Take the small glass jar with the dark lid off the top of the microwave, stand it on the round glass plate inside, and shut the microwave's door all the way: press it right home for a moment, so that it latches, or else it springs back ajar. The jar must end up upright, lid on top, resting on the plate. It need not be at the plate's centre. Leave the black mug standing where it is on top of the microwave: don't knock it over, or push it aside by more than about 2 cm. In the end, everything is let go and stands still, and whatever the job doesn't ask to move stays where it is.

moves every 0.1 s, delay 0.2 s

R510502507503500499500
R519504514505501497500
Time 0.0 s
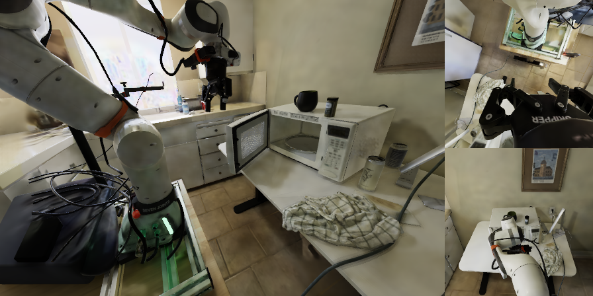C525 R487530391488595470433515573083e405459336

R539508525510502494500
R555511534514503493500
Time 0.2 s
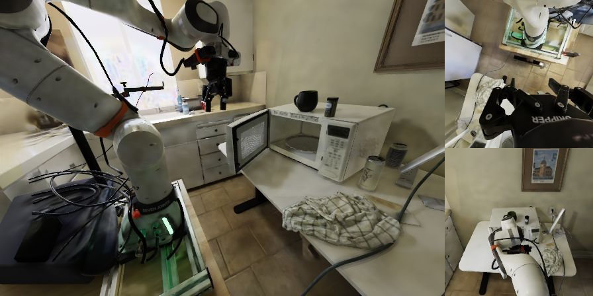C525 R488531392489595470433515573083e405458336

R569512539517505491500
R576511542519506491500
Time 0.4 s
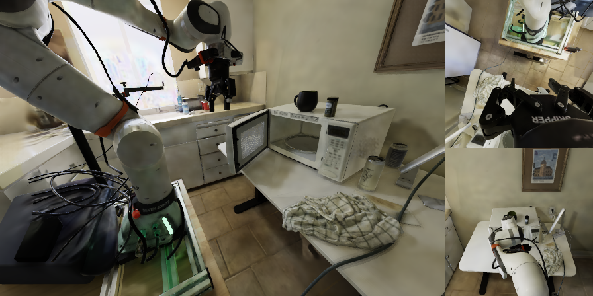C525 R493532395493597475433514573083e406458337

R581508541519506490500
R583506540518506489500
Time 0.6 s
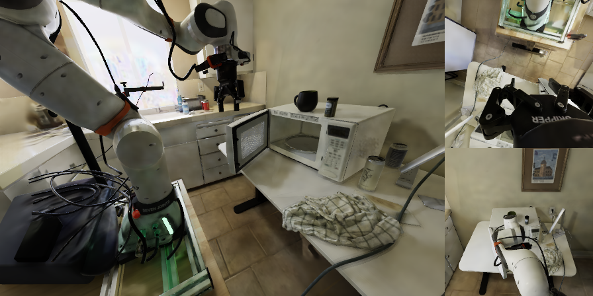C525 R503534401498599484435511575083e410456339

R585504537518506487500
R587503535518507487500
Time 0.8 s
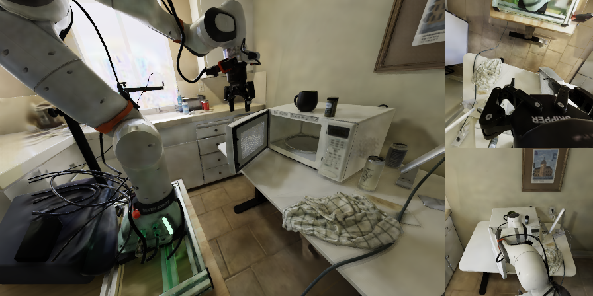C525 R514536407504600493438508578083e415454342

R588501530517507486500
R590500527517507485500
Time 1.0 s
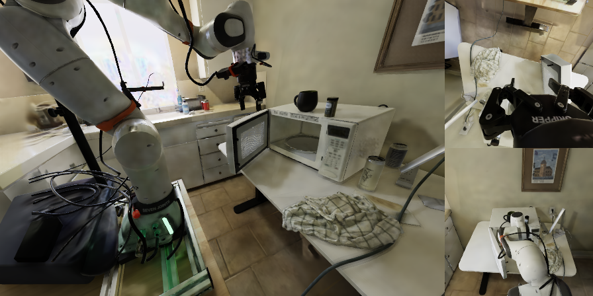C525 R527537412511599502441505580083e420453344

R592499523516508483500
R593498520516508482500
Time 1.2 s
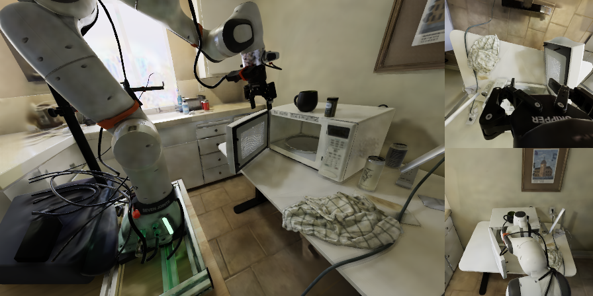C525 R539537416520598510444503583083e426452347

R594497516515508481500
R594496513515508480500
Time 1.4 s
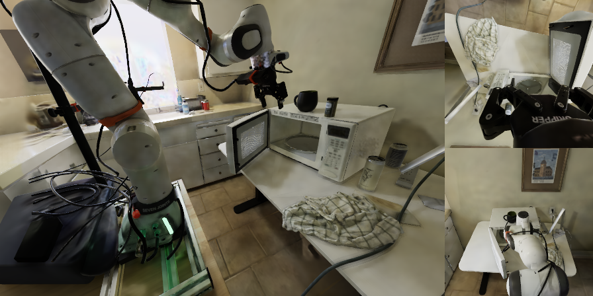C525 R552537419529594517447501585083e432452350

R594494510514508478500
R593493509514508476500
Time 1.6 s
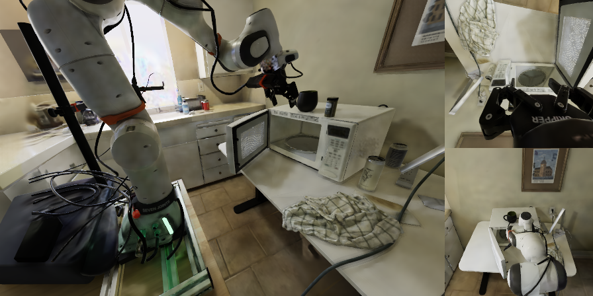C525 R565537421540589523450500587083e438452353

R585492511513506475500
R579491513513505474500
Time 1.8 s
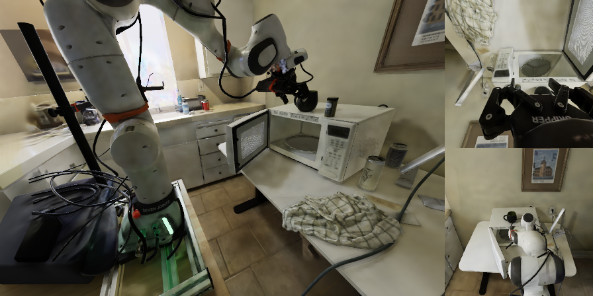C525 R578536423551581527454499589083e446453356

R564491515511503476500
R553492516510502478500
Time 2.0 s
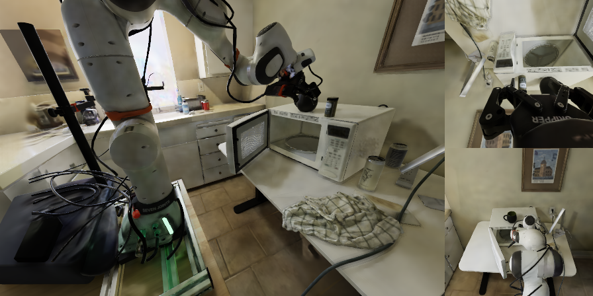C525 R590535424562572531456499590083e453454358

R539492514507501482500
R528492513505501486500
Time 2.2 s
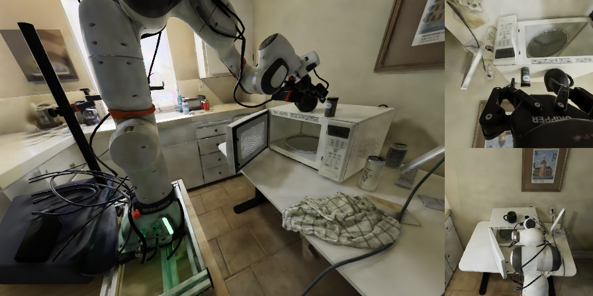C525 R599534425571562534458499591083e460457361

R519492509503501491500
R513492506502501495500
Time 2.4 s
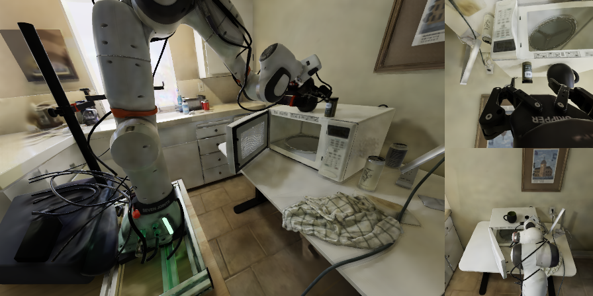C525 R603534427576554535458500591083e465459364

R509492503502501497500
R508493501
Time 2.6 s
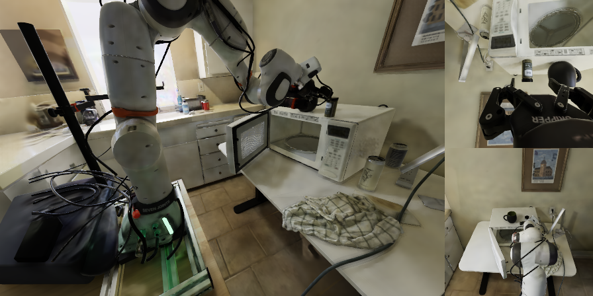C525 R605534428578551536458500591083e467460365

R507494500
R506496500
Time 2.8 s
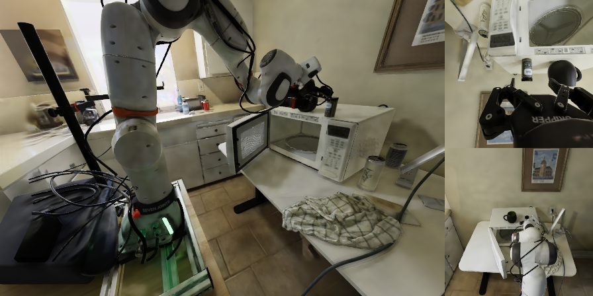C525 R606533429579550536458500591083e467460366

R505497500
R504499500
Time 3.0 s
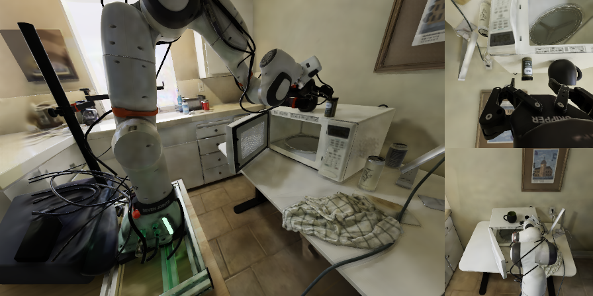C525 R606533429579549536458500591083e467461366

R502500501
hold
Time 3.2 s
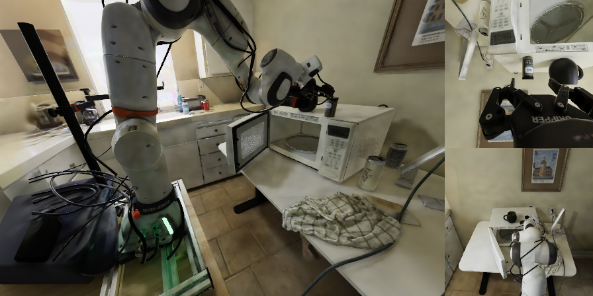C525 R607532429580549536459500591083e468461366

hold
hold
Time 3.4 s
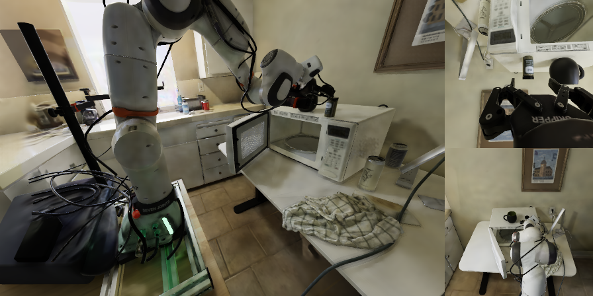C525 R608532429580548536459500591083e468461366

hold
hold
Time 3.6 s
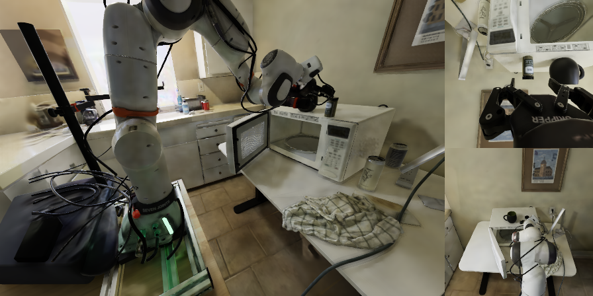C525 R608532429580548536459500591083e468461366

hold
R505504503
R511509507
R522517513
R531524519
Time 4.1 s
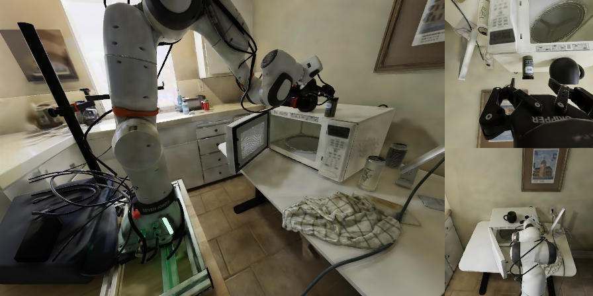C525 R608532429580548536459500591083e469461367

R536527521
R539527521
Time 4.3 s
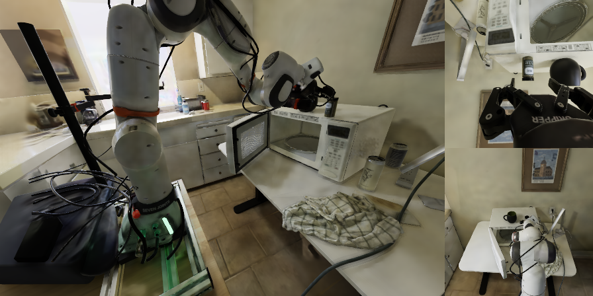C525 R610534431580549536459500591083e471463368

R538523519
R536518517
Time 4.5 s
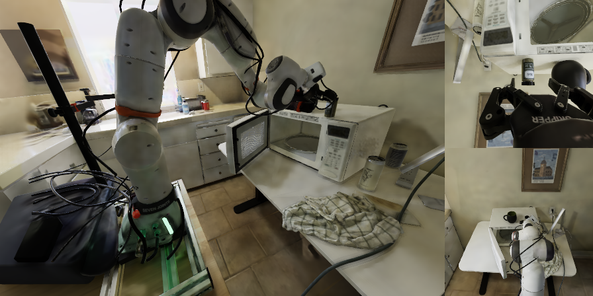C525 R614538433579549536459500591083e475466371

R530513513500500500460
R525510510500500500460
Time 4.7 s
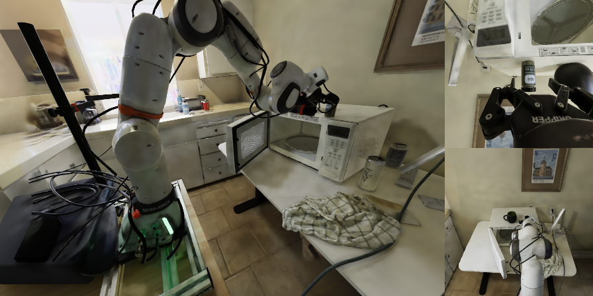C525 R619542436579549536459500591083e480470373

R517506506500500500460
R511504502500500501460
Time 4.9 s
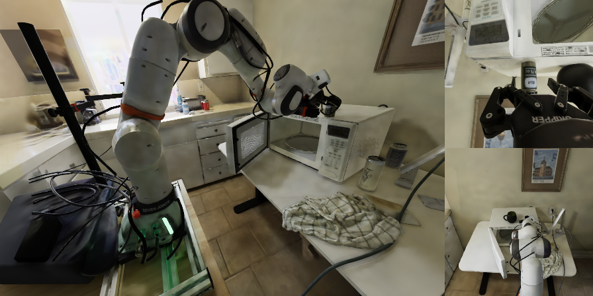C525 R623544438580548536459500591075e483473375

R507502500500500501460
R505501499500500502460
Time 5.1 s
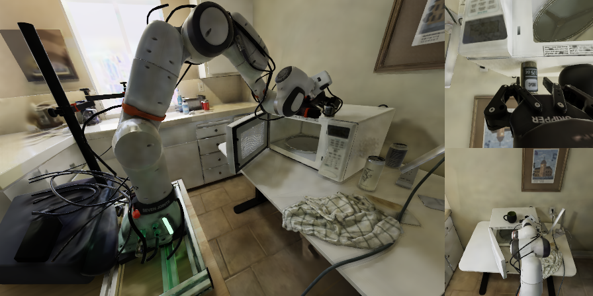C525 R625545439580548536459501591056e485475376

R504501499500500502460
R503501499500500502460
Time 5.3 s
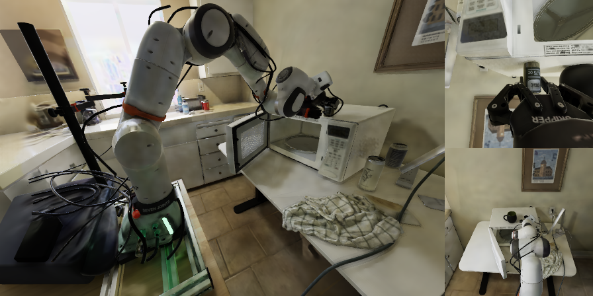C525 R625545439580547536459501591044e485476376

R503501499500500502460
hold
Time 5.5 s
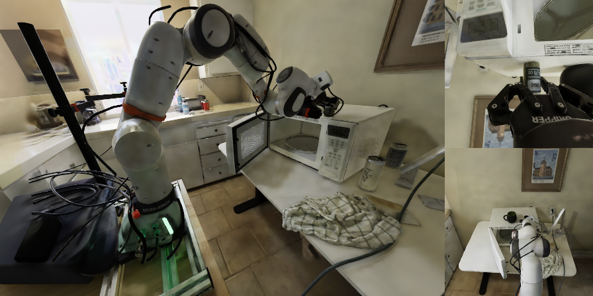C525 R626545439580548536459500591044e486476376

R500491500
R499482501
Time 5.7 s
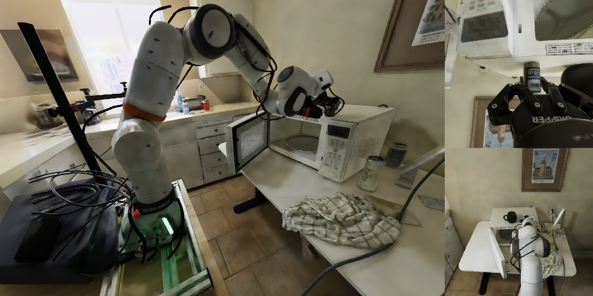C525 R626545439580548536459500591044e486476376

R499476501
R497472500
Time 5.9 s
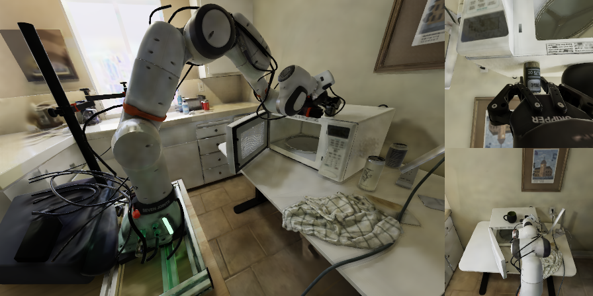C525 R627545439580549536459500591044e486476376

R495477499
R494484499
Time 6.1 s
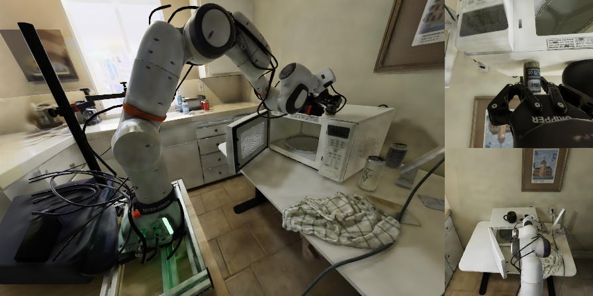C525 R628542439580549536459499591044e486476376

R493490498
R494494499
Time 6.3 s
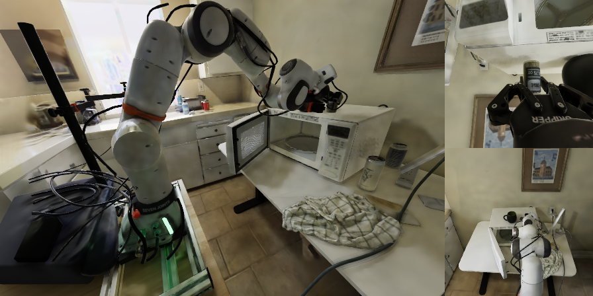C525 R628540439580548536459499591044e485475375

R494495499
R494495499
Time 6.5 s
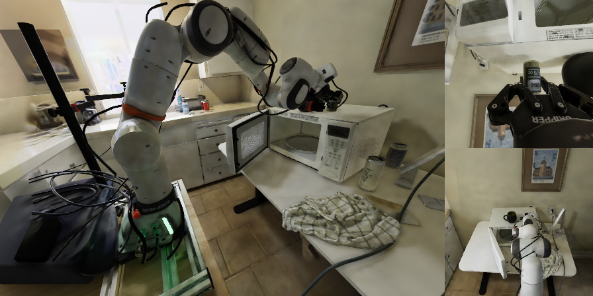C525 R628539439580549536459499591044e485474375

R494495499
R494496499
R494498499
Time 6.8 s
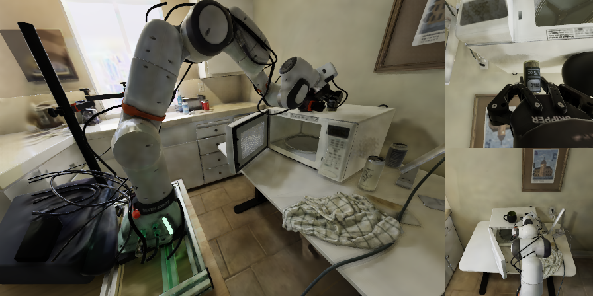C525 R628538439580548536459499591044e484474375

R494501499
R496502499
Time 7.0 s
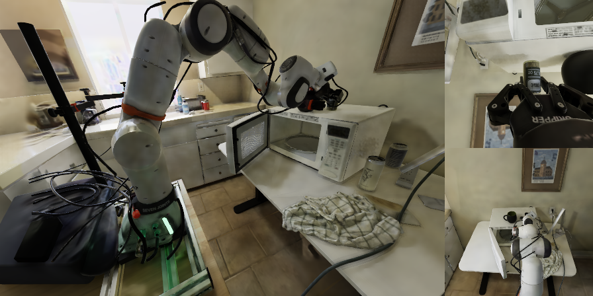C525 R627537439580548536459499591044e484474375

R498502499
hold
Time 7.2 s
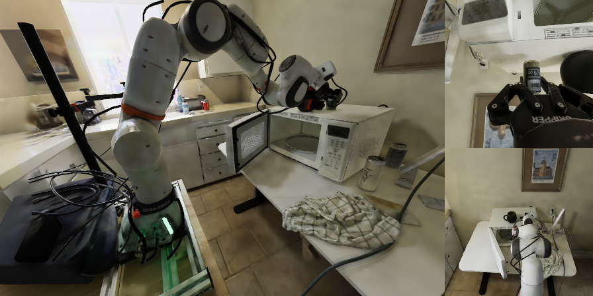C525 R626537439579549536459499591044e483473374

hold
R502499499
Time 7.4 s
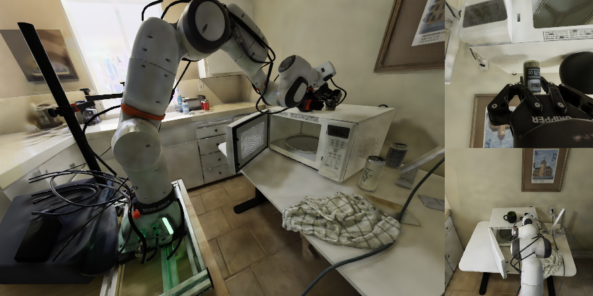C525 R626538439579549536459499591044e483473374

R502499499
R502499499
R502499500
hold
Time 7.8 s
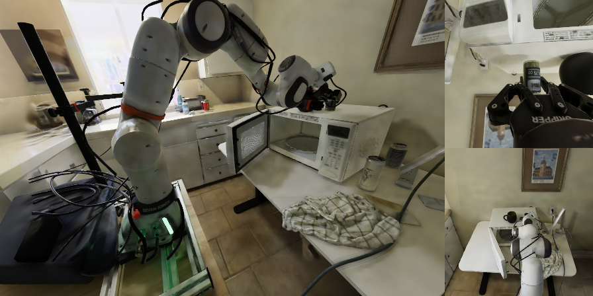C525 R626538439579549536459500591044e483473374

hold
hold
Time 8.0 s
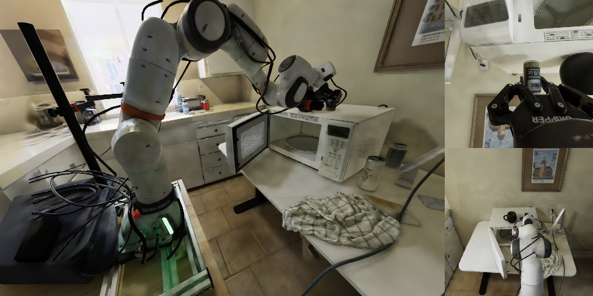C525 R626538439579549536459500591044e483473374

R491498498
R480498494
R460497487499499500490
R442496481499498501490
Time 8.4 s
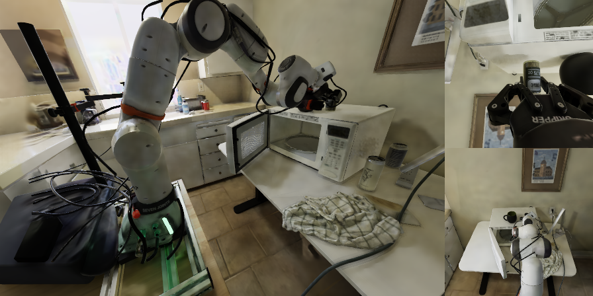C525 R625538439579549536459500591044e482472374

R427501478499497502490
R418506476499497503490
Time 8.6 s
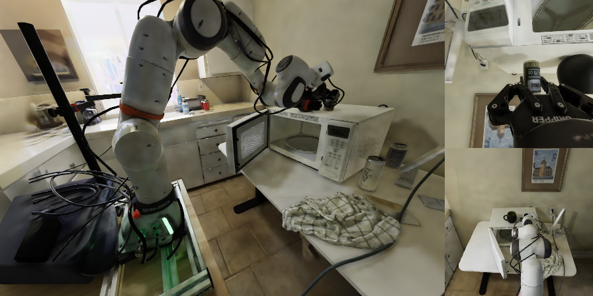C525 R622537438579549536458500591044e480470373

R425527485498496504490
R435545496498494505490
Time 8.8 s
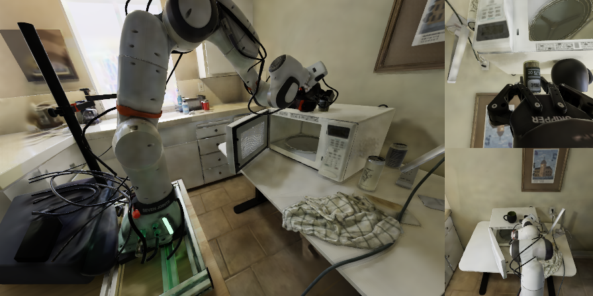C525 R613537435578550537457500590044e475466371

R454561508498493505490
R470570515498493504490
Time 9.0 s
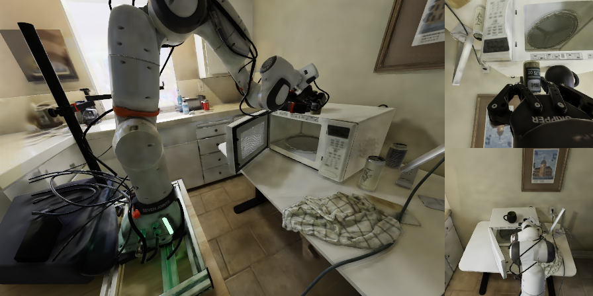C525 R603541433576552538456500590044e470462368

R484572521500493503490
R493573527501493503490
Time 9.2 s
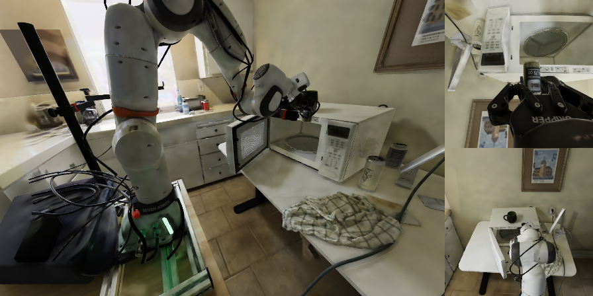C525 R595550434573556539452502588044e469462368

R500571533501492502490
R505569537502492502490
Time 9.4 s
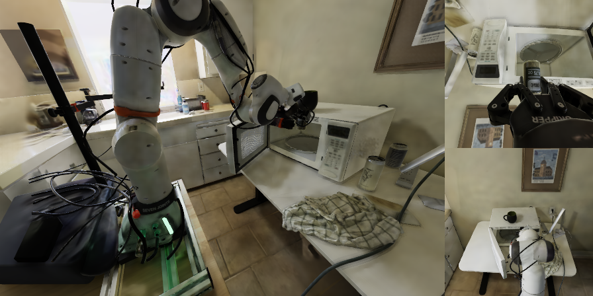C525 R591560436570559541448502585044e473464370

R514562543503492500490
R520557547504493499490
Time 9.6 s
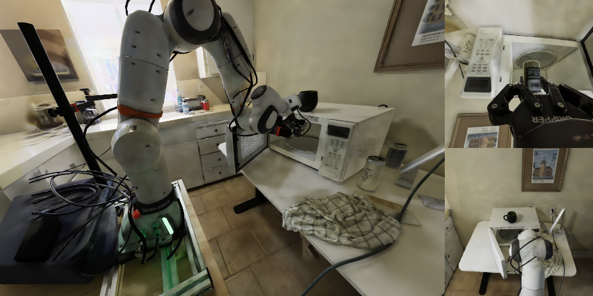C525 R589571440567561543444503583044e478469373

R530547549506495497490
R537539551507496496490
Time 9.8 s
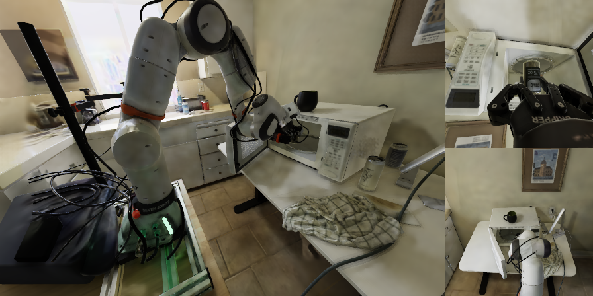C525 R589581445564562545440502580044e484474376

R543528550507498494490
R547521550508499493490
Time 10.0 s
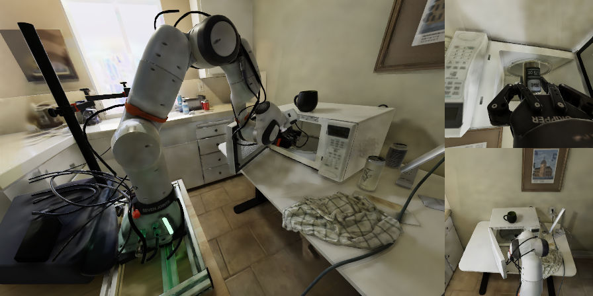C525 R591588451562562548438502579044e489481379

R548516549508500492490
R549514548508501492490
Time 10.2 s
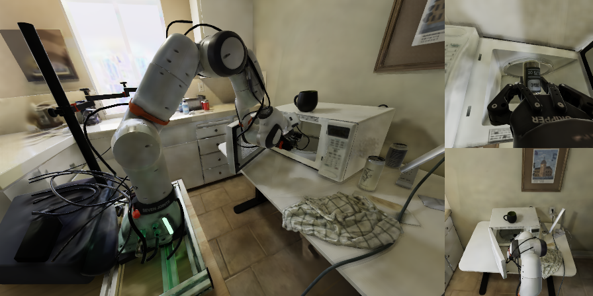C525 R595592457562560550437501578044e493488382

R547515544508502492490
R546516541507502493490
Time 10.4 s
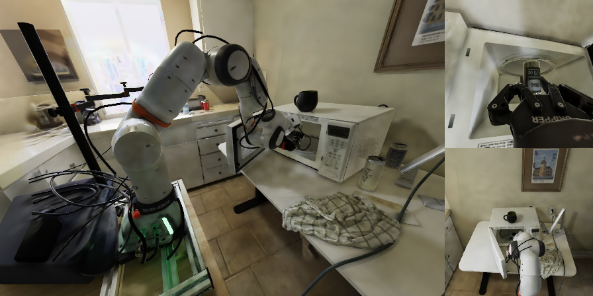C525 R601594464564557552436501577044e496494385

R540519533506503495490
R535521527504503496490
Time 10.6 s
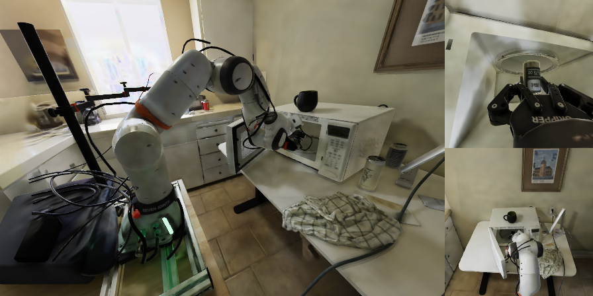C525 R605595470565554554436501577044e499501388

R529522519503503498490
R524521514503503498490
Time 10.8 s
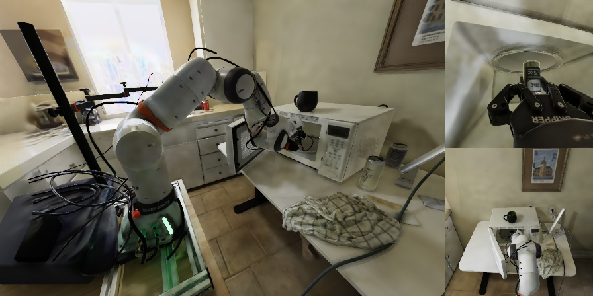C525 R610597474566551555436501577044e500508390

R519518509502503499490
R515516505502503499490
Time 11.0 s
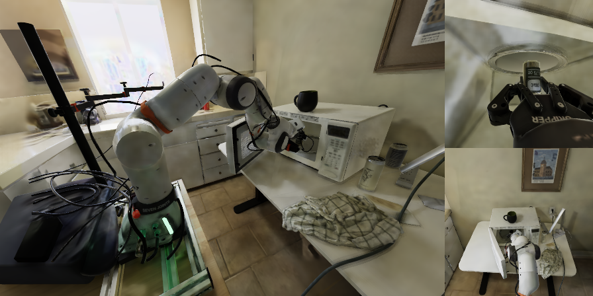C525 R612600477567550555436501577044e501513391

R512512502502502499490
R510509501
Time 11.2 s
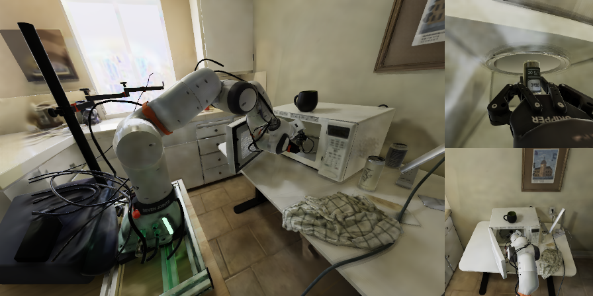C525 R614602479567550555436501577044e502516392

R509507500502502500540
R509505500502502500540
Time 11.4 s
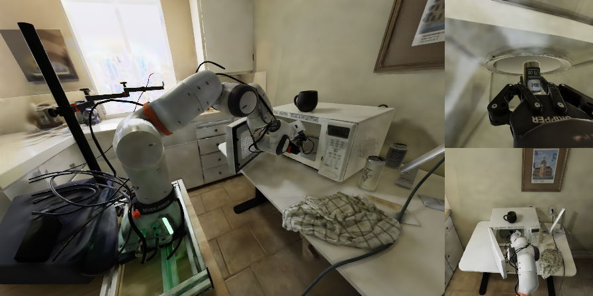C525 R614603479567550555436501577044e502518392

R508505500502502500540
R507506499501502500532
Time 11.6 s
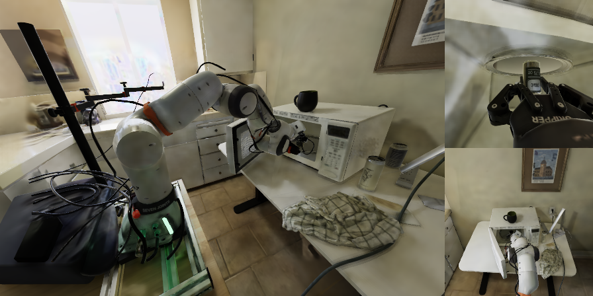C525 R614603479567549555436501577047e502519392

R506508498501502501523
R504507498501502501513
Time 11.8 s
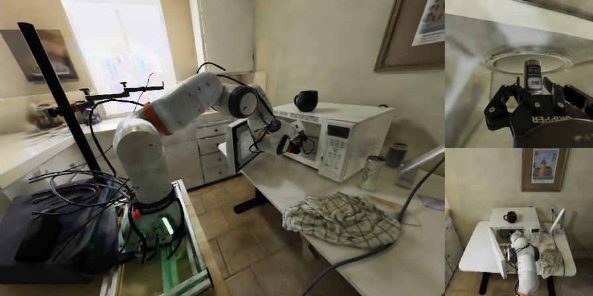C525 R615603479568549555436501577065e502519392

R502505499
R501502500
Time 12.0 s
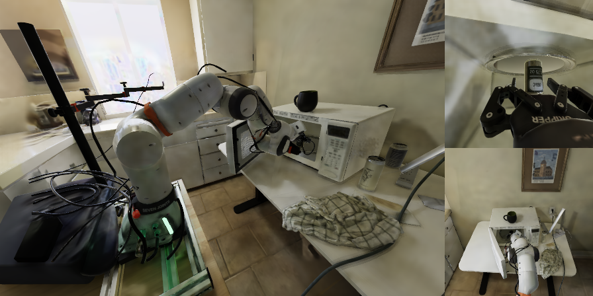C525 R616604479568549555437501578081e503520393

hold
hold
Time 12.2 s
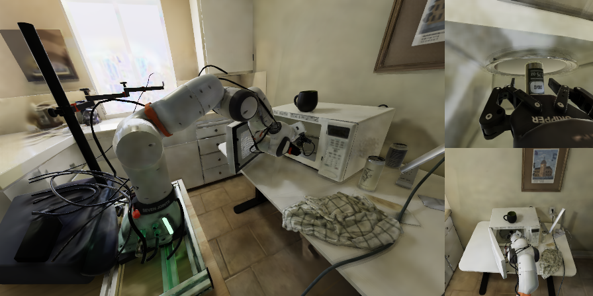C525 R616605479568548555438500578083e503522392

hold
hold
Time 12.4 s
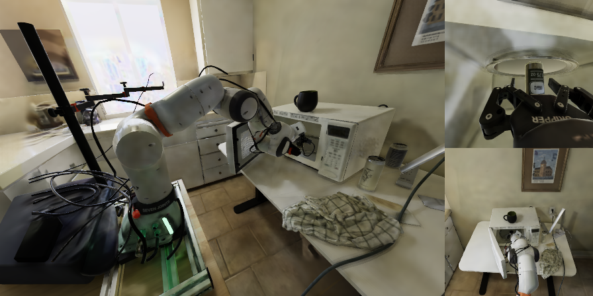C525 R616605479568548555438500578083e503522393

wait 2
R490494492499500501500
R481488485498500502500
R466478470496500504500
R452467457495500506500
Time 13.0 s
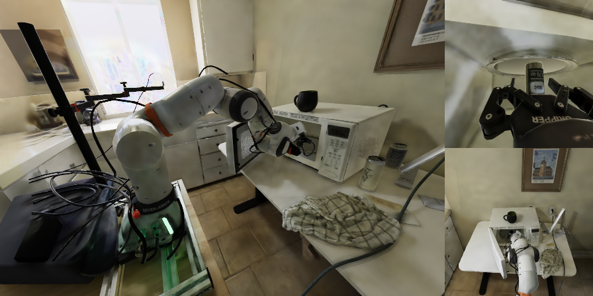C525 R616605479568549554438500578083e503521392

R442458442493500509500
R434452430491501511500
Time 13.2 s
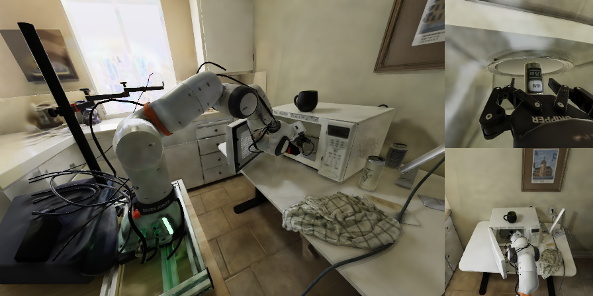C525 R614603477568550554438500578083e502516392

R430443427490502513500
R427437428488502515500
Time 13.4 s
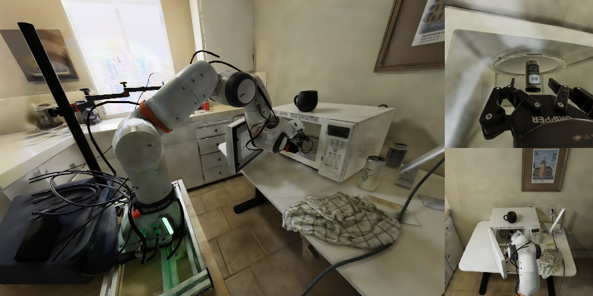C525 R609598471566553552438500578083e500506389

R428427436487504518460
R432418444487505519460
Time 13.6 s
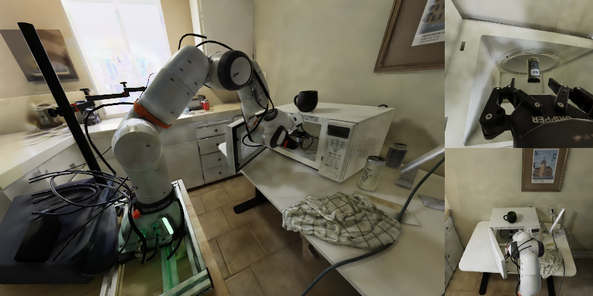C525 R603591463565558549439500579083e495492384

R428414458488506520460
R424414468489507519460
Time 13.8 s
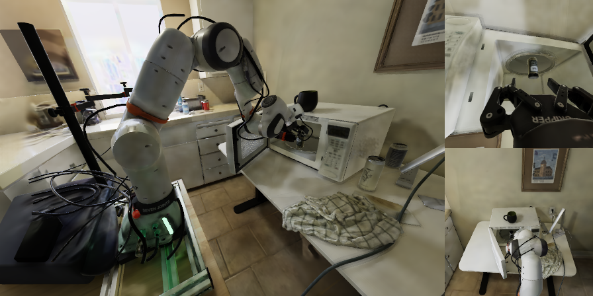C525 R596581455560566545440501580075e487478378

R413431488490507517460
R405447504492506515460
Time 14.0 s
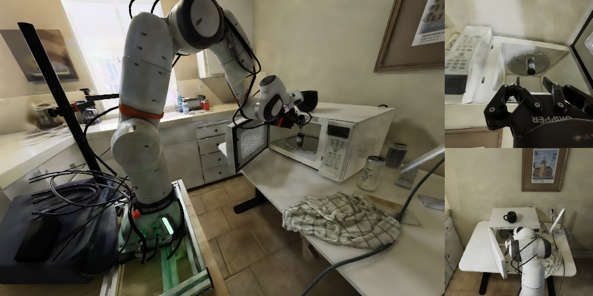C525 R589567451555574539441501580055e475467373

R402468518493504512460
R405482524494503509469
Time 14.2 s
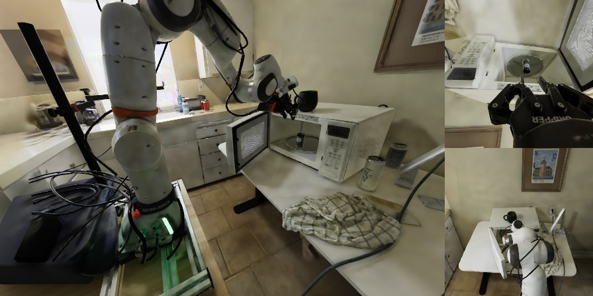C525 R578555452548581534442500581035e463459368

R408490527494502507479
R411493529495502506489
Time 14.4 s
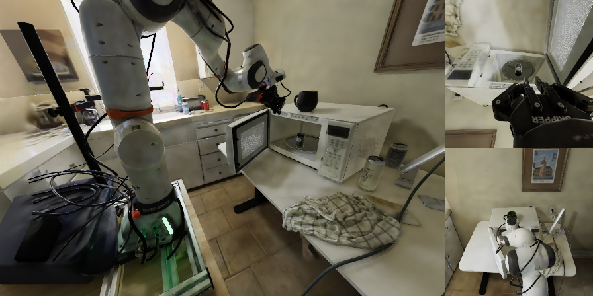C525 R563549457543585531442499581016e454456365

R414492530495502506500
R416490530495502505500
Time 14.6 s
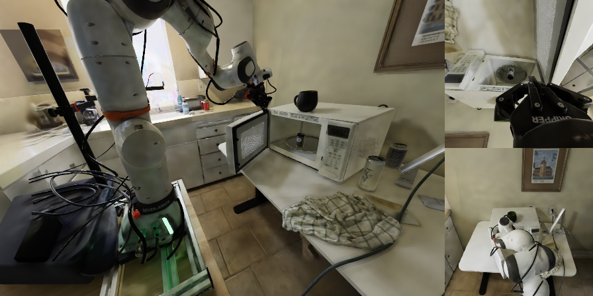C525 R549548464539587530441499580001e449454364

R420494530494503505500
R423498530494504504500
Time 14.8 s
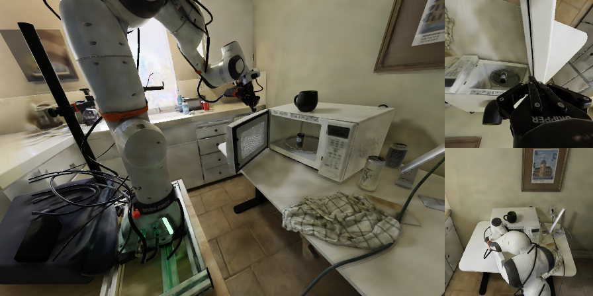C525 R534547471534590528439498579000e445454363

R446521522496506502500
R467543514497508501500
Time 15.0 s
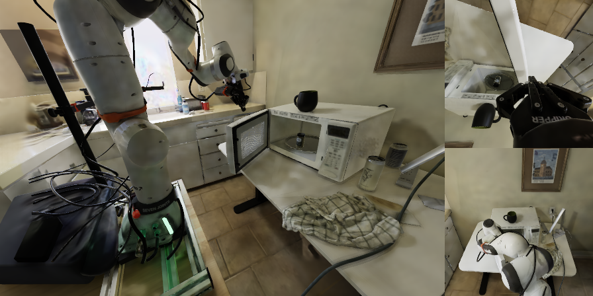C525 R520546477530592526438498579000e442453363

R493561500498509499500
R508572492499510499500
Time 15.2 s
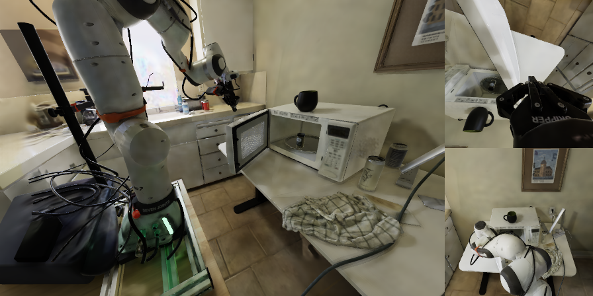C525 R510548481529593524439499579000e441453364

R524557480501510499500
R533539469503510498500
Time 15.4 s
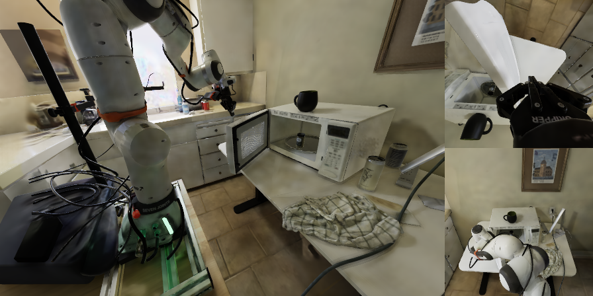C525 R507556481529593520442501581000e443454367

R542516459503510498500
R546502453503509497500
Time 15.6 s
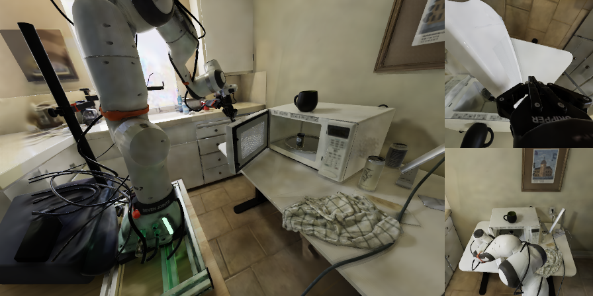C525 R510566479529594518445501583000e447455370

R548496448503507496500
R500500500500500500500
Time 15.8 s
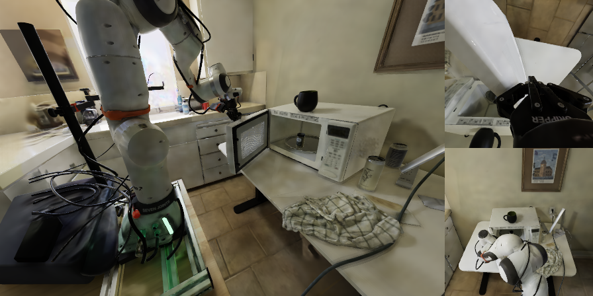C525 R515569474530594517448501585000e448455370

R500500500
R487500511
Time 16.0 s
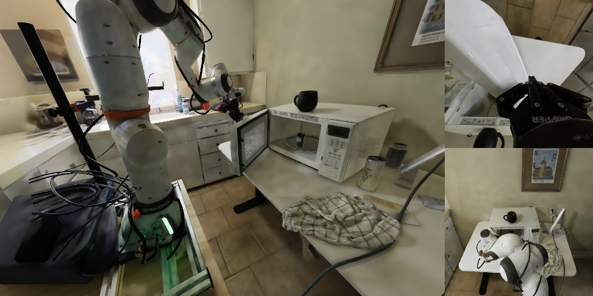C525 R519569472530594517449501586000e449455369

R489501508
R497501502
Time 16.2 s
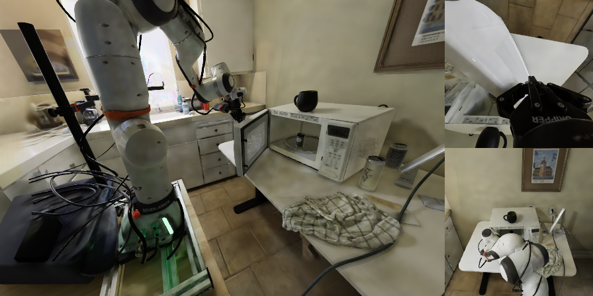C525 R519569472530594517448501586000e449455369

R501502498
R502502498
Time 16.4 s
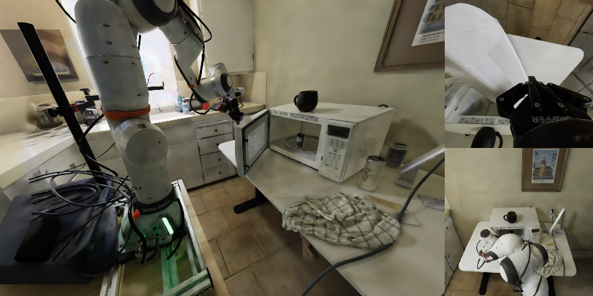C525 R517569474530594518447501585000e448455369

R502502498
R506501492501503500500
R510500486502504500500
R515499480502504499500
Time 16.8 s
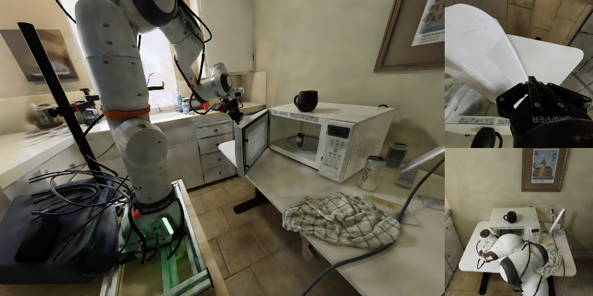C525 R517569473530594518447501585000e449455369

R517499475502504499500
R522498468503503498500
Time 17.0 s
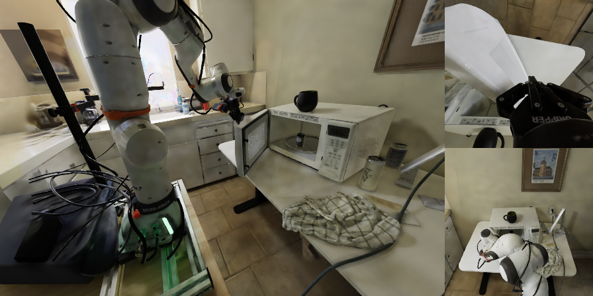C525 R518569472530594517449501586000e449455369

R527496462503503497500
R533494457503502496500
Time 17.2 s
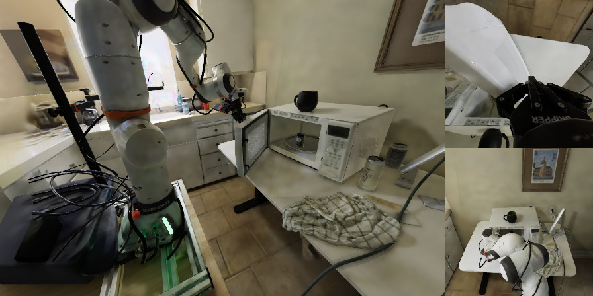C525 R521569469530594516451501587000e449455369

R537494453503502496500
R542495453503502497500
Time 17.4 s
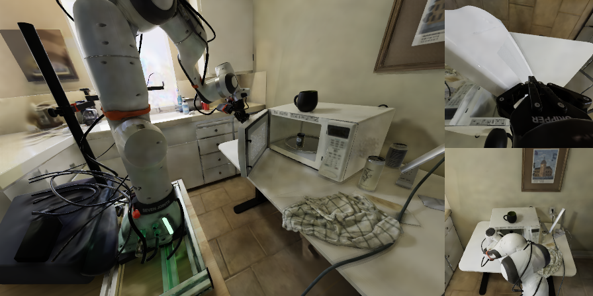C525 R526569465531594516453500588000e449455368

R544496455503501497500
R550496459503500497500
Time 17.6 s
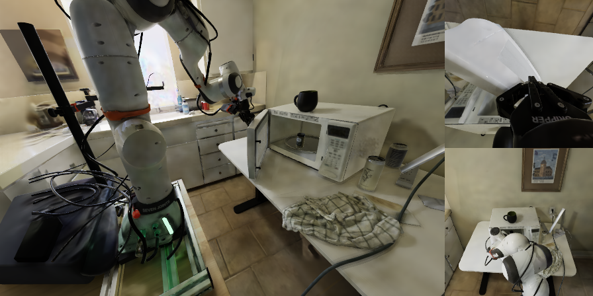C525 R532569459532593516455501589000e449455366

R554497462503499496500
R559498468503498497500
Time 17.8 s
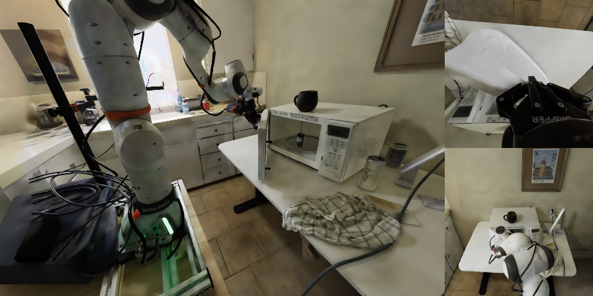C525 R540569452533593516456500590000e450455365

R564499474503498497500
R568500483502498497500
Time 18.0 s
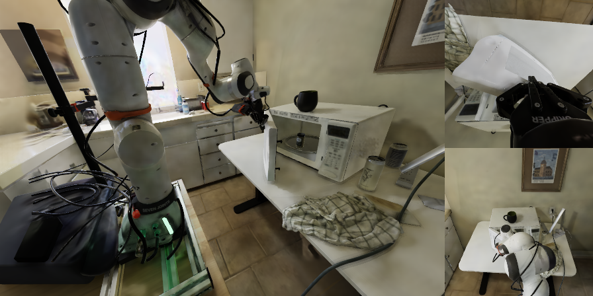C525 R547568446534593516457500590000e451455364

R572501489502498497500
R571502495502498497500
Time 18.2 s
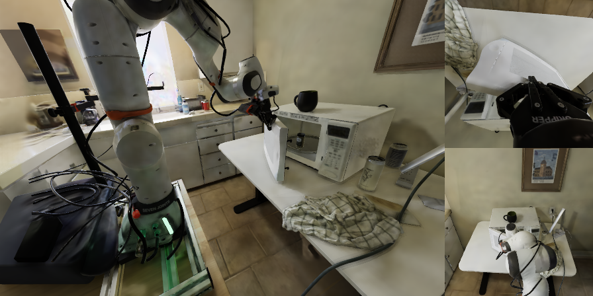C525 R556567441534593517456500590000e454455364

R570503499502498497500
R566503502502499497500
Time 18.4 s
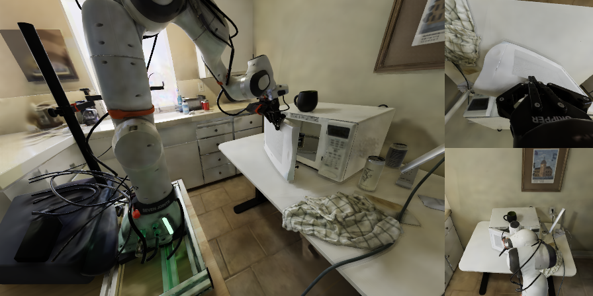C525 R565567439535592517456500590000e459457365

R562502504
R555502506
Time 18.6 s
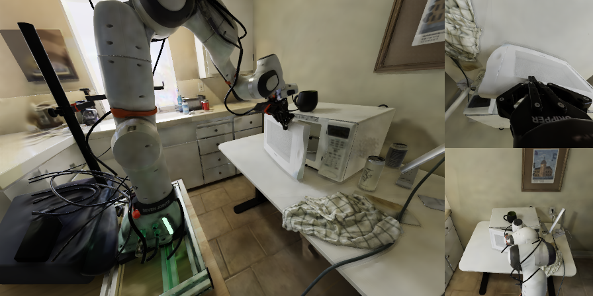C525 R574567438535592518456499590000e464459367

R549501506
R542501507
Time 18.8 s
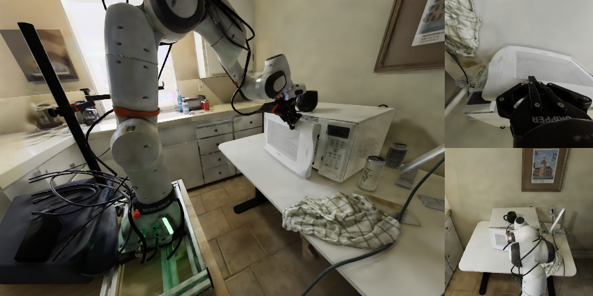C525 R583568438536591519456499590000e469462369

R536500507
R531500507
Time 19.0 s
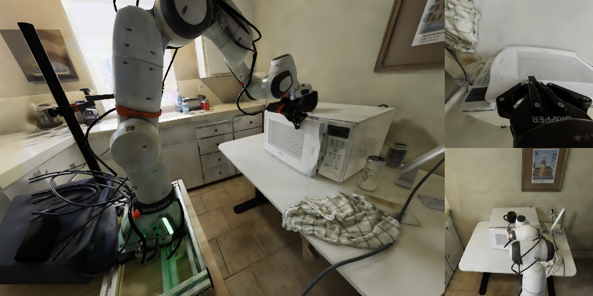C525 R589568439537591519456499590000e473465370

R531498508
R529498507501499497500
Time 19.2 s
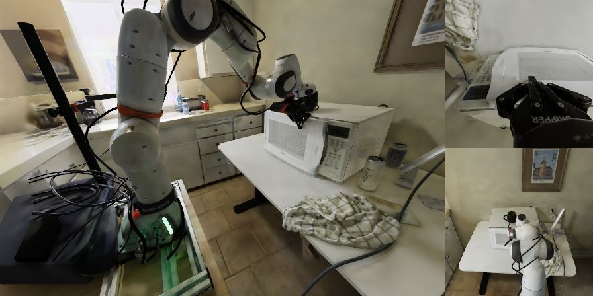C525 R592569440535592518456499590000e476467371

R527498507501499496500
R525498506502499496500
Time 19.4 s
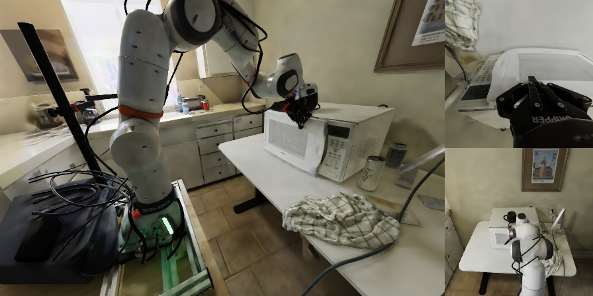C525 R593569440534592518456499590000e477467372

R523498505502499496500
R520498504502499496500
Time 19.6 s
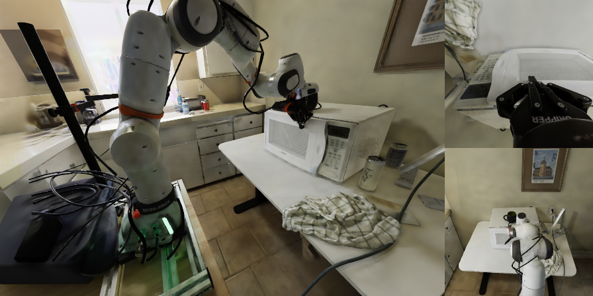C525 R594569440534592518456499590000e478468372

R518498503501499496500
R517498502501499496500
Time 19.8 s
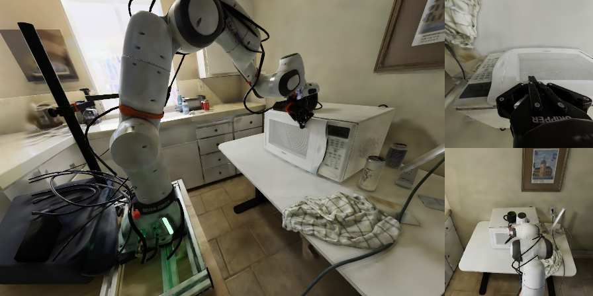C525 R595569441534592518456499590000e479469372

R516498502501499496500
R515498501501499496500
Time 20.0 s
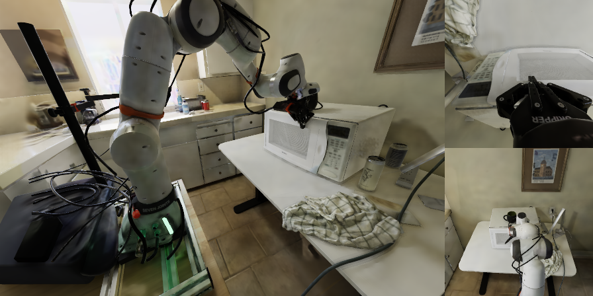C525 R596569441534592518456499590000e479469372

R514497501502500497500
R514497501502500497500
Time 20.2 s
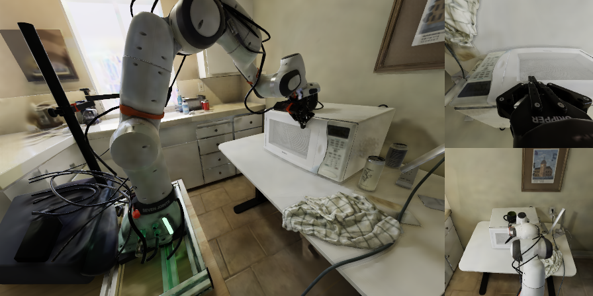C525 R596569441534592518455499589000e479469372

R514497501502500497500
R514497501502500496500
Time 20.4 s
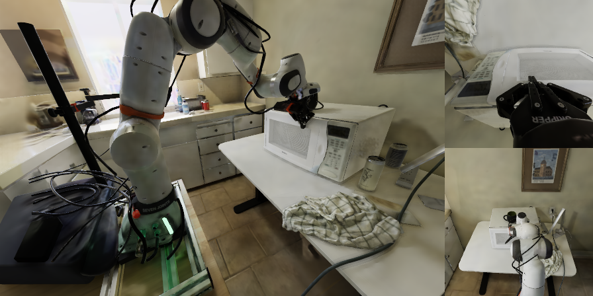C525 R596569441534592518455499589000e479469372

R514497501502500496500
R514497501502500496500
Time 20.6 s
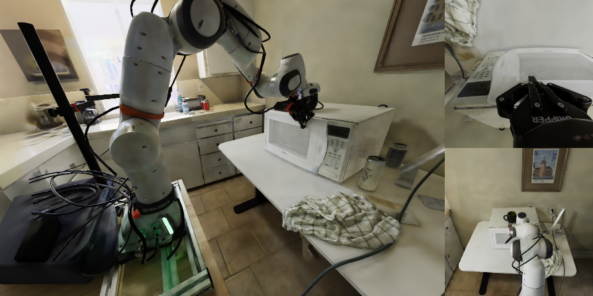C525 R596569441534592518455499589000e479469372

R514497501502500496500
R514497501502500496500
R514497501502500496500
R505496497502500496500
R497495493502500496500
R482492485502501496500
R466488477501501497500
R452476470501501498540
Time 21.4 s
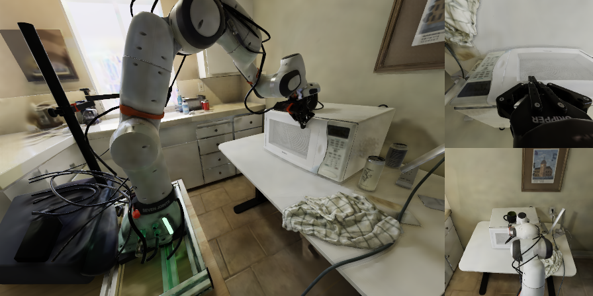C525 R596569441535592519455499589000e479469372

R440466466500500499540
R438460468500500499540
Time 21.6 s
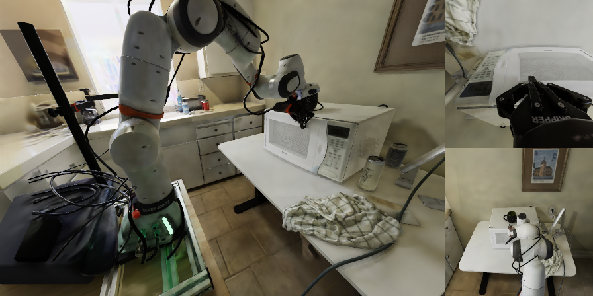C525 R595568440536591519455499589001e477467371

R439460470500500500540
R447469474499500501540
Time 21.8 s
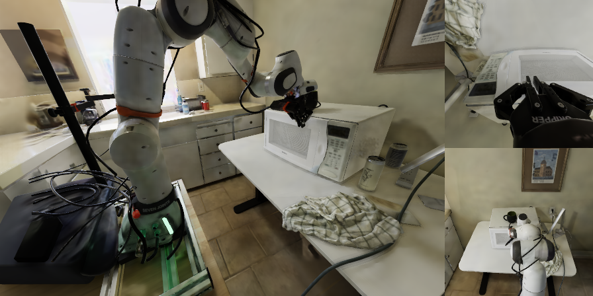C525 R590564436537591520455499589016e472464368

R453479477499500502540
R463490481498500502540
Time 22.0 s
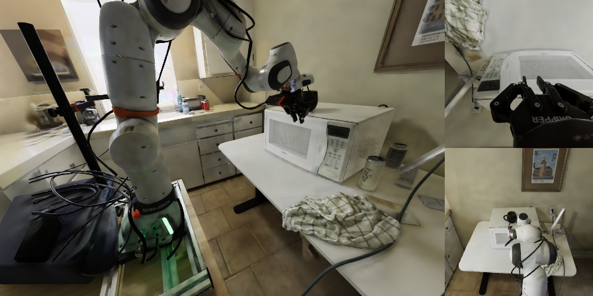C525 R585557434539590520455499589035e465460365

R471498485498499502534
R476502488498499502525
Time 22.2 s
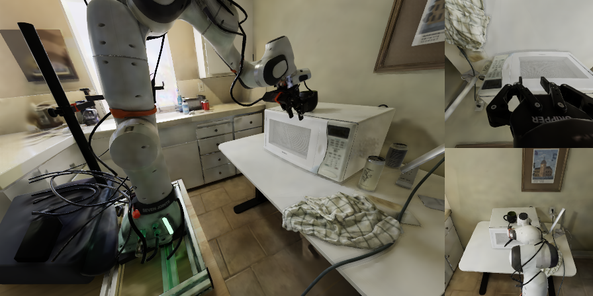C525 R581553432539590521455499590053e460457363

R479504489498500502516
R480503490499500502506
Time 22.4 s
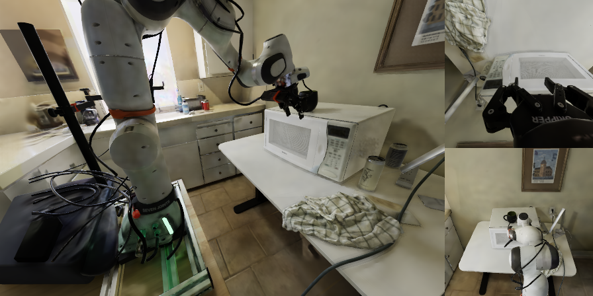C525 R580552431539590520455499589072e459457363

R481502491
R483501492
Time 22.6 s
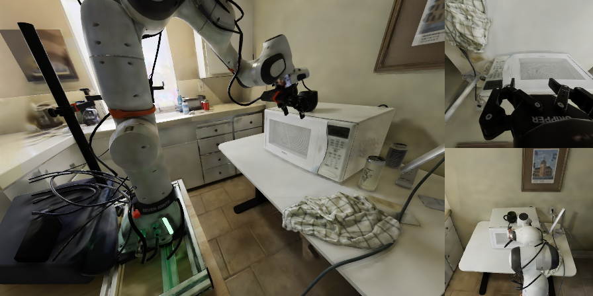C525 R579553431539590520455499589084e458456362

R487500493
R491500495
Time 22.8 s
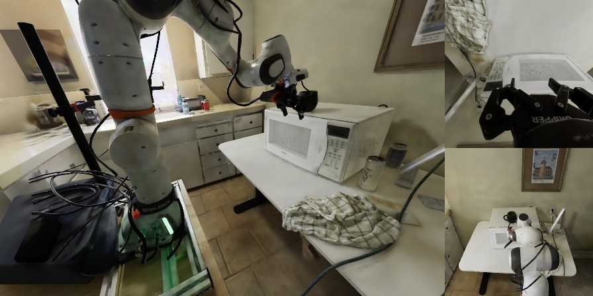C525 R577553430538590520455499589083e457456362

R496500498
hold
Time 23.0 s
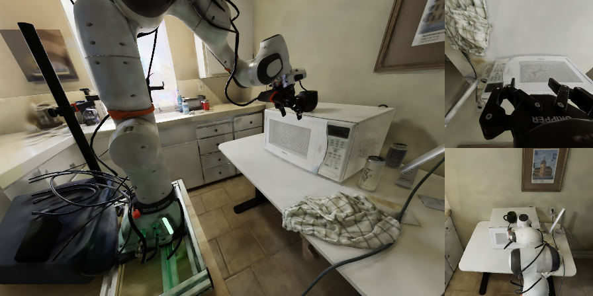C525 R575553429538591520455499589083e455455361

R502501501
R503502502
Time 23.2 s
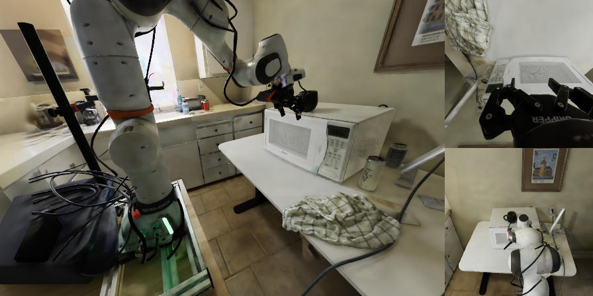C525 R574553428537591519455499589083e454455361

R503501502
R503501502
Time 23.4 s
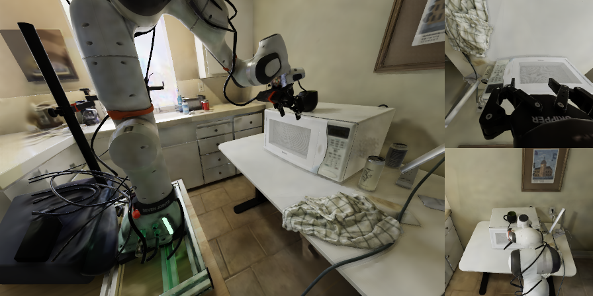C525 R574553428537591519455499589083e454455361

R503501502
R503501502
R503501502
R503501502
R503501502
R503500502
R503500502
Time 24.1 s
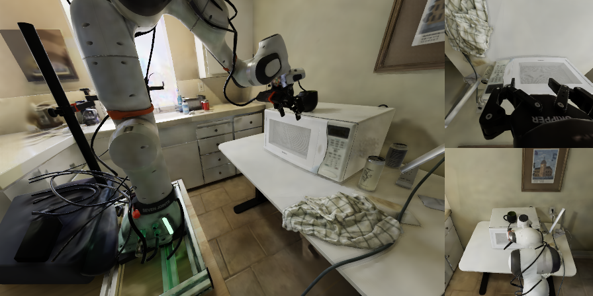C525 R574553428537591519455499589083e454455361

R502499501
hold
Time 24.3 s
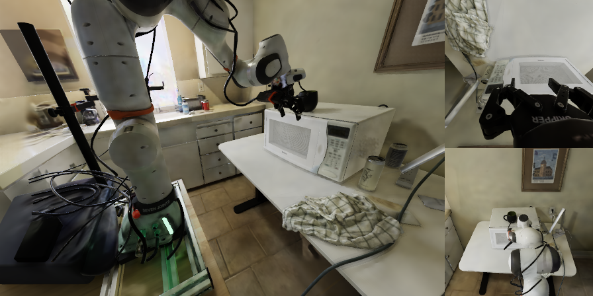C525 R574553428537591519455499589083e455455361

hold
hold
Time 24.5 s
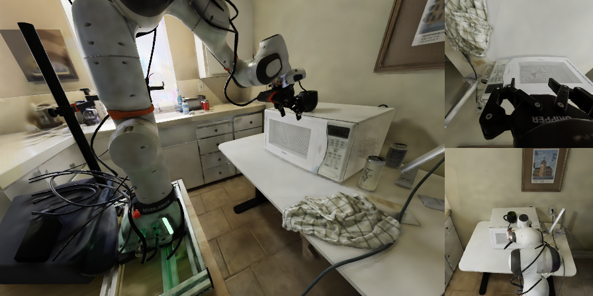C525 R574553429537591520455499589083e455455361

hold
hold
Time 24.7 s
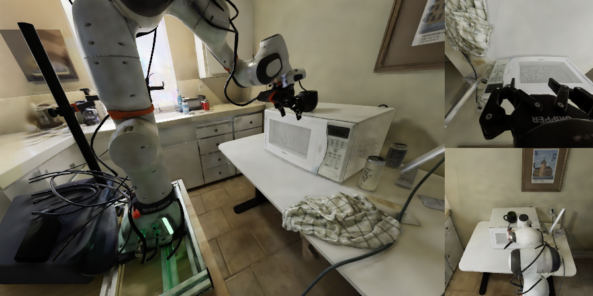C525 R575553429537591520455499589083e455455361

hold
hold
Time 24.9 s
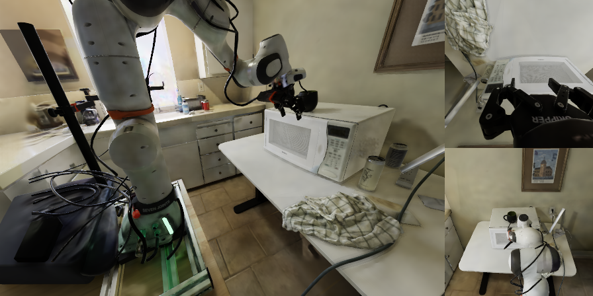C525 R575553429537591520455499589083e455455361

hold
hold
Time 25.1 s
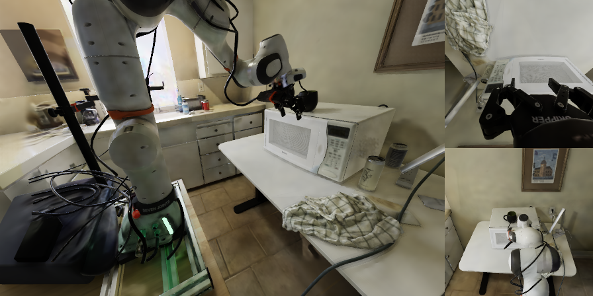C525 R575553429537591520455499589083e455455361

hold
hold
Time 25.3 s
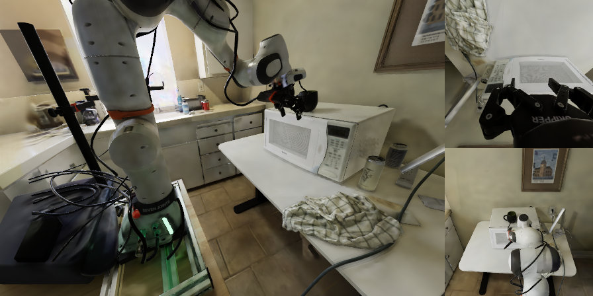C525 R575553429537591520455499589083e455455361

hold
hold
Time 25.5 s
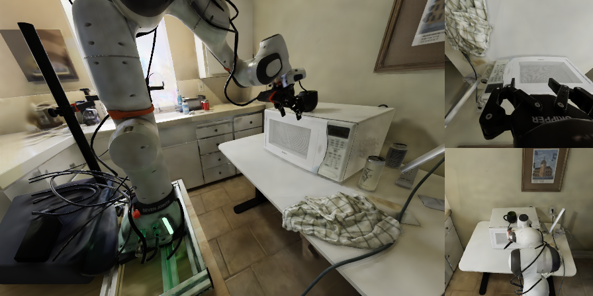C525 R575553429537591520455499589083e455455361

hold
hold
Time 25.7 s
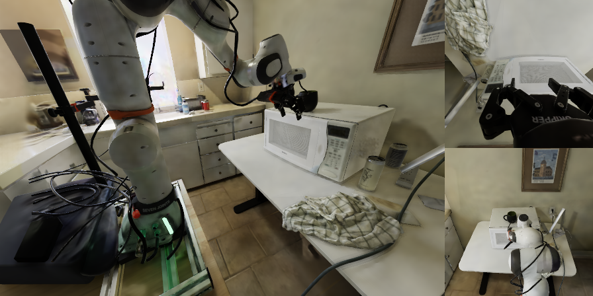C525 R575553429537591520455499589083e455455361

done
